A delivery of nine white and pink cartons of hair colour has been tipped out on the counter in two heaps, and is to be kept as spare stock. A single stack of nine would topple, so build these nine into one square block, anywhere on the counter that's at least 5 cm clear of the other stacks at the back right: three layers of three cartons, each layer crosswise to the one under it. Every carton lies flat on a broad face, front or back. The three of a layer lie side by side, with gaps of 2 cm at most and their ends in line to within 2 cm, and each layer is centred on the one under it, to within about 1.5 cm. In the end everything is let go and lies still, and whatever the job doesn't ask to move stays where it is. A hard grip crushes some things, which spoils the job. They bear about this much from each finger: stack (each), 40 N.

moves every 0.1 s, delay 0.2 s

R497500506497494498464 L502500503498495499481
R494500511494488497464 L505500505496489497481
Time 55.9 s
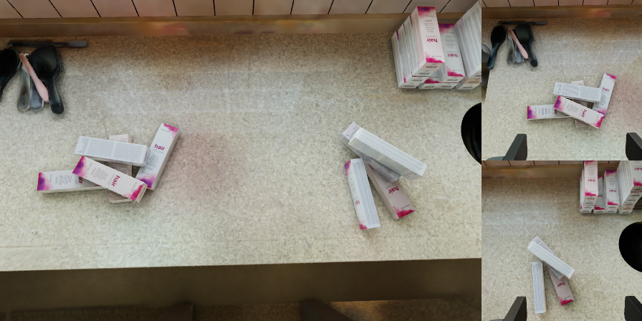C574 R601585277497589546600501504087 L419583272498588547600500502088

R486501524488475493466 L511500512491477494481
R481501532484466491483 L515501516488468491495
R477511541480456488500 L520510522484458489500
R477519543479454488500 L522520523482453488500
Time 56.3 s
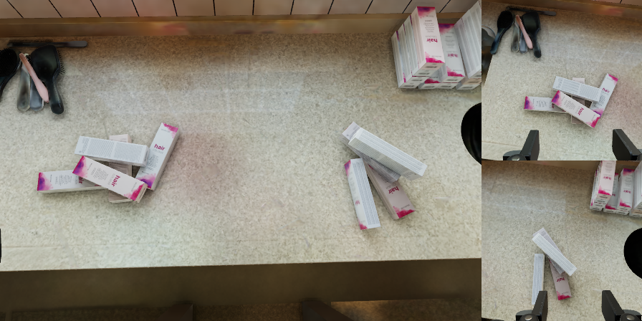C574 R596586286493595530593495537051 L424583276493594534594494534069

R478536540480457489500 L523536524481452488500
R480545535483463490500 L522545523482454488500
R488556522489476494500 L518555518486463490500
R494559513494487496500 L515559515489471492500
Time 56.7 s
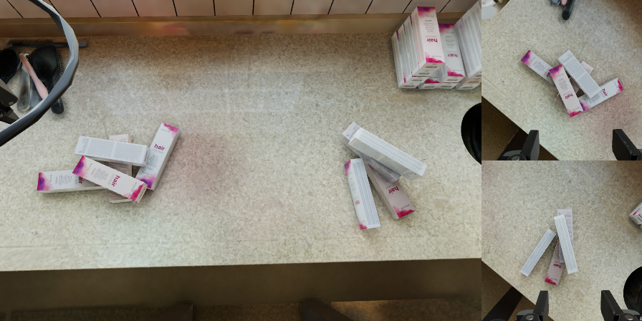C574 R588599299498600503562499579051 L431597284496600508558496582069

R499562504498496499500 L509563508494484496500
R499562501 L505563504497493498500
R500559500 L501563500
R500556500 L500563500
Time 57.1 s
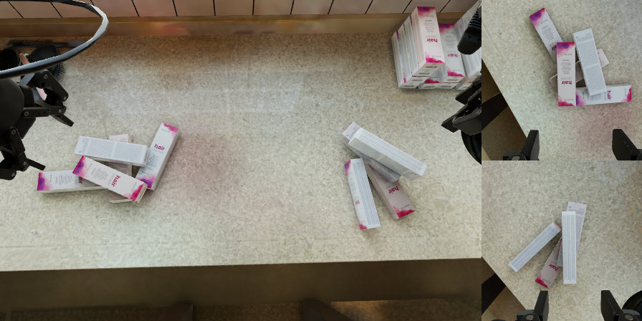C574 R587621301500600500555500583051 L434619287500600500540500592069

R500544500 L500561500
R500535500 L500559500
R500519500 L500549500
R500510500 L500542500
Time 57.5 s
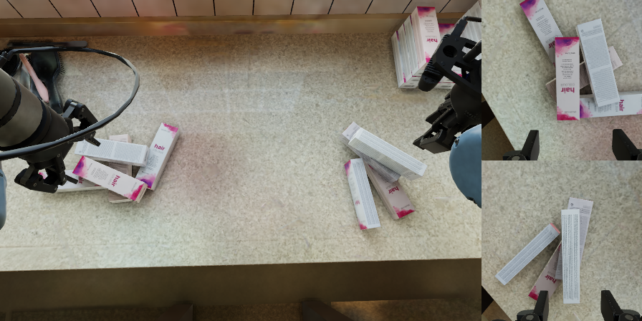C574 R587637301500600500555500583051 L434641287500600500540500592069

L500525500
L500515499
L500504500
L500502500
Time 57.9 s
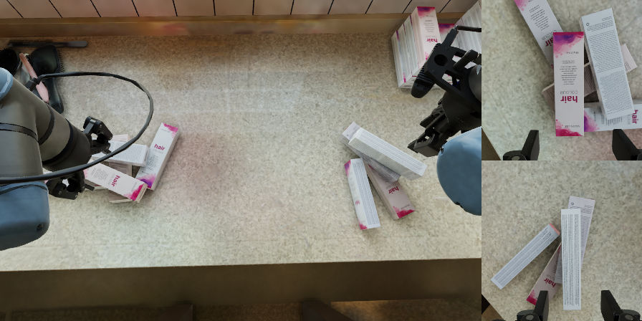C574 R587638301500600500555500583051 L434650287500600500540500592069

hold
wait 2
R499507501 L503507499
R498514502 L506515497
R497530503 L510531495
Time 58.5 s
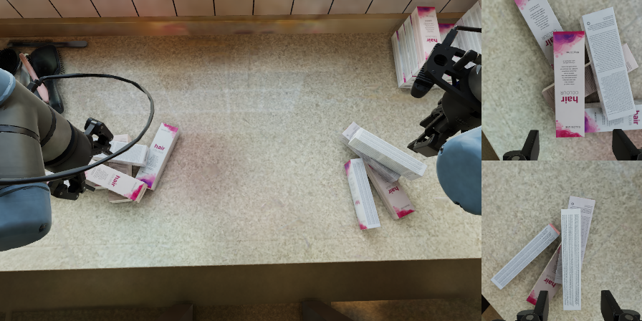C574 R587639301500600500555500583051 L435650287500600500540500592069

R497541503 L512541494500499500500
R497549502 L510549495
R498549501 L506550497
R499541501 L502543499
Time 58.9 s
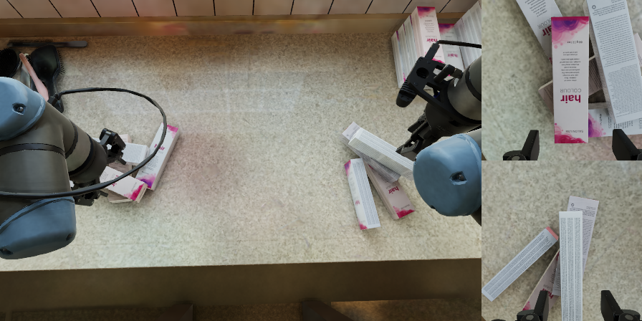C574 R586654302500600500555500583051 L438666286500600500539500592069

R500533500 L501534499
R500519500 L501520499
R500512500 L501513499
R500505500500499500460 L501506499499500500460
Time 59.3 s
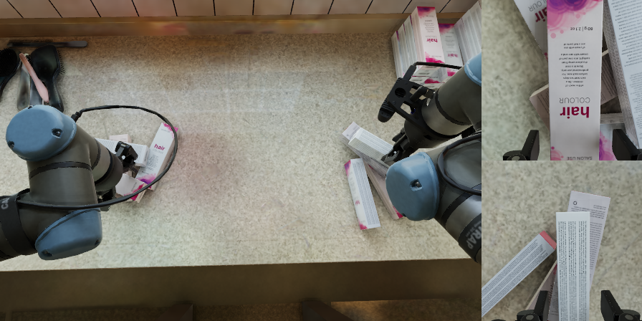C574 R586665302500600500555500583051 L439677285500600500539500592069

R500504500500499500460 L501505499499500500460
R500502500500499500460 L501502499500500500460
R500501500500500500468 L500501501500500500460
R500498500500500500473 L500498500500500500460
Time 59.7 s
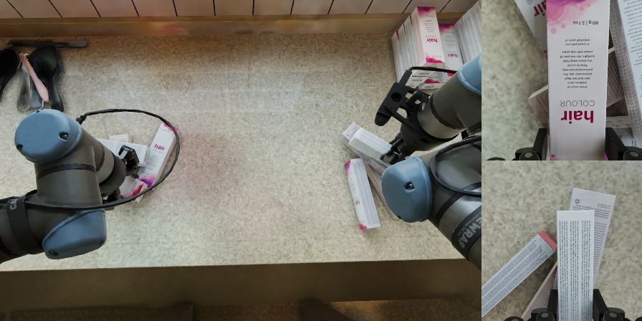C574 R586666303500600500555500584027 L439678285500600500539500592045

R500496500500500500473 L500496500500500500460
R497481503499503502473 L500482499500500500460
R493467507498505504490 L500468500
R481458521495514511490 L504459501500502500490
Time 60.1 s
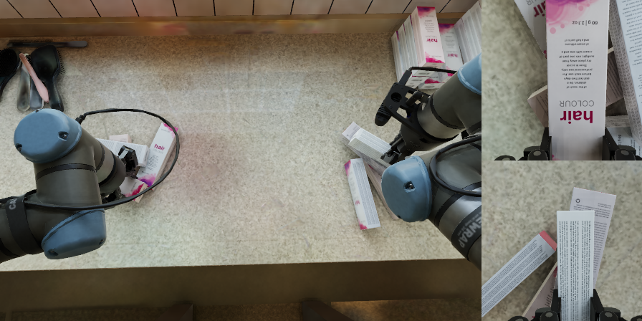C574 R586665302499600499555501584026 L439677285500600499539500592044

R471459530491521517490 L509461501501505500490
R458479544487532525490 L529474501501514500490
R451500549485536529490 L544486500500521500490
R447527555483540532490 L565498500500531500490
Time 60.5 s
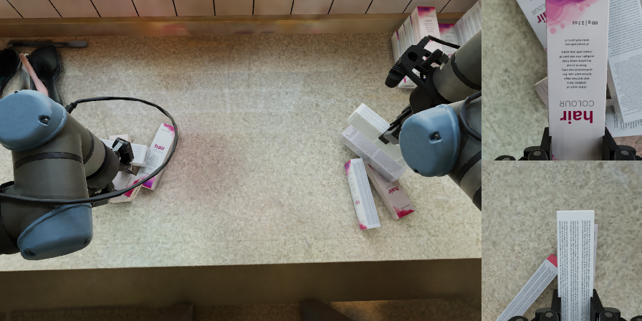C574 R576651312479597492571521567026 L442663285500600500545500589044

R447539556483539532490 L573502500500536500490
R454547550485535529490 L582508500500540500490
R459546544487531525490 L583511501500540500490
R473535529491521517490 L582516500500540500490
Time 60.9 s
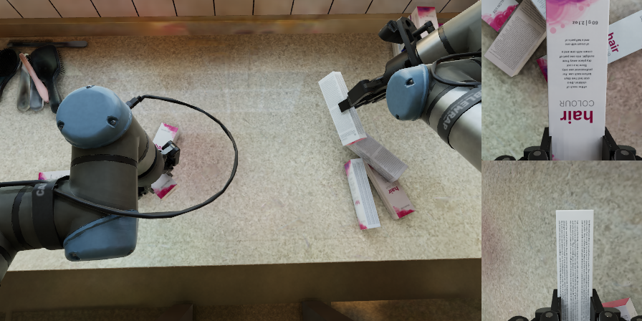C574 R556665335435576496575565515026 L472664285500600499582500557044

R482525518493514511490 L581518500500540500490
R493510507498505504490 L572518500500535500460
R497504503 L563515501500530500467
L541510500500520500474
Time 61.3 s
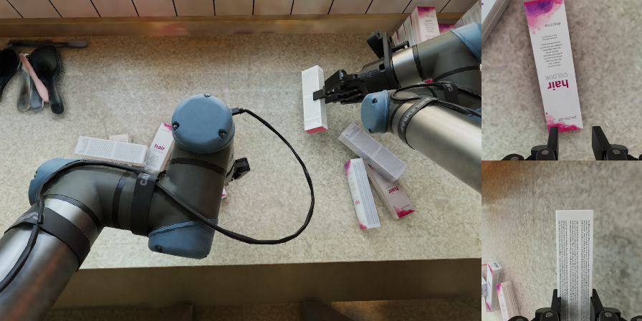C574 R550674341425567502566575498026 L498669286500600499599500517027

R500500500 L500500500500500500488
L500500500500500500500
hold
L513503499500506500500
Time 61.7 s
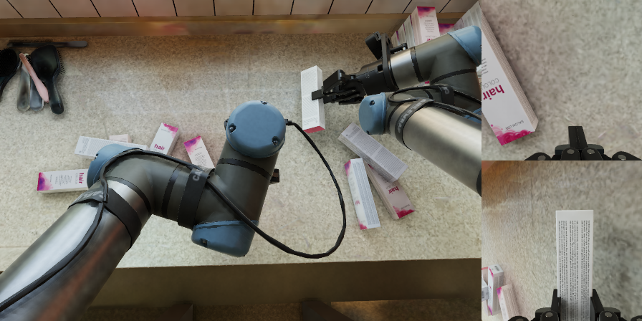C574 R550674341425567502567575498026 L504671286500600499600500507000

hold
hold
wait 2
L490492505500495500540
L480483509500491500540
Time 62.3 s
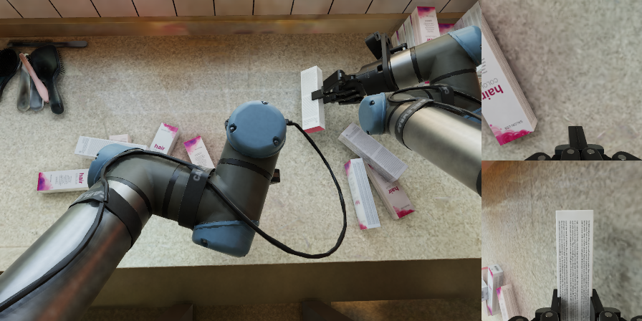C574 R550674341426567502567575498026 L507671286500600499600500502001

L462470518500481500540
R499499500 L451463523501476500540
L447470525501474500540
L452481522500477500533
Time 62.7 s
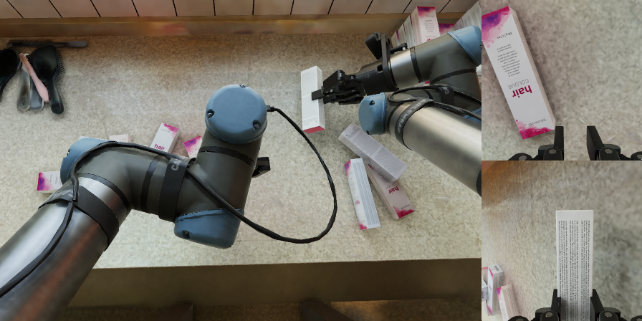C574 R549674341426567502567575498026 L495663291500600499598500522036

L470494514500485500521
L485497508500492500509
L498500502
hold
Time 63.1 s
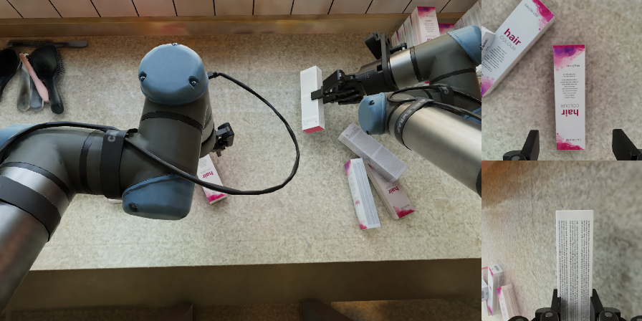C574 R549674341426567502567575499026 L482658297500600500591500542069

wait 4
R500503500
R500506500
R500512499
R500517499
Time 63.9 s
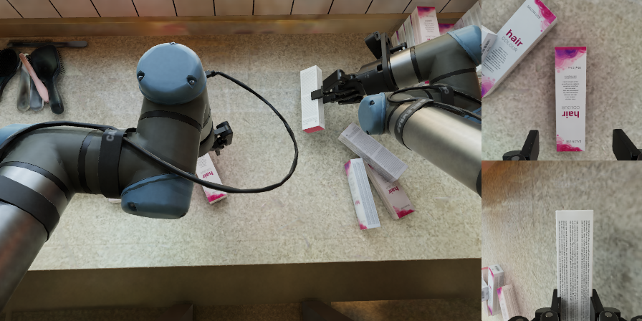C574 R549674341425567502567575499026 L482658297500600500591500542069

R500516499
R500513499
R500508499
R500507499
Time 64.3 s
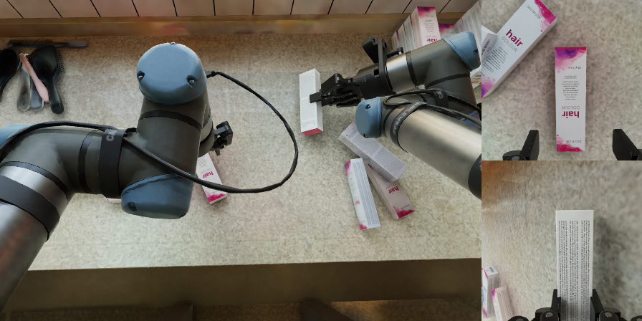C574 R549678341425567502567575499026 L482658297500600500591500542069

R500505499
R500504499
R501503499499500500514
R501503499499500500506
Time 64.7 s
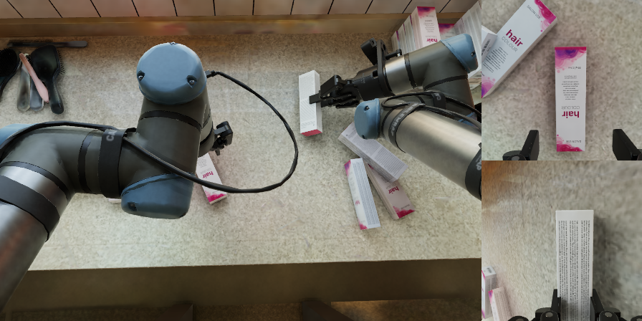C574 R549679341425567502567575499026 L482658297500600500591500542069

R506498499499500500506
R510492500
R515481500
R516473500
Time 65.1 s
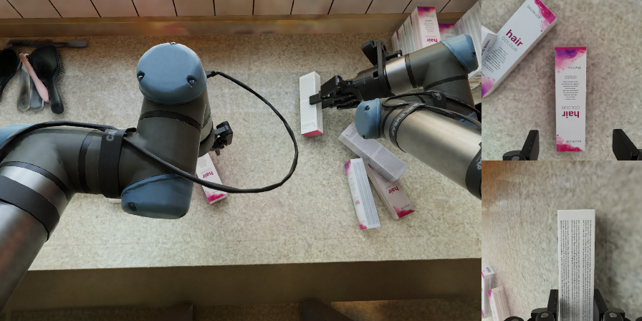C574 R552678341426567501567574498032 L482658297500600500591500542069

R511462500500500493500
R504456500500500486500
R496457500500500471535
R493465498499500461535
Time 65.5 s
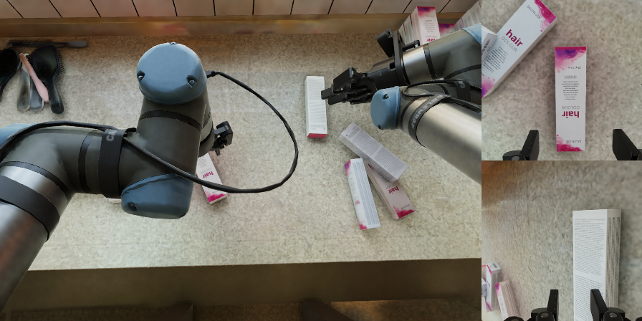C574 R555667341431572501572569498032 L482658297500600500591500542069

R491479498499500453534
R492490498499500453520
R494498499500500464507
R495498499500500475500
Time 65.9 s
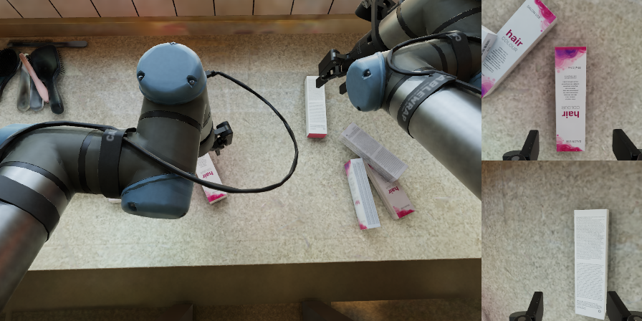C574 R552659340484599500599516497068 L482658297500600500591500542069

R498499499500500489500
R498500500499500496500
hold
hold
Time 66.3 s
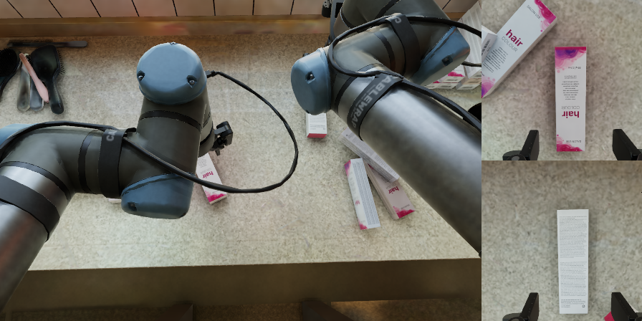C574 R551658340500600500600500497068 L482658297500600500591500542069

hold
hold
R506492493500500499519 L499507501
R511483486500500500519 L499514502
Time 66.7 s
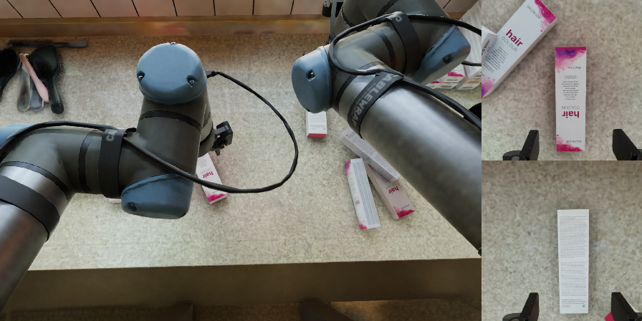C574 R551658340499600500600501497068 L482658297500600500591500542069

R525466470500500500518 L499530503
R534455459 L498541503
R544455445 L498549502
R548462440 L498549501
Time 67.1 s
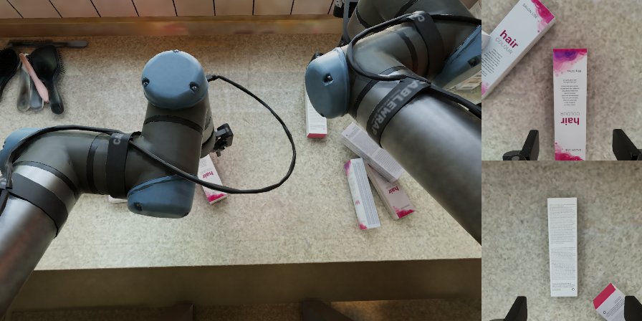C574 R560647328500600499600500497087 L482670298500600500591500542069

R552478436 L499540500
R553489436 L499530499
R549498440 L499517499
R545498445 L499512499
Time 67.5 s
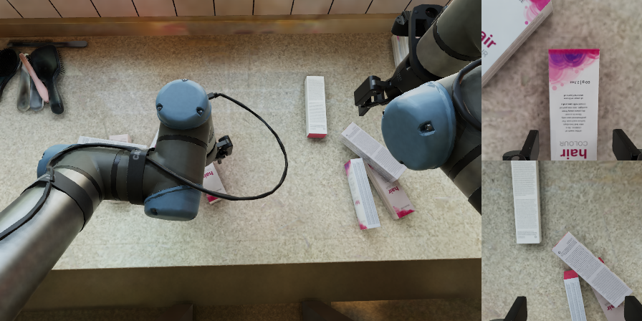C574 R577639308500600499600500497087 L482682298500600500591500542069

R534499459 L499506500500500500460
R526499468 L499505499500500500460
R512500485 L499503499500500500460
R505499493 L499502499500500500460
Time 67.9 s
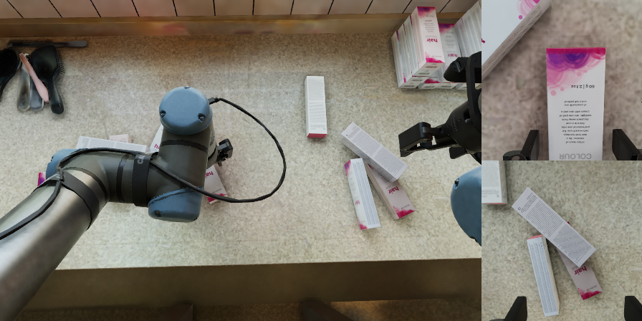C574 R591639291499600499600501497087 L482685298500600500591500542050

L499499499500500500460
L499497499500500500460
L505483499500503500460
L512470499500506500490
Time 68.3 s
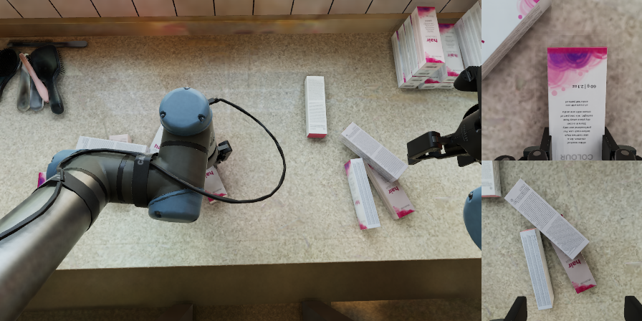C574 R592639290499600499600501497087 L482685298500600500591500542044

L533464500500516500490
L548468498500523500490
L559481498500529500490
L559491497500528500490
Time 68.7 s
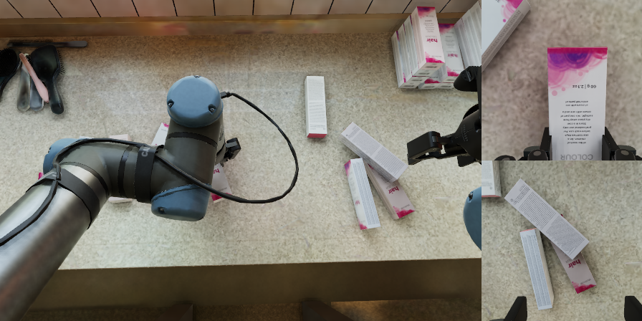C574 R592639290499600499600501497087 L492674298500600499596500526044

L543500498500521500490
L527500498500513500490
L508500500500505500490
L504500500
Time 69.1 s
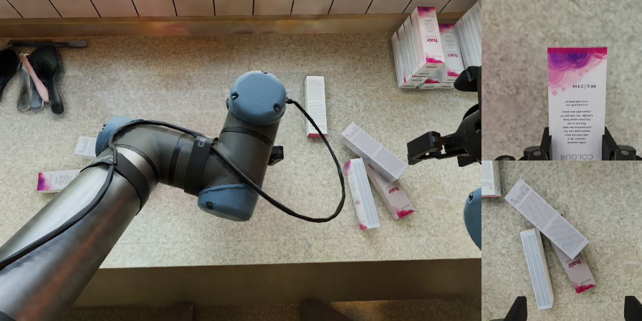C574 R592639290499600500600501497087 L508672297500600499600500499044

hold
hold
R499500504500493500481 L500505500
R497500509500485500481 L500511500
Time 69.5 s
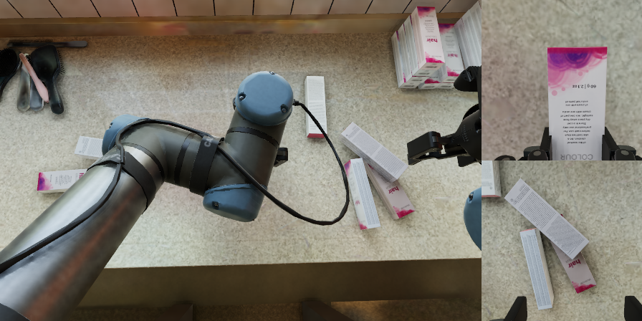C574 R592639290499600499600501497087 L510672297500600500600500497044

R493501519500470500483 L500521500
R490501525500460500500 L499527500
R488511529500453500500 L499526499
R488521529501453500500 L499521499
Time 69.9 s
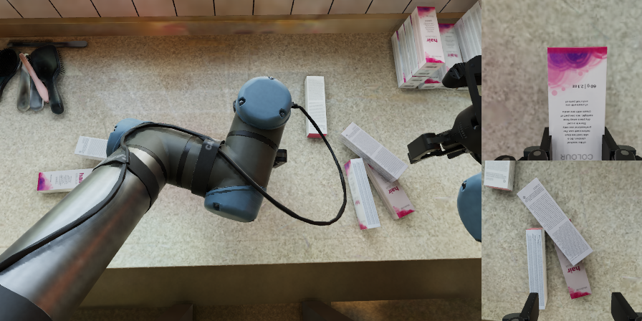C574 R589639296500600499593501536068 L510680297500600500600500497044

R491531523500464500500 L500513500
R493531517500474500500 L500508500
R497522508500488500500 L500504500
R499512503500495500500 L500503500
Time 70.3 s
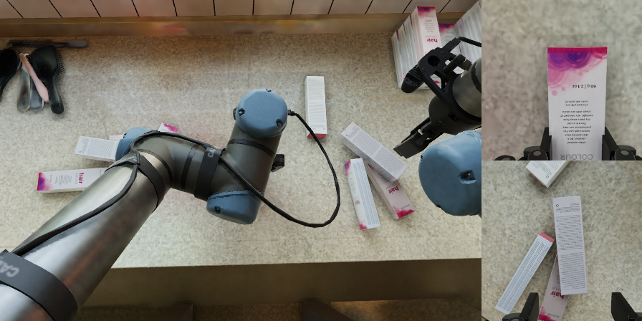C574 R586649304500600500570501572068 L510684297500600500600500497044

R500504500 L499502499
R500502501 L499501499
L499500499500499500514
L500499500500499500506
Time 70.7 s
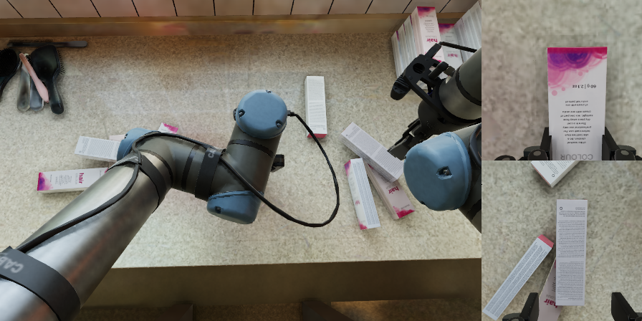C574 R586651304500600500568500573068 L510685297500600499600500497044

L498486500500498500506
L495473501
L480451504501490500500
L465441505501482500500
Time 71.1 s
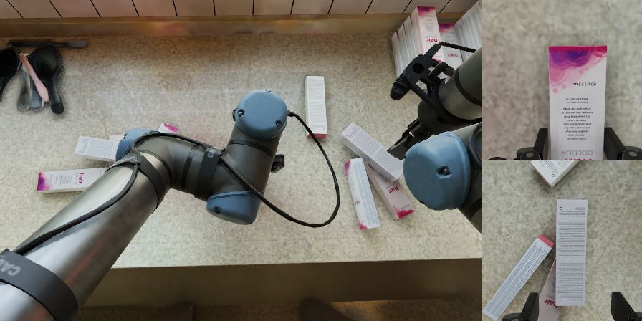C574 R586651304500600499568501573068 L508679297500600499600500499050

L444435507501470500519
L433438509500465500519
L422453510500459499519
L419466511500458499507
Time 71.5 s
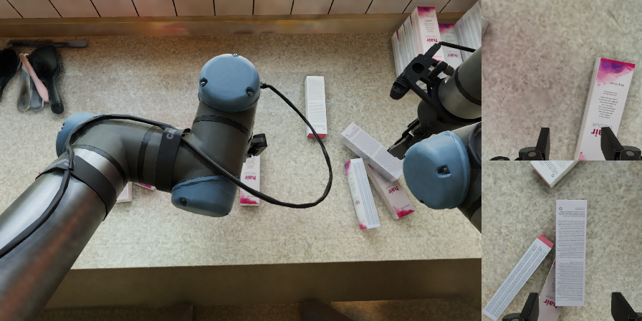C574 R586651304500600499568501573068 L491659299500600500596500530061

L417485510500457500500
L417494510500457500500
L418500509500457500500
L420500509500458500500
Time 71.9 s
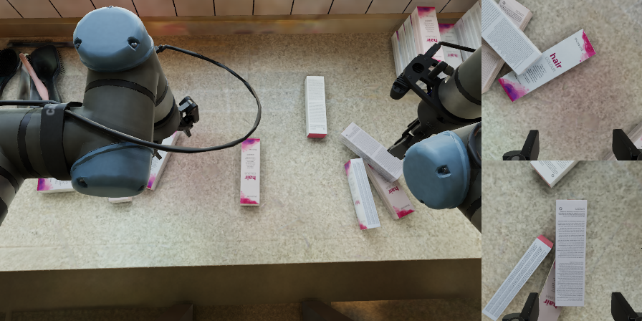C574 R586651304500600499568501573068 L457651303500600500561500579069

L431499508500464500500
L440499508500469500500
L461500505500480500500
L476500503500488500500
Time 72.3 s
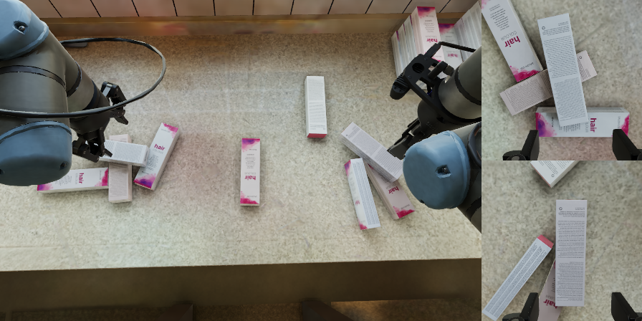C574 R586651304500600499568501573068 L435651305500600500525500597069

L492500501500496500500
L496500501
hold
hold
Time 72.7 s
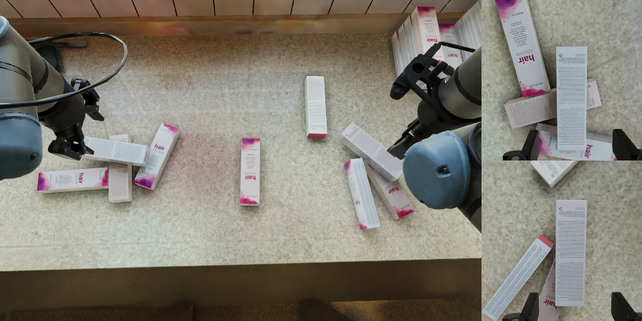C574 R586651304500600499568501573068 L429651306500600500515500599069

R495501505
R489501511499500499500
R479506521498501498500
R473511526497502497500
R474527525497502498500
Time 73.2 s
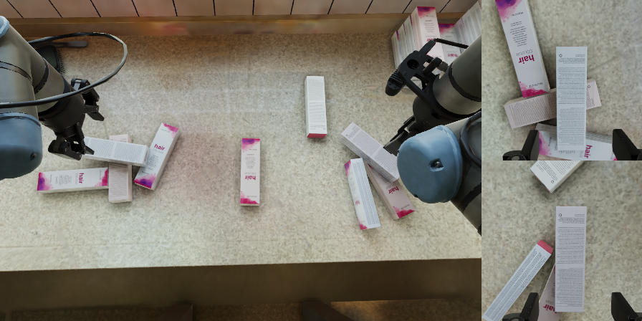C574 R582651308501600498568501573068 L429651306500600500514500599069

R479538521498502498500
R489548511
R495549504
R501544497
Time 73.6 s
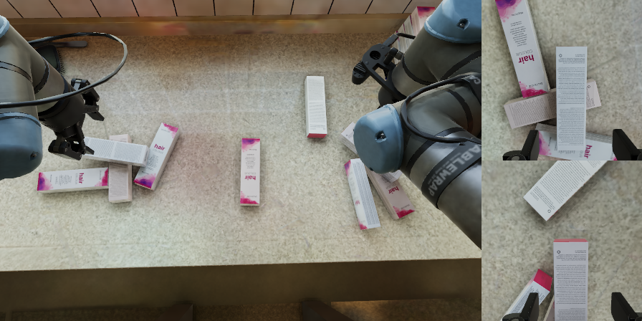C574 R574663316503600496570501571068 L429651306500600500514500599069

R502537497
R501523498
R501515499
R501507499499500500460
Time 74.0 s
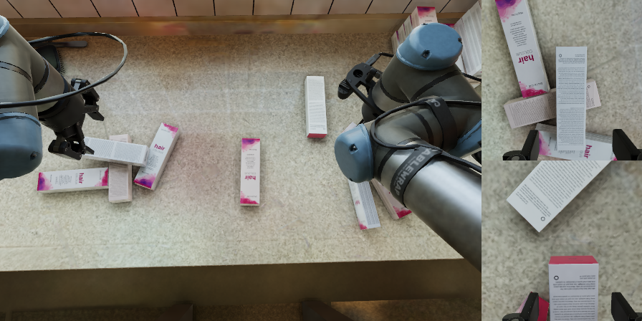C574 R574677315503600496570501571068 L429651306500600500514500599069

R501505499499500500460
R501502499500500500460
R500501499500500500460
R500498499500500500460
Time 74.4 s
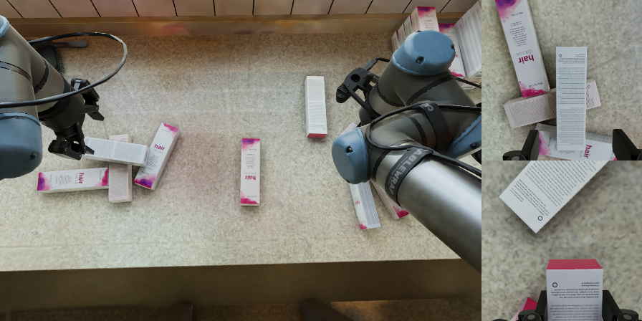C574 R574679315503600495570501571046 L429651306500600500514500599069

R500496499500500500460
R499483499500500500460
R499472500
R485468498501507500490
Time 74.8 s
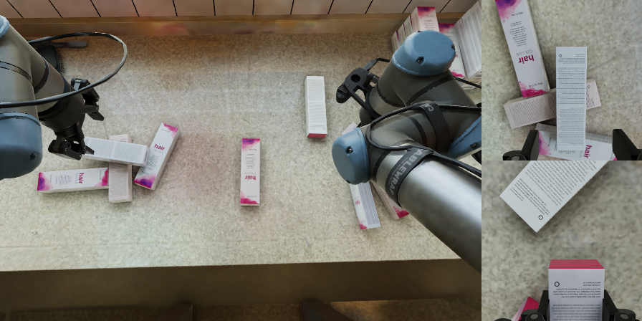C574 R575678315503600495570501571045 L429651306500600500514500599069

R471474496501514500490
R448486491502525500490
R435495489502531501490
R423504487503537501490
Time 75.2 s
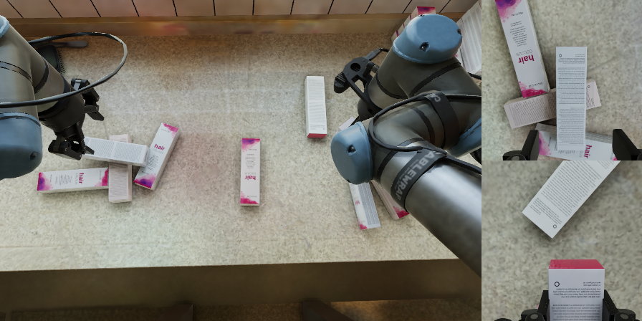C574 R562669313502600496584500555045 L429651306500600500514500599069

R421507487503539501490
R429511487502535500490
R439511488502530500490
R462508493501519500490
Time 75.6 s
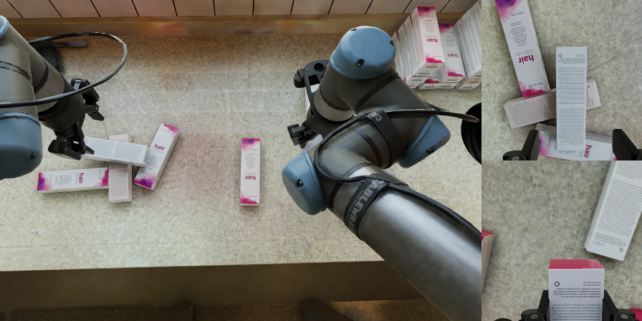C574 R535671309500600499599500511045 L429651306500600500514500599069

R477504496501511500490
R493501499500503500490
R496500499
hold
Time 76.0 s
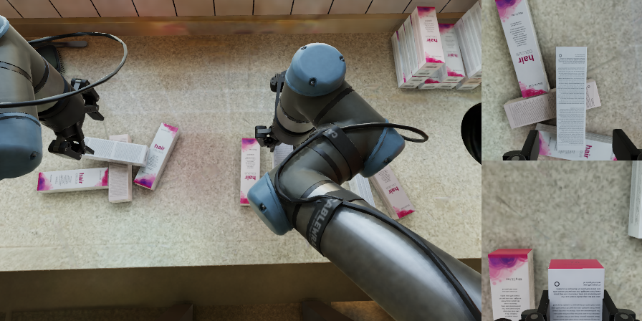C574 R527673308500600500600500498045 L429651306500600500514500599069

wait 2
R499506500 L499507501
R498511500 L498515501
R496521500 L497531500
R495526499 L497541500
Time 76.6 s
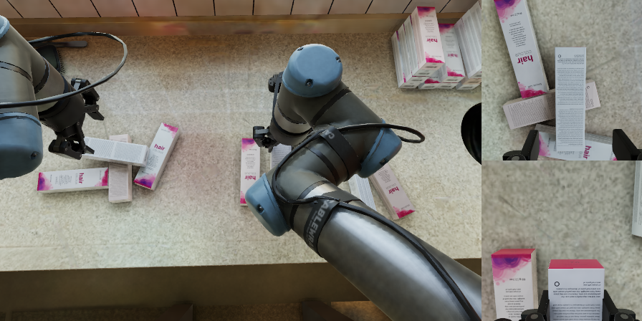C574 R526675308500600500600500498045 L428654307500600500514500599069

R496526499 L497549499
R498521499 L499549499
R500513499 L500541499
R500508499 L501532499
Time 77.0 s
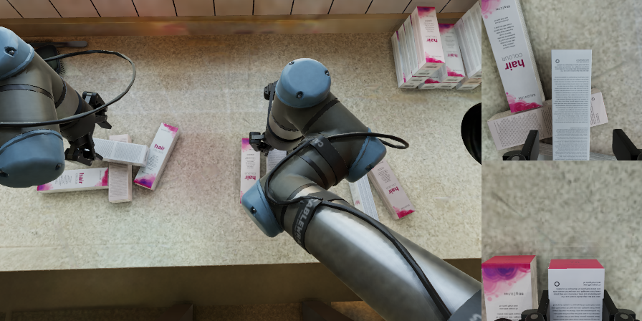C574 R525683308500600500600500498045 L427671307500600500514500599069

R500504499 L501519499
R500504500 L501512498
R500502499 L500506499500500500460
R500501499 L501505499500500500460
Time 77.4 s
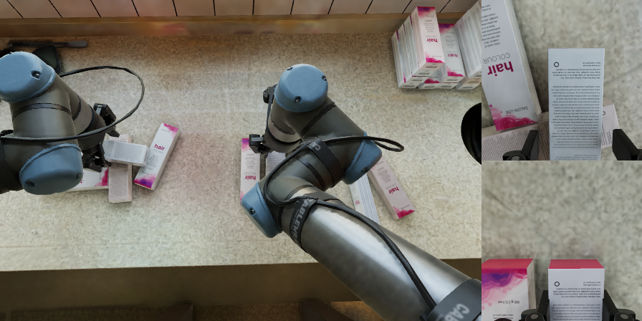C574 R525685308500600500600500498045 L427677307500600500514500599069

R500500500500499500514 L501503499500500500460
R500499500500499500506 L501502498499500500460
R502486502500499500506 L501499498499501500460
R504473504 L501497498499501500460
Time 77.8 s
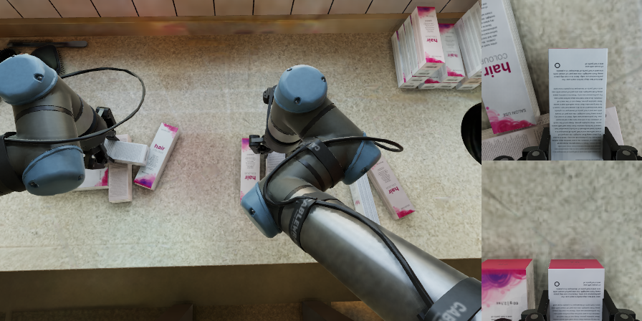C574 R525685308500600500600500499051 L427678307500600500514500599046

R516454520 L506484498500504500460
R527446533 L510472499500506500490
R542444550501501500517 L528468497501518500490
R549450557501501500517 L543474495500527500490
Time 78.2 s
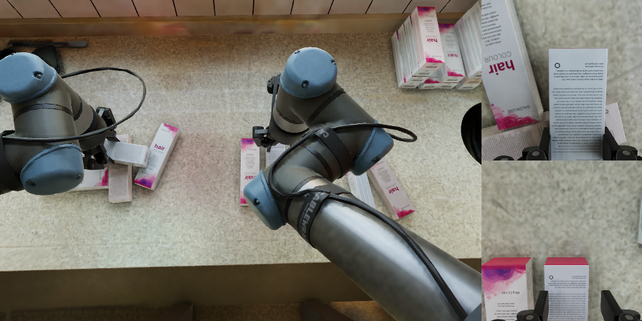C574 R530672313500600499600500499051 L429674306500600500518500598046

R550469558500501500515 L564487491501541500490
R546485554 L573496489500546500490
R532498536 L581504487500552500490
R521499524 L582506487500552500490
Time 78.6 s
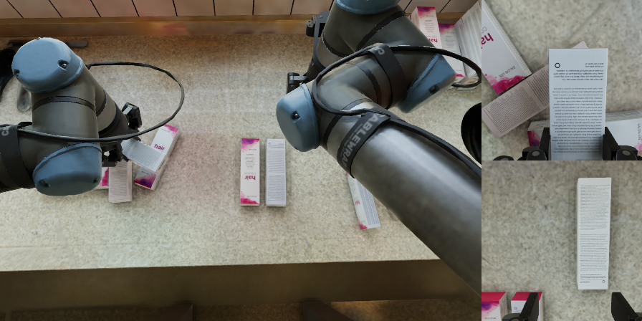C574 R547659334500600500600500497068 L449668304500600500559500581046

R508501508 L580509487500551500490
R503500504 L577510488500549500490
L564509490500540500490
L553507492500533500490
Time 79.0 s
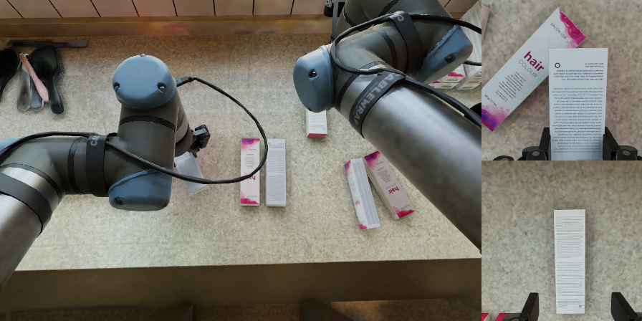C574 R552658340500600500600500497068 L478670299500600499596500529046

L530504496500519500490
L516502498500511500490
L503500500
hold
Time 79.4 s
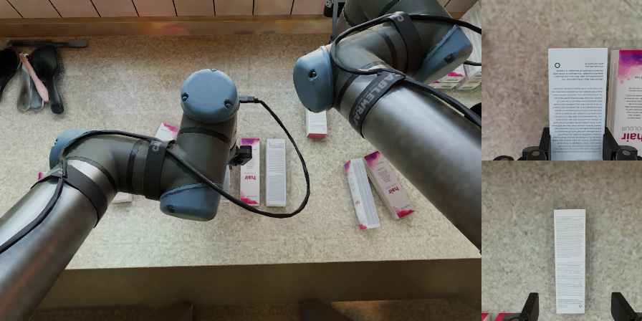C574 R552658340500600500600500498068 L492672297500600499600500499046

hold
hold
R500507501 L502505501
R501514502 L503511501
R500531504 L504521501501499500490
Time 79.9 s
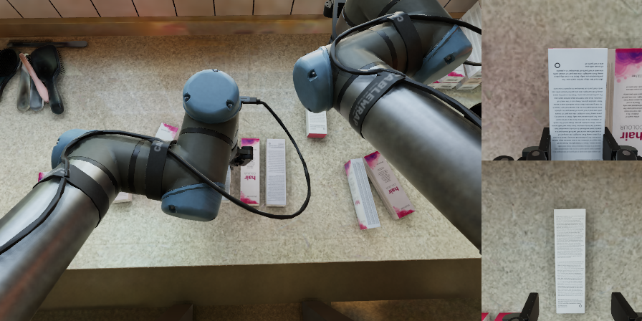C574 R552659340500600500600500498068 L492673298500600499600500498046

R501542504 L504527499
R501549503 L503526499
R501549502 L501521499
R501540501 L500513499
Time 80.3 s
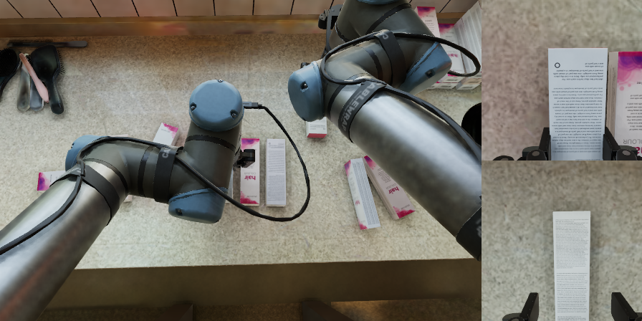C574 R552674341500600500600500498068 L494681298500600500600500499046

R501531501 L500509498
R501518500 L500505499
R500513500 L500504499
R500507500500500500460 L499503499
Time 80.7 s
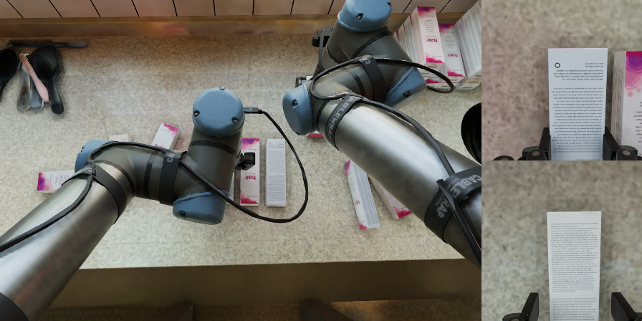C574 R552684341500600500600500498068 L494684298500600500600500499046

R500505501500500500460
R500503500500500500460 L499501499499500500514
R500502500500500500460 L500500499499500500506
R500499500500500500460 L497487500500500500506
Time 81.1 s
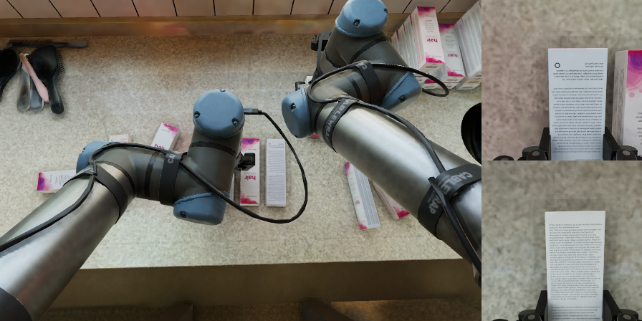C574 R552685341500600500600500498045 L494685298500600500600500499047

R501497500500500500460 L494474501500501500500
R497481497500503500460 L475454505500505500500
R494466494501507500490 L458445509500510500500
R481452483501519500490 L436444513501515500517
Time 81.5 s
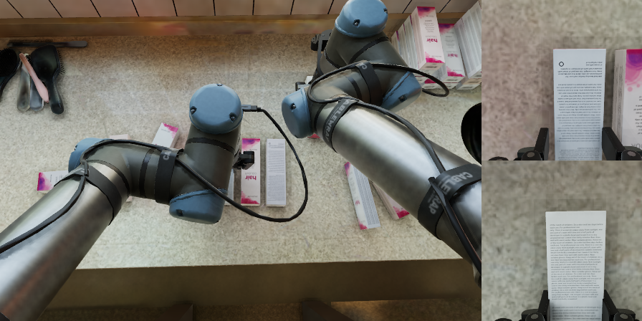C574 R552684340500600499600500497045 L491677298500600499600500497052

R472451473501529500490 L426451514501517500517
R459463459500542501490 L424469514500517500517
R453475453500549501490 L429483514500516500505
R447490447500554501490 L451496510500511501500
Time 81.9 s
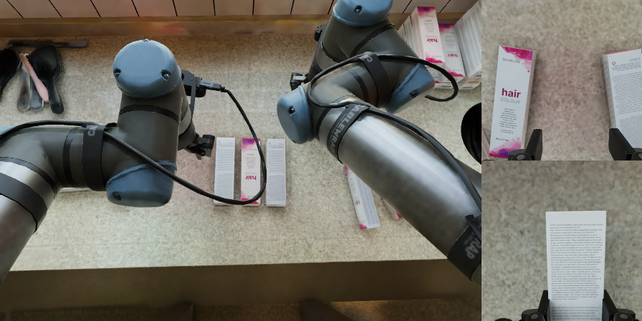C574 R543668332500600500594500465045 L466659303500600500597500477069

R445494446500555500490 L467497506500507501500
R447499447501554500490 L488498503
R449498449501553500490 L494499501
R457498457501545500490
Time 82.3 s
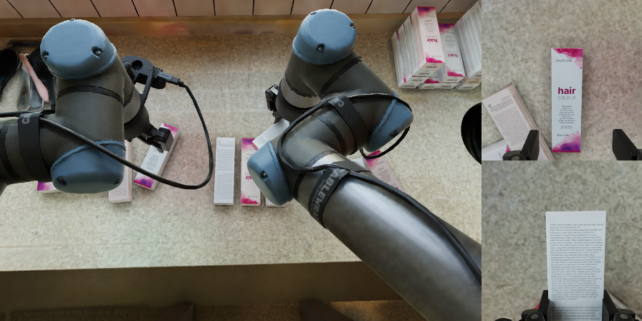C574 R522666310500600500542500409045 L452658306500600500594500466069

R463498464500538500490
R478499479500522500490
R488499488500512501490
R497498498500503501490
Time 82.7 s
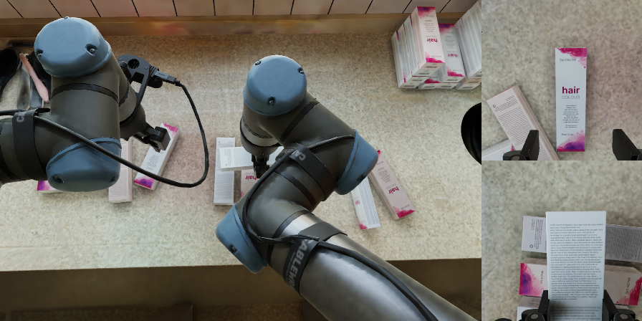C574 R511666298501600500501500400045 L452658306500600500594500466069

R498498499
hold
hold
hold
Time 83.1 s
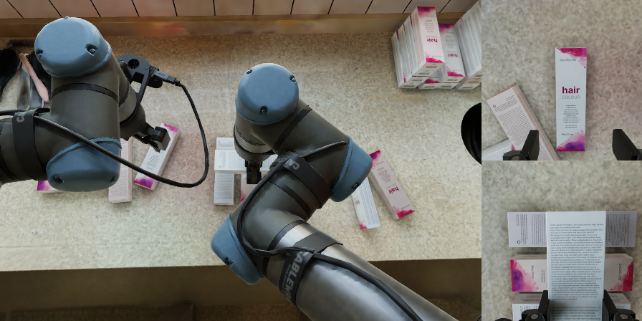C574 R510666297500600500499500400045 L452658306499600500594500466069

R499504500 L500507501
R499510500 L500514502
R499520500 L501530503
R500528499 L502541503
R500527499 L501549502
R500522499 L500549502
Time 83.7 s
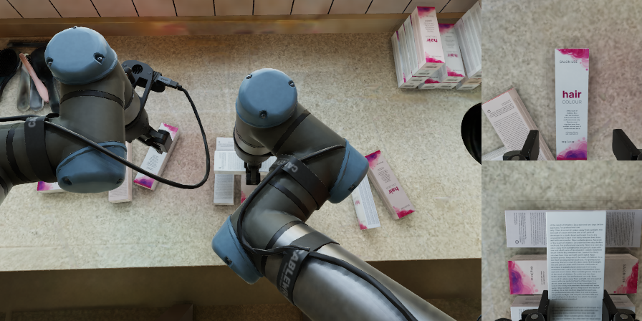C574 R510672297500600500499500400045 L452669307499600500594500466069

R500514500 L500540501
R500510499 L500531501
R500506499 L500518500
R500504499 L500512500
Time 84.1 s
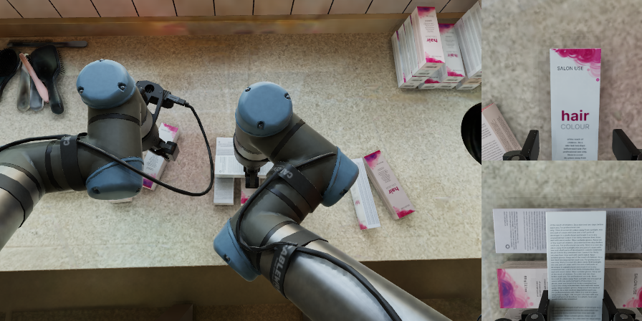C574 R510677297500600500499500400045 L453682307499600500594500466069

R500503500 L500506500500500499460
R501502499 L500504500500500499460
R501502499500500500514 L500502500500500500460
R500500500500500500506 L499501501500500500460
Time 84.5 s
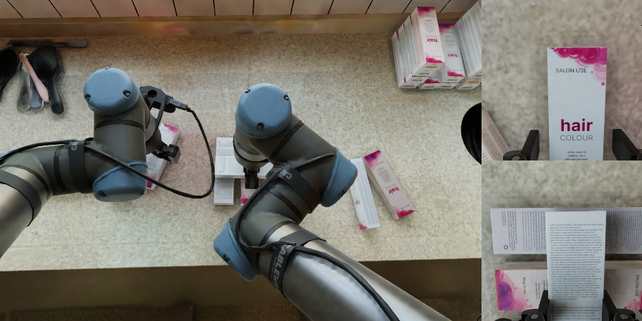C574 R510678297500600500499500400045 L453685307500600500594500466050

R502487500500499500506 L499497500500500500460
R504474499500498500500 L499495500500500500460
R518456496500487500500 L504479501500503500460
R530447494501477500500 L509466503501506500490
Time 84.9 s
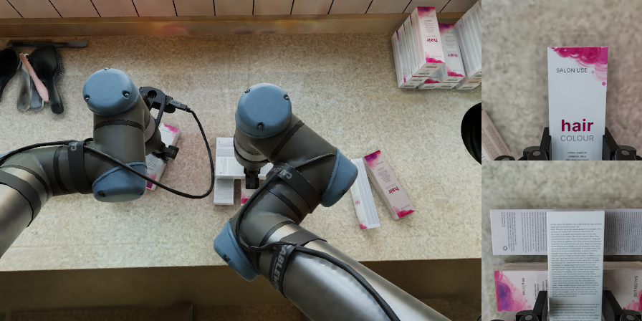C574 R510674297500600500500500400051 L453685306500600499594500466044

R550448490501462500500 L528453506501518500490
R561457486500455500500 L544451507501527500490
R571475484500448500500 L564462509500540500490
R573488483500446500500 L572475510500545500490
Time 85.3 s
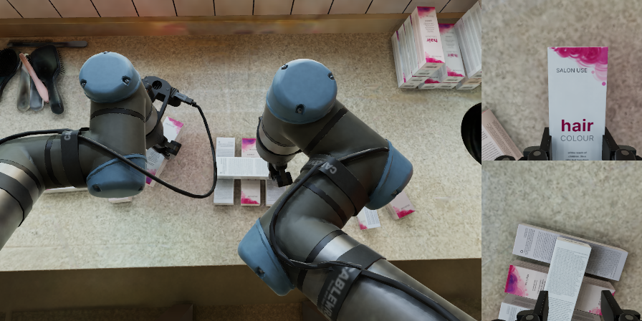C574 R526656294500600500540500408051 L461671308500600499586500449044

R575498483500444500500 L580490511500550500490
R575499483500444500500 L581495512501550500490
R571499484500447500500 L574500510501546500490
R567500484500450500500 L567500509500541500490
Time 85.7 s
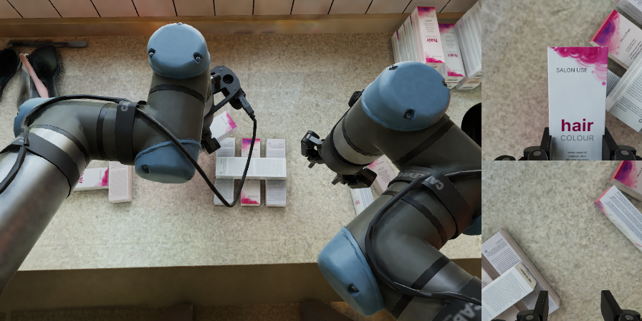C574 R556654287500600500593500464051 L493665312500600500535500406044

R553499488500461500500 L547500507500529500490
R542500490500469500500 L533499506500520500490
R523499495500484500500 L514500503500509500490
R511500497500492500500 L507500502500504500490
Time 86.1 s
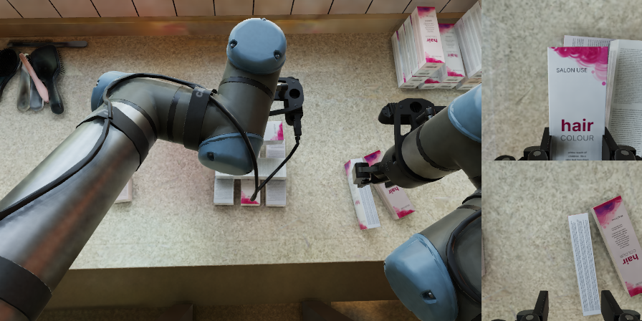C574 R573653282499600500600501508051 L509665314500600500502500400044

R502500499
hold
hold
hold
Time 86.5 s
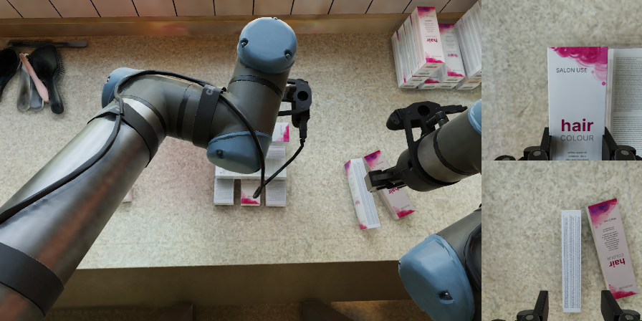C574 R575653282499600500599501515051 L510665314500600500498500400044

R501507501 L500505500
R501514502 L500510498
R501531504 L500520496
R500541504 L500527495
R500549503 L500527496
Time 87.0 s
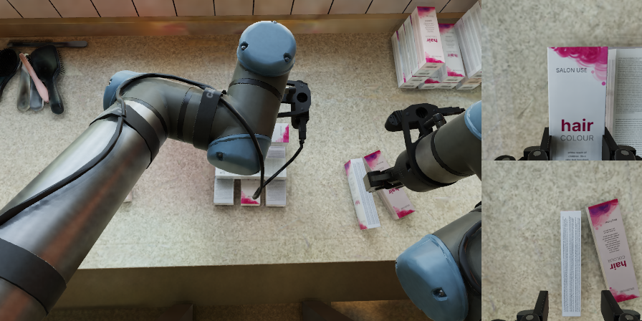C574 R575660283499600500599501515051 L510669313500600500498500400044

R500549501 L500522497
R501541500 L500514499
R501532499 L500509499
R501518500 L500505499
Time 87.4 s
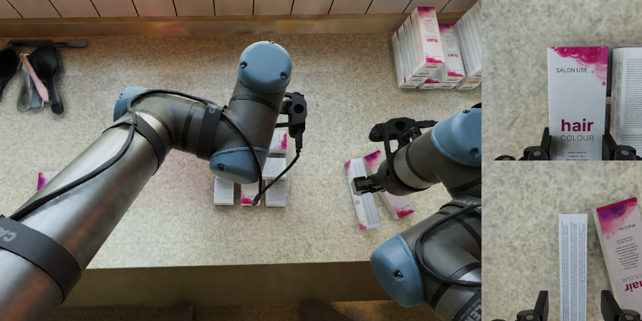C574 R575676283499600500599501515051 L511676313500600500498500400044

R500512500 L500504499
R500506500500500499460 L500503499
R500505499500500499460
R500503499500500500460 L500500499500500500514
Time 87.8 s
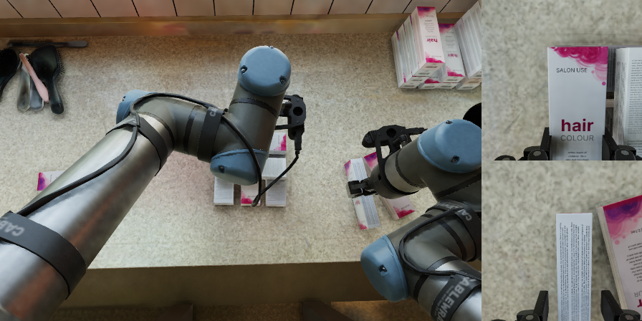C574 R575680283500600500599500515041 L511677313500600500498500400044

R500502500500500500468 L500500499500500500506
R501497499500500500473 L497487499500500500506
R500495499500500500473 L495474499
R496482500499501504473 L479458497
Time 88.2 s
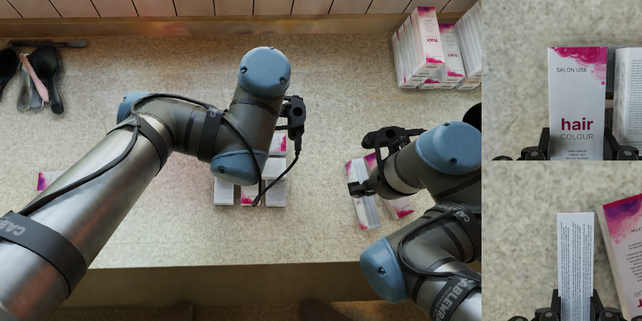C574 R575681283500600501599500515027 L511677312500600500498500400053

R490473503499501508490 L466452495500499500500
R474470508499504523490 L444459490500498500519
R461474511498506534490 L433471486500498500519
R449489515498509545490 L422487484500498500519
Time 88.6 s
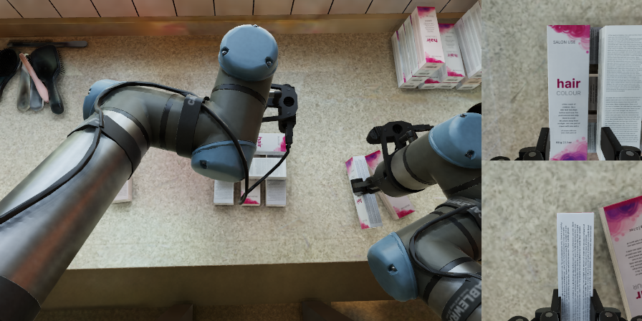C574 R570671284482598499598517512026 L496660310499600500499500400056

R446501516497509547490 L419494484500498500507
R454511513497508540490 L417499484500497500500
R463511511497507533490 L417499484
R480508505499504518490 L418499484500498500500
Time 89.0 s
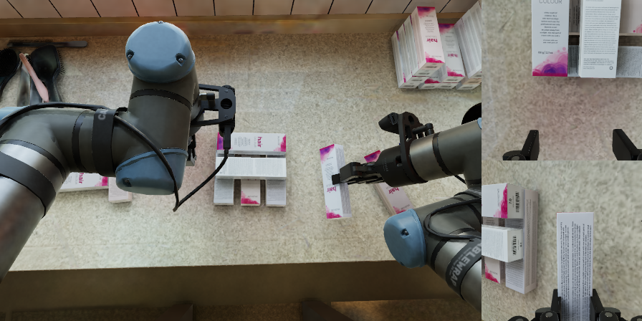C574 R552671290434575501575566501026 L467658304499600500502500400069

R491505501499502508490 L417499483500498500500
L417499483501497500500
L417499483
L420499484500498500500
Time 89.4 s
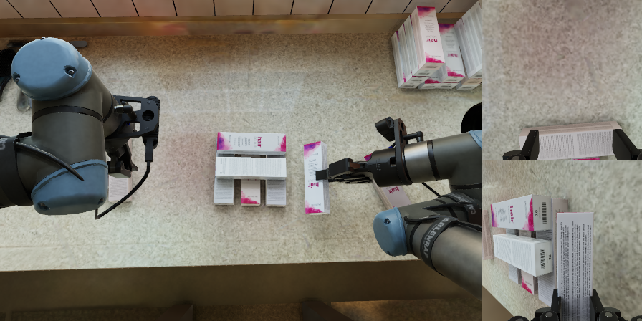C574 R548672290426567502567574498026 L440658298499600500505500400069

L423499485500498500500
L436500487
L447500489
L469500494500499500500
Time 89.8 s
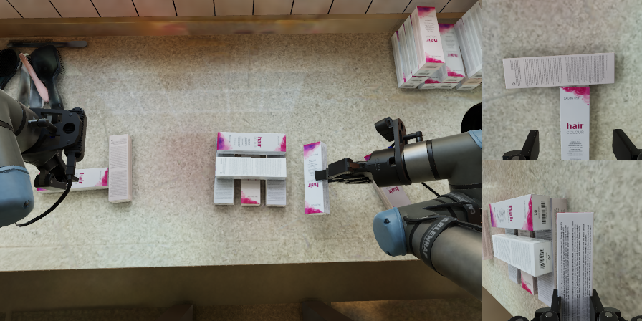C574 R548672291426567502567574498026 L410658292499600500507500400069

L483500497
L495499500
L497499500
hold
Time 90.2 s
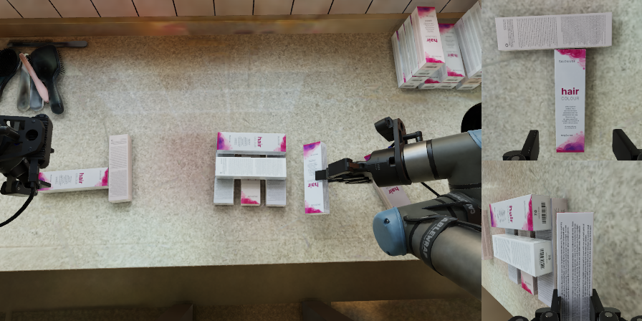C574 R548672291426567502567574498026 L404658291499600500508500400069

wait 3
R500504500 L501507500
R500508500 L502515500
R500514500 L503531500
R501517500 L504541500
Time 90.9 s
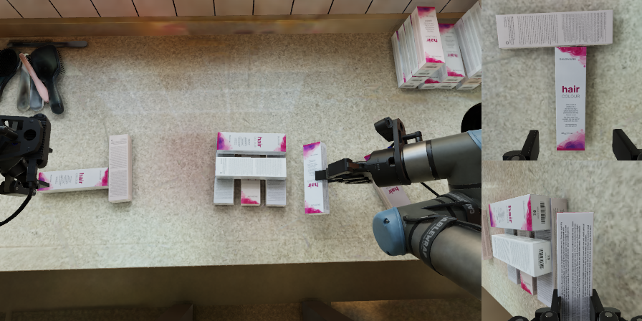C574 R548674291426567502567574498026 L404661291499600500508500400069

R501515500 L504549500
R500511500 L503549500
R500505499 L502541499
R500504499 L501532499
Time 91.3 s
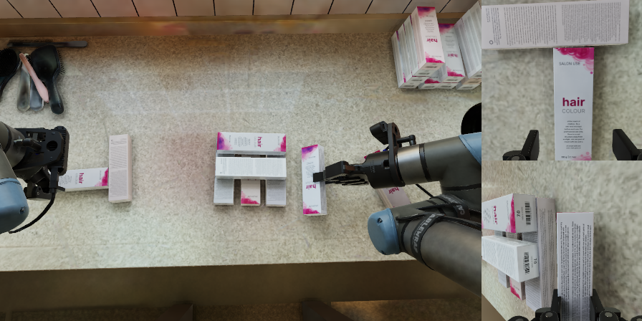C574 R548679291426567502567574498026 L405678291499600500508500400069

L501519499
L501512500
R501500500500500500514 L501506499500500500460
R501500500500500500506 L501505499500500500460
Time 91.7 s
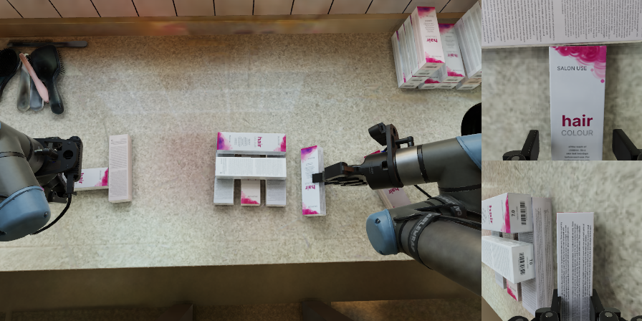C574 R548680291426567502567574498026 L405684291499600500508500400069

R506495500500500500506 L501503499500500500460
R510490500 L501502500499500500460
R515480500 L502498499499500499460
R516474500 L502495499500500500460
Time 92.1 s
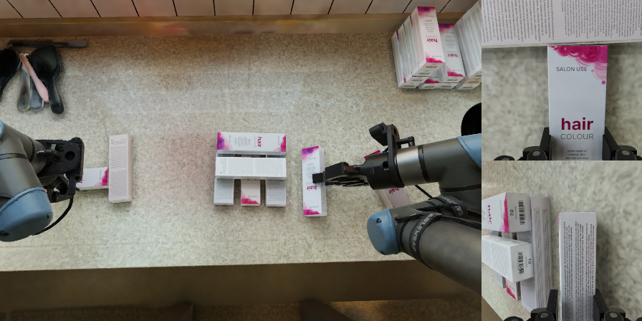C574 R550679290426567502567574498032 L405685291499600500508500400044

R511462500501500493500 L502480499500500500460
R504456500500500486500 L501466500
R495457500500500471535 L511454499500491500490
R493464499499500461535 L521452498501483500490
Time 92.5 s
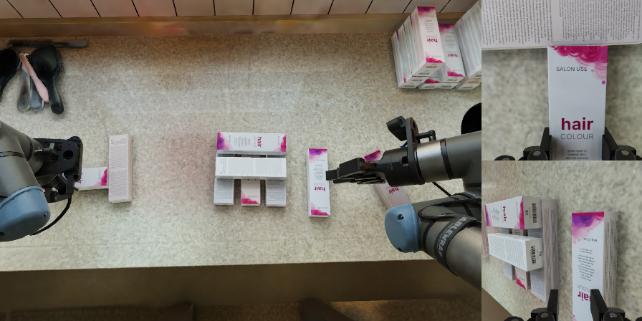C574 R554665290435576502576565497033 L405677291500600499509499400044

R490479499499499454534 L538463497501468500490
R492490499499500454520 L549475496500460500490
R493499499499500465507 L561490494500450500490
R495498499500500475500 L565497492500447500490
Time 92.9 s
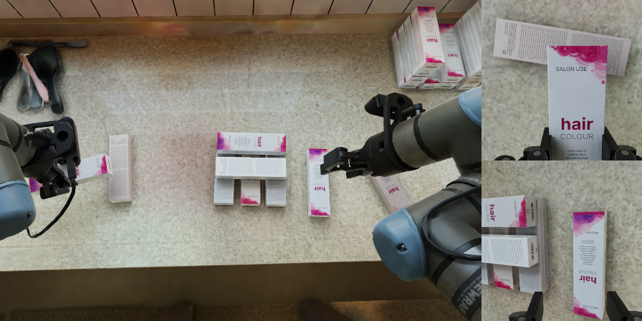C574 R551659290484599500599516497068 L419665290500600500549500413044

R498499500500500489500 L568501491500444500490
R498500500500500495500 L568500492500444500490
L568500492500444500490
L568500492500444500490
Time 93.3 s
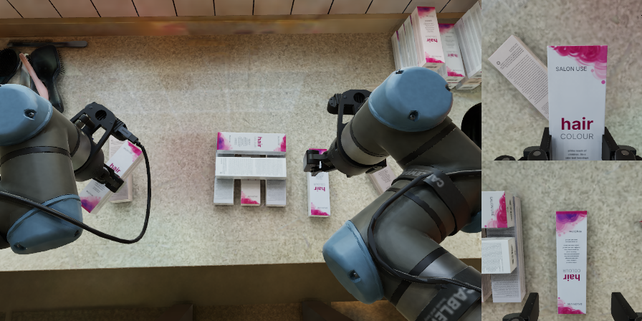C574 R550658290500600500600500497068 L440665288500600500590500457044

L568500491500444500490
L568500492500444500490
L569500492500444500490
L569500492500444499490
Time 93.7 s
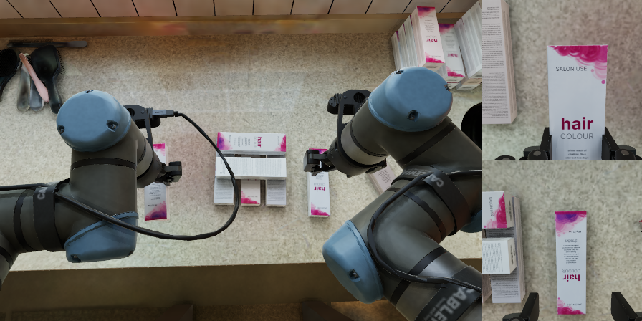C574 R550658290500600500600500497068 L465664285500600500596500527044

L569500492500444499490
L568500493500444500490
L563500494500449500490
L558500494500453500490
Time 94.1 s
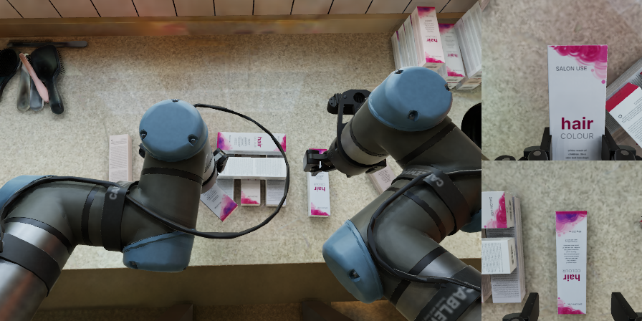C574 R550658290500600500600500497068 L493665281500600500547500588044

L544500495500464500490
L534500496500472500490
L517500498500486500490
L508500499500494500490
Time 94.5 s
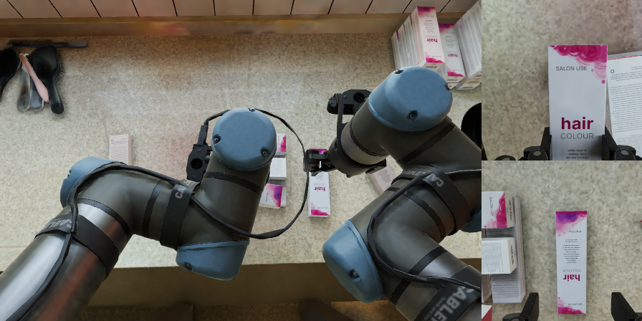C574 R550658290500600500600500497068 L507664280500600500507500600044

hold
hold
hold
hold
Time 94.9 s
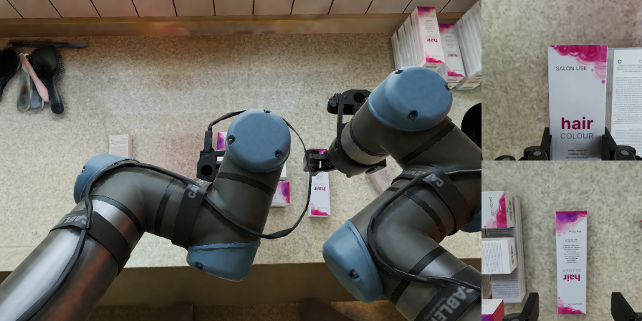C574 R550658290500600500600500497068 L509665280500600500502500600044

L501506501
L502511502
L502521504
L501527503
L500527502
L500522500
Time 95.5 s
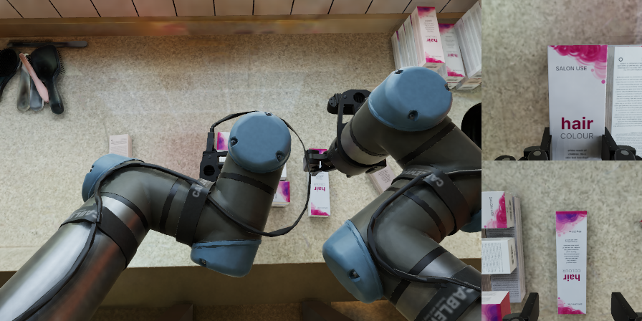C574 R550658290500600500600500497068 L510671281500600500502500600044

L500514500
L500509499
L500505499
L499504499
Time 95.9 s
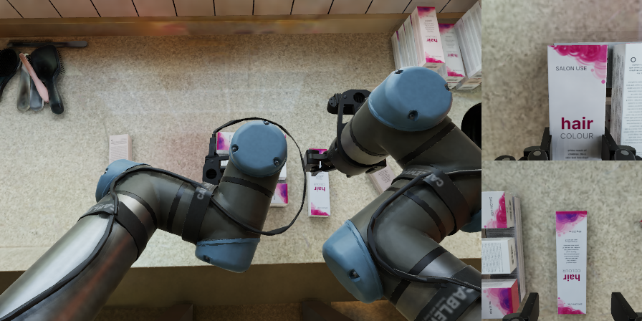C574 R550658290500600500600500497068 L510677281500600500502500600044

L499503499
hold
L500500499500499500514
L500499500500499500506
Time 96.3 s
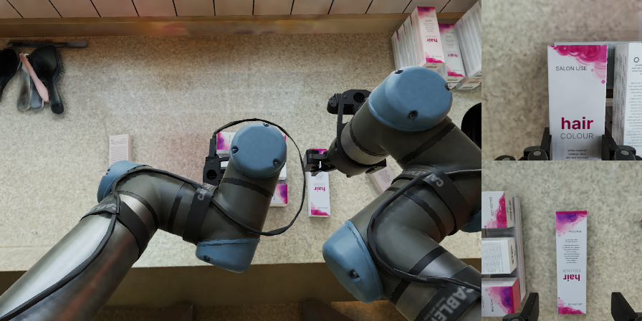C574 R550658290500600500600500497068 L510677281500600500502500600044

L497487500500501500506
L495475501
L480459505500511500500
L466453508500518500500
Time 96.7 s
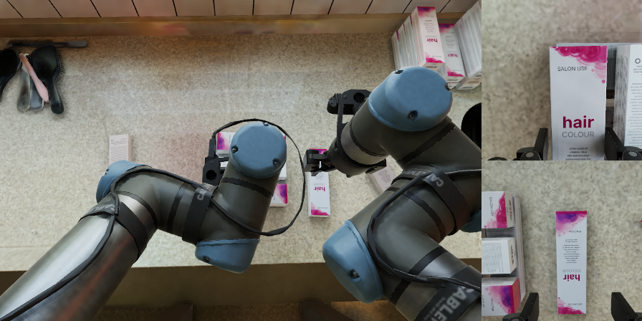C574 R550658290500600500600500497068 L509674281500600500503500600050

L444459512501529500519
L433471514501534499519
L422487516500540500518
L420495516500542500507
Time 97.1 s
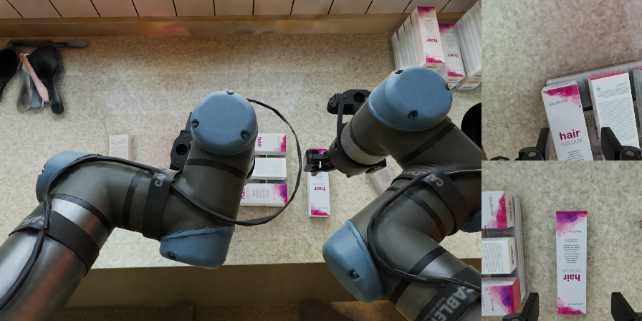C574 R550658290500600500600500497068 L488659286500600500539500592065

L418500516500543500500
L417500516500543500500
L419499516500542500500
L421500516500541500500
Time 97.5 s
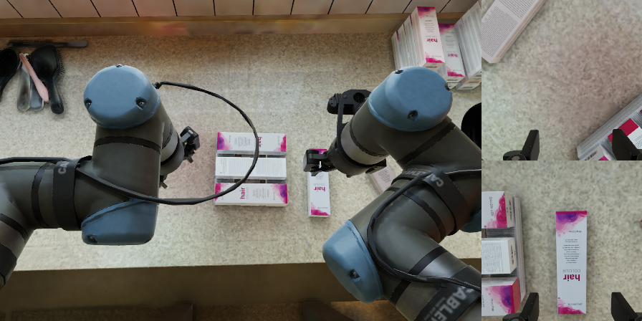C574 R550658290500600500600500497068 L462658291500600500577500563069

L432500514500535500500
L441500513500530500500
L463500508500519500500
L477500505500512500500
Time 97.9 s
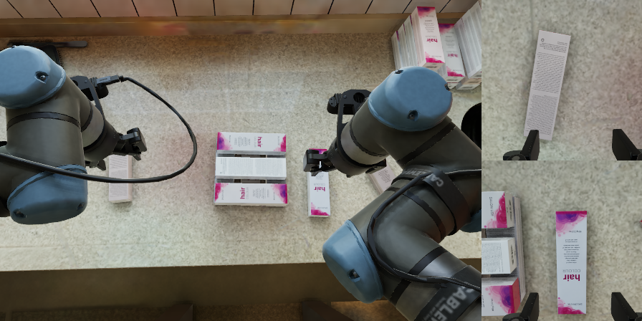C574 R550658290500600500600500497068 L434658297500600499598500518069

L492500501500504500500
L496499501
hold
hold
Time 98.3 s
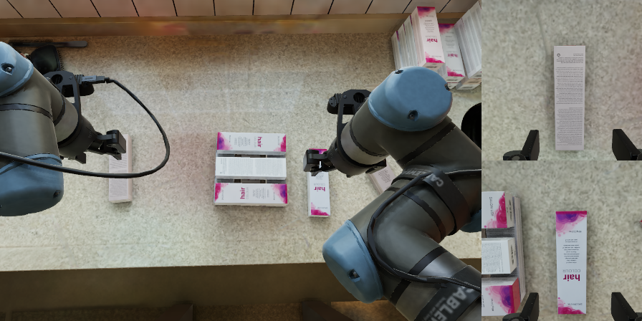C574 R550658290500600500600500497068 L431658297500600499599500511069

hold
R501507501
R501514502
R502531502
R502541502
R503549501
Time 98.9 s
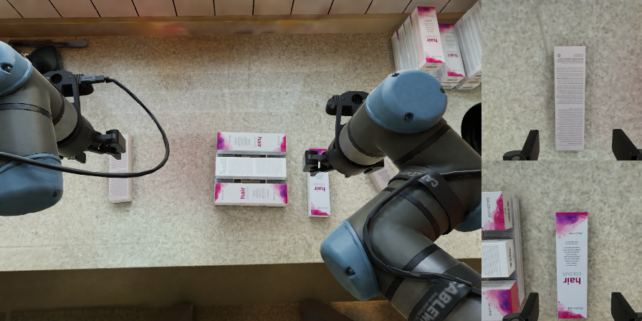C574 R550665290500600500600500497068 L431658297500600499599500512069

R502548501
R501540500
R501531500
R501518499
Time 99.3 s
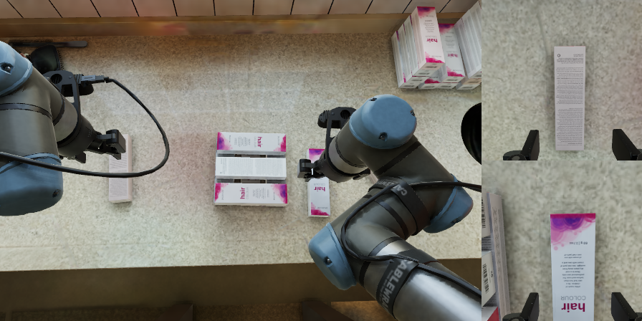C574 R550680291500600500600500497068 L431658297500600499599500512069

R501512499
R501506499500500500460
R501505500500500500460
R501503500500500500460
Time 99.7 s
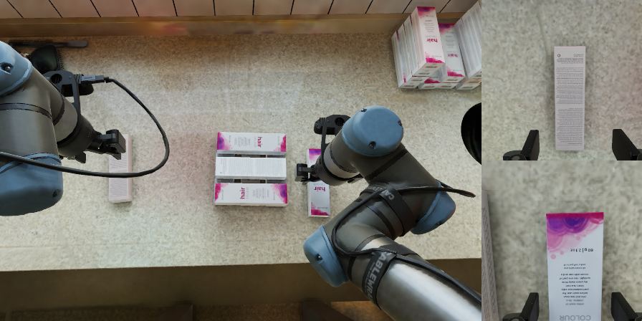C574 R550685291500600500600500497066 L431658297500600499599500512069

R500501500500500500460
R501496498500500500460
R501493499500500500460
R500477499500500500460
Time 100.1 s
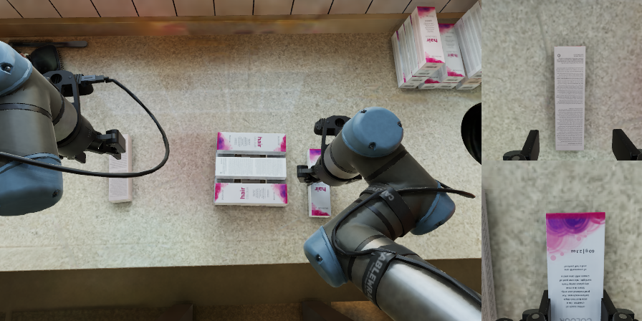C574 R551685290500600500600500497044 L431658297500600499599500512069

R499462500
R483447503
R468442505
R444446509
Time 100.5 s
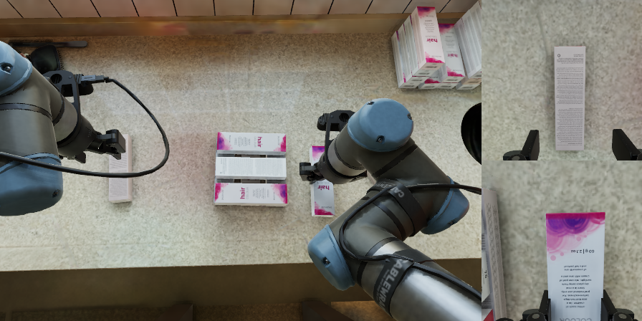C574 R548671290500600500600500497044 L431658297500600499599500512069

R432455511
R424475512
R427489511500499500490
R444499509
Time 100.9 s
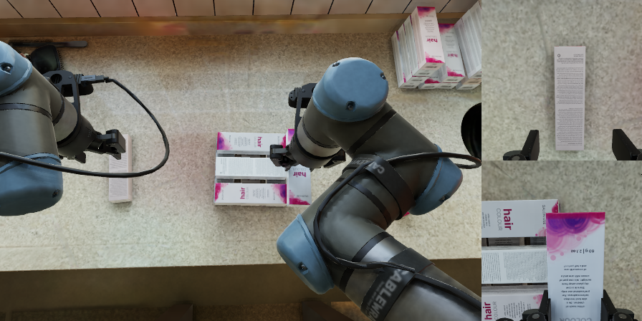C574 R523657294500600500600500497044 L431658297500600499599500512069

R459499507
R482500503
R492501501
hold
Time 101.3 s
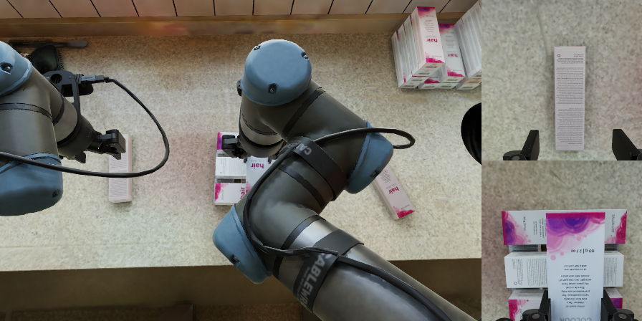C574 R510656297500600500600500498044 L431658297500600499599500512069

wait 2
R501506500 L500502501500500501500
R500511500 L501504503500500503500
R500521500 L502517504500500504500
R500527501 L503530504499501505500
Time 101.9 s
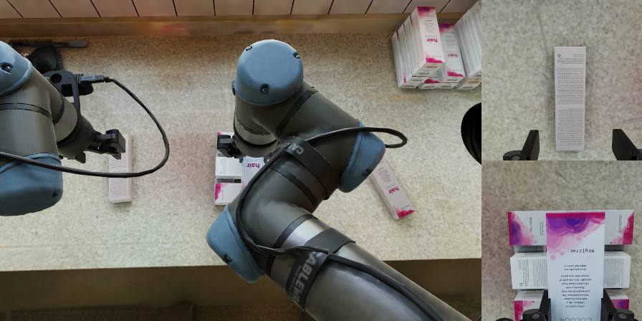C574 R510658297500600500600500498044 L431658298499600500599501512069

R501528500 L501545501499501503500
R500524500 L499550500
R500516500 L498550499
R500510500 L498545499
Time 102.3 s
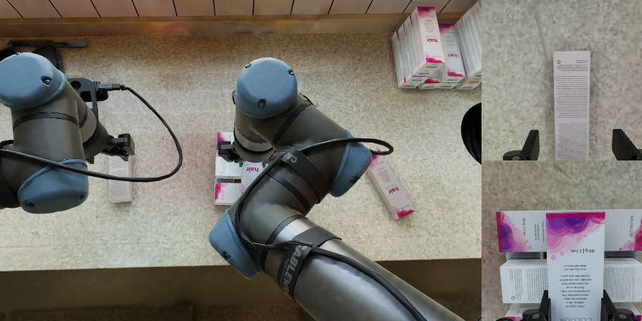C574 R510667297500600500600500498044 L431672299495600499599505511069

R501504500 L499532499
R501503500 L500520498
R500502500 L500509499500500500460
L500506498499500500460
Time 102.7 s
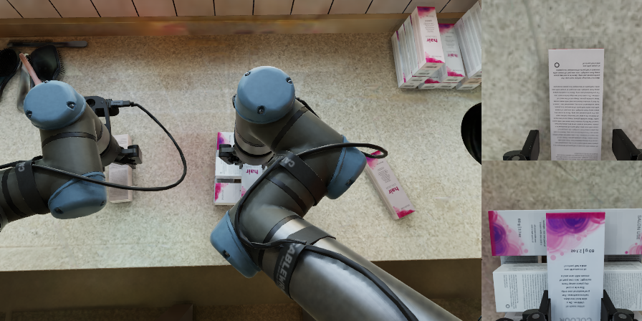C574 R510670297500600500600500498044 L430684299495600499599505511069

R500500500500500500514 L500504499499500500460
R500500500500500500506 L500503499499500500460
R502488499500499500506 L500499499500500500460
R505477499 L500497499500500500460
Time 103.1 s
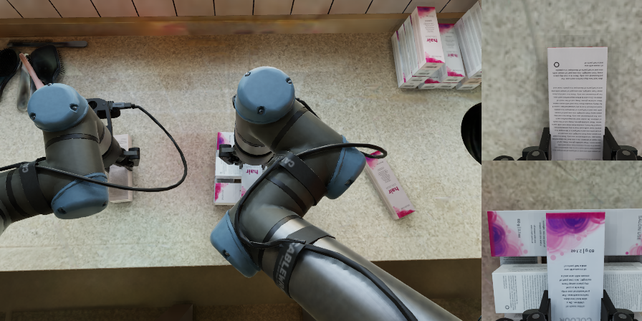C574 R510670297500600500600500498050 L430685299495600499599505511046

R520466498500497500500 L505481499500500500460
R534466497500495501500 L511466499
R556477495501492501518 L529448500500502500490
R567489493501490500518 L545443499500503499490
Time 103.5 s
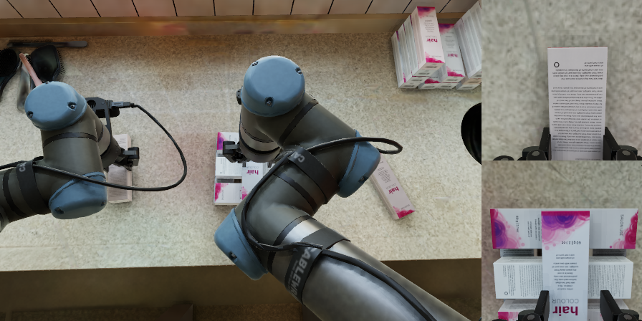C574 R518660296500600500600500503050 L433677299495600498599505511046

R579498492500488500516 L565448499501504498490
R581498492500487500500 L574457498501504498490
R584499491500488500500 L582476497500505498490
R583498491501488500500 L583489497500505498490
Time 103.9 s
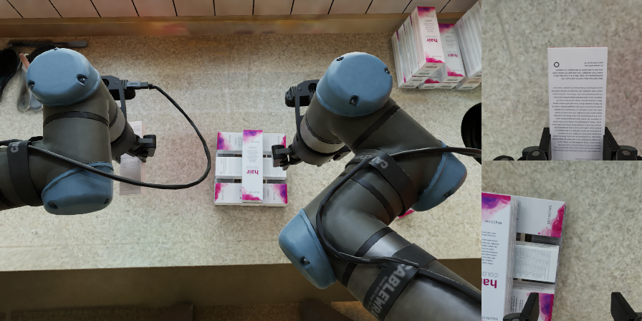C574 R546659293500600500598500518068 L456659298497600499600503506046

R583498491500488500500 L580499498500505498490
R582499491500488500500 L575501498500505498490
R573499492500489500500 L558501498500504499490
R565499493501490500500 L546501498500503499490
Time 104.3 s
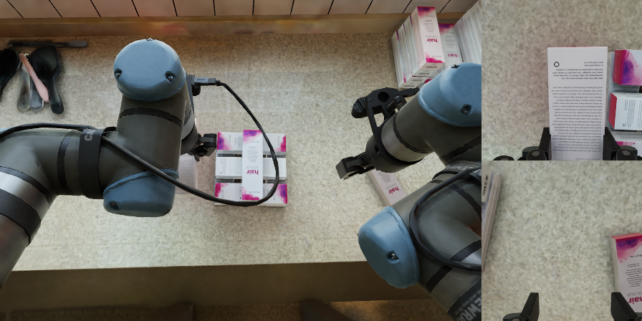C574 R573658290500600499595500531068 L481657298499600500600501501046

R544499496500493500500 L523501499
R529499497500496500500 L511501499
R512499499
R505499500
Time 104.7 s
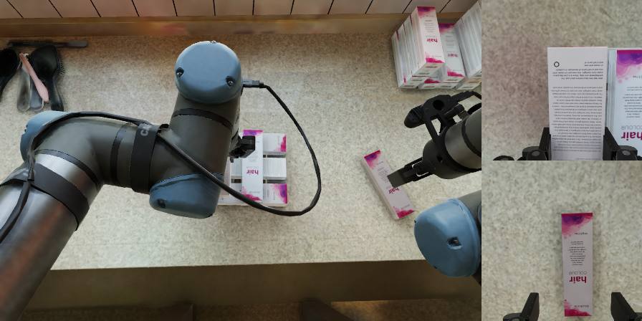C574 R591658288500600499592501540068 L492657297500600500600500498046

hold
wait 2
R500507501 L502506500
R499514502 L504511500
R499531503 L505521500
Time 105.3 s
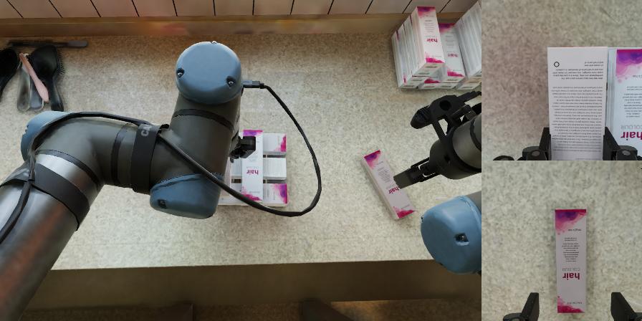C574 R592659288499600500591500540068 L493659297500600500600500498046

R499541504 L506526499
R500549502 L504526500
R500549501 L502521500
R500541500 L500513500
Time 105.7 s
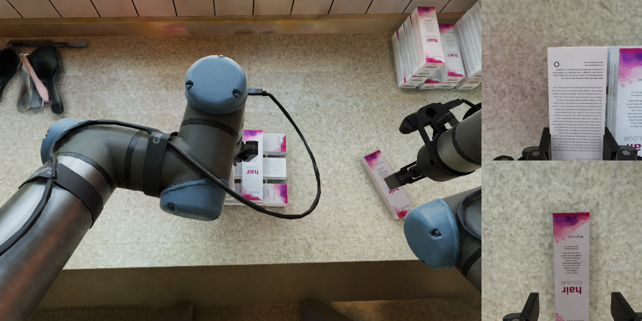C574 R592674289499600500591500540068 L495667297500600500600500498046

R500532500 L500509500
R500519499 L500504500
R500513499 L500503500
R500507499500500500460
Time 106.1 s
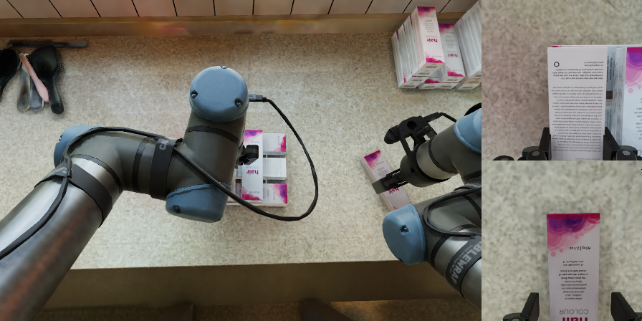C574 R592684289499600500591500540068 L495670297500600500600500498046

R500505500500500500460
R500503499500500500460 L500501500500501500514
R500502499500500500460 L500500500500501500506
R500499499500500500460 L498487500500501500506
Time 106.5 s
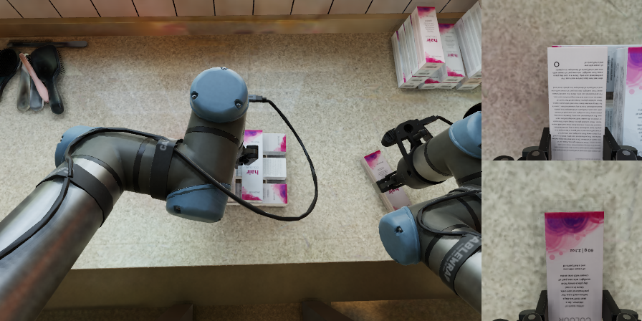C574 R592685289499600500591500540044 L495670297500600500600500498046

R500496499499500500460 L495474499
R495480500500501500460 L479452500
R490464501 L465442500
R471448504501505500490 L443437500500500500537
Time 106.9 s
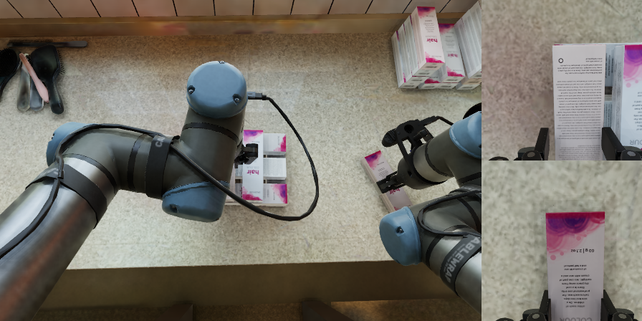C574 R592684289500600500592501540043 L493663297500600499600500497051

R457442505500508500490 L432441499500500500537
R436447508500513500490 L420457498500500500536
R427455508500514500490 L418471498501500500525
R418475509500516500490 L416489497501500500513
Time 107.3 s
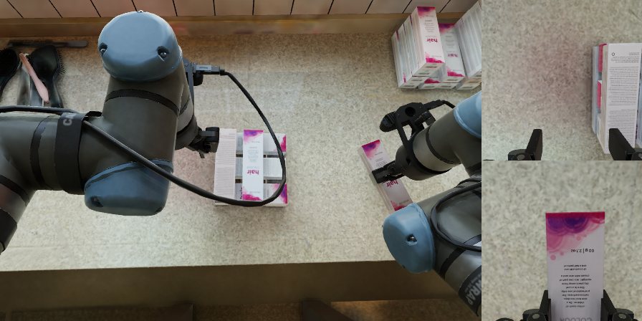C574 R578664291500600500595500532043 L469642296500600499600500497075

R417487509500516500490 L418495496
R419500509500515500490 L427499496
R422500508500514500490 L435498498
R436501507500512500490 L456499498
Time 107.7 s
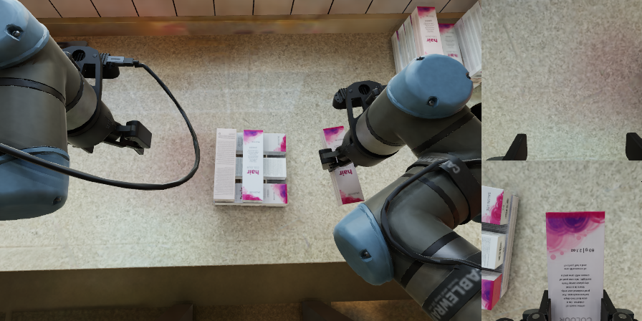C574 R548657294500600500599500512044 L440639295500600500600500498088

R447500506499510500490 L471499499
R470501503499506500490 L489499500
R483501501500503500490 L495499500
R496501500
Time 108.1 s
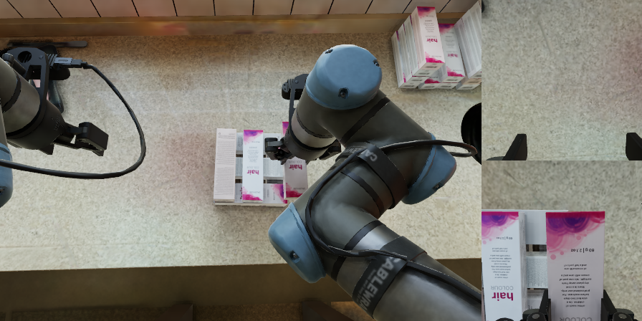C574 R528657296500600500600500499044 L427639294500600500600500498088

R498501500
hold
hold
R499507500
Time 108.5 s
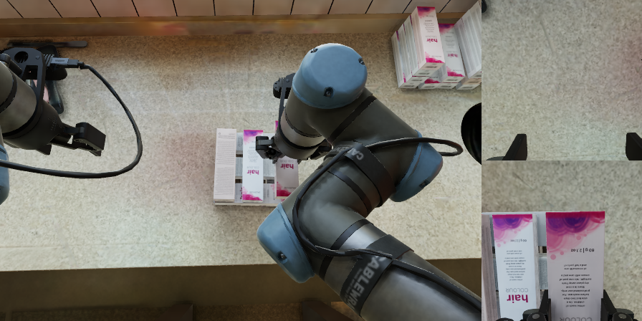C574 R527657296500600501600500498043 L427639294500600500600500498088

R498512500
R497521500
R497527499
R498527499
R499523500
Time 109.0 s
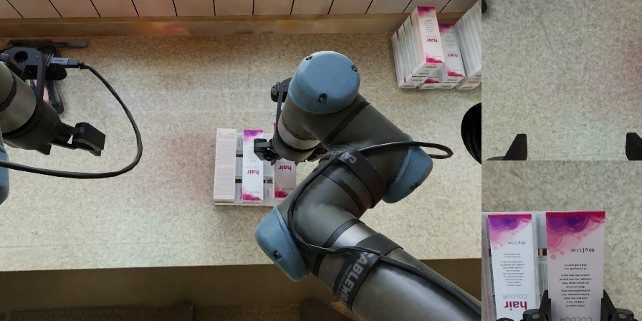C574 R526665296500600501600500498043 L427639294500600500600500497088

R500514500
R500510500
R500504500
R500504500
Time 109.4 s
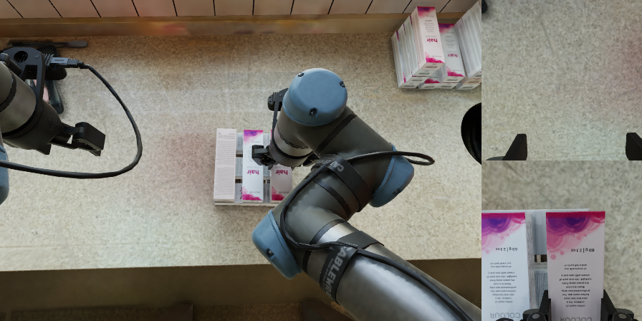C574 R526670296500600501600500498043 L427639294500600500600500497088

hold
hold
R500500500499500500514
R500500500499500500506
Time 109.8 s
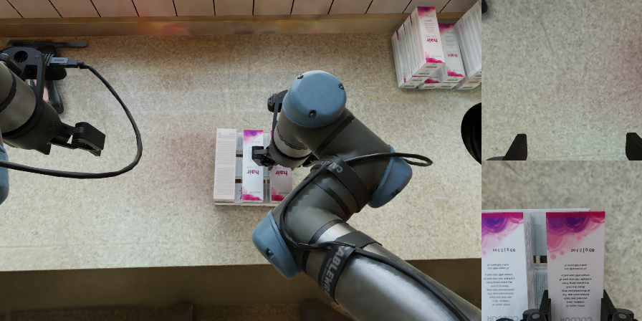C574 R526671296500600501600500498043 L427639294500600500600500497088

R500486500499500500506
R500473500
R510452499
R521442497
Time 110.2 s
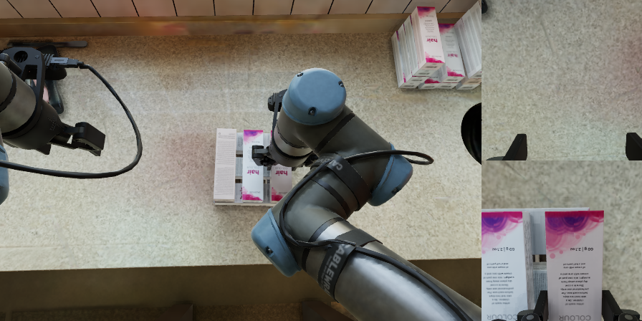C574 R526665296500600499600500498049 L427639294500600500600500497088

R545437494501500500538
R560441492501500500538
R574458490501500500536
R576473489500500500522
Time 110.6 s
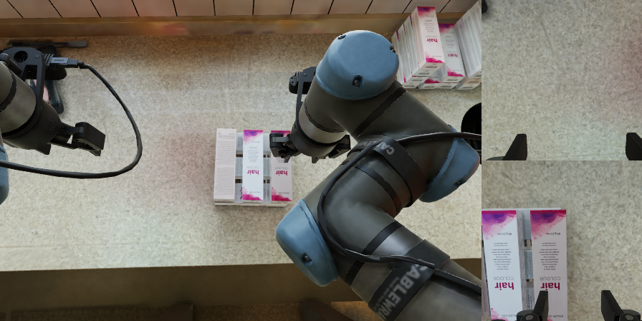C574 R543644294500600500600500498071 L427639294500600500600500497088

R565489490500500500510
R552495492
R527499495
R513499498
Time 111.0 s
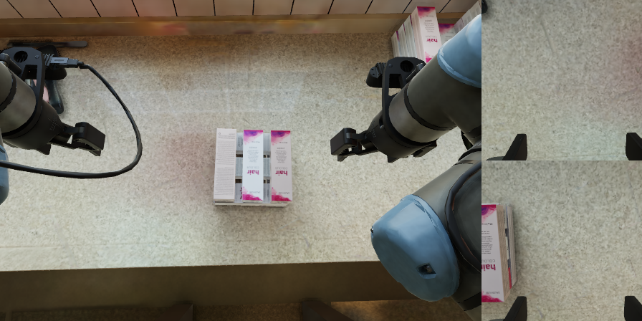C574 R563639291500600500600500498087 L427639294500600500600500497088

hold
hold
hold
hold
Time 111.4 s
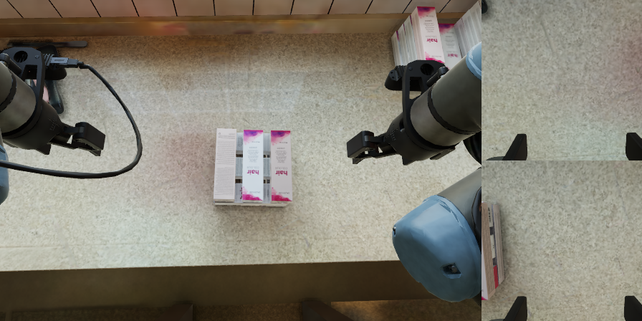C574 R567639290500600500600500498087 L427639294500600500600500497088

hold
hold
hold
hold
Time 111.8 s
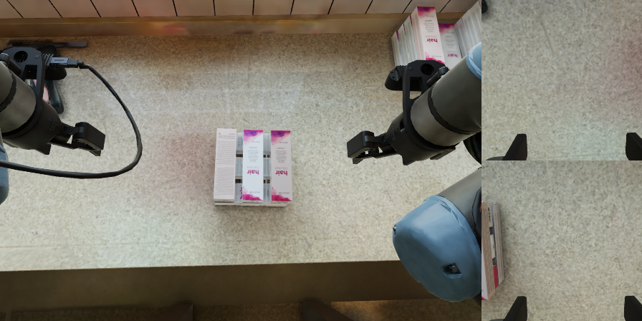C574 R567639290500600500600500498087 L427639294500600500600500497088

hold
hold
hold
hold
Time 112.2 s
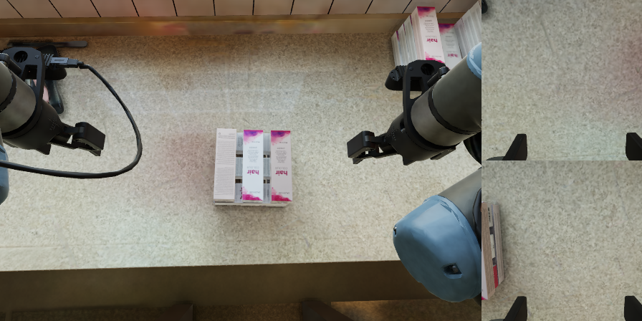C574 R567639290500600500600500498087 L427639294500600500600500497088

hold
hold
hold
hold
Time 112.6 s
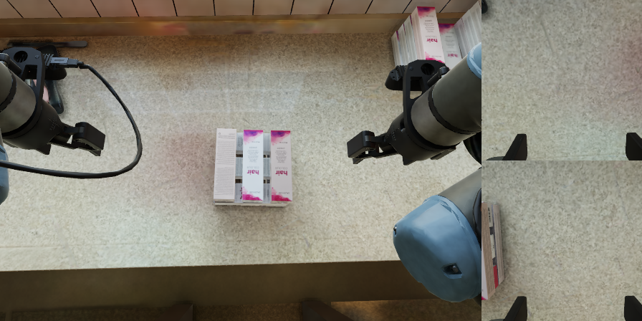C574 R567639290500600500600500498087 L427639294500600500600500497088

done
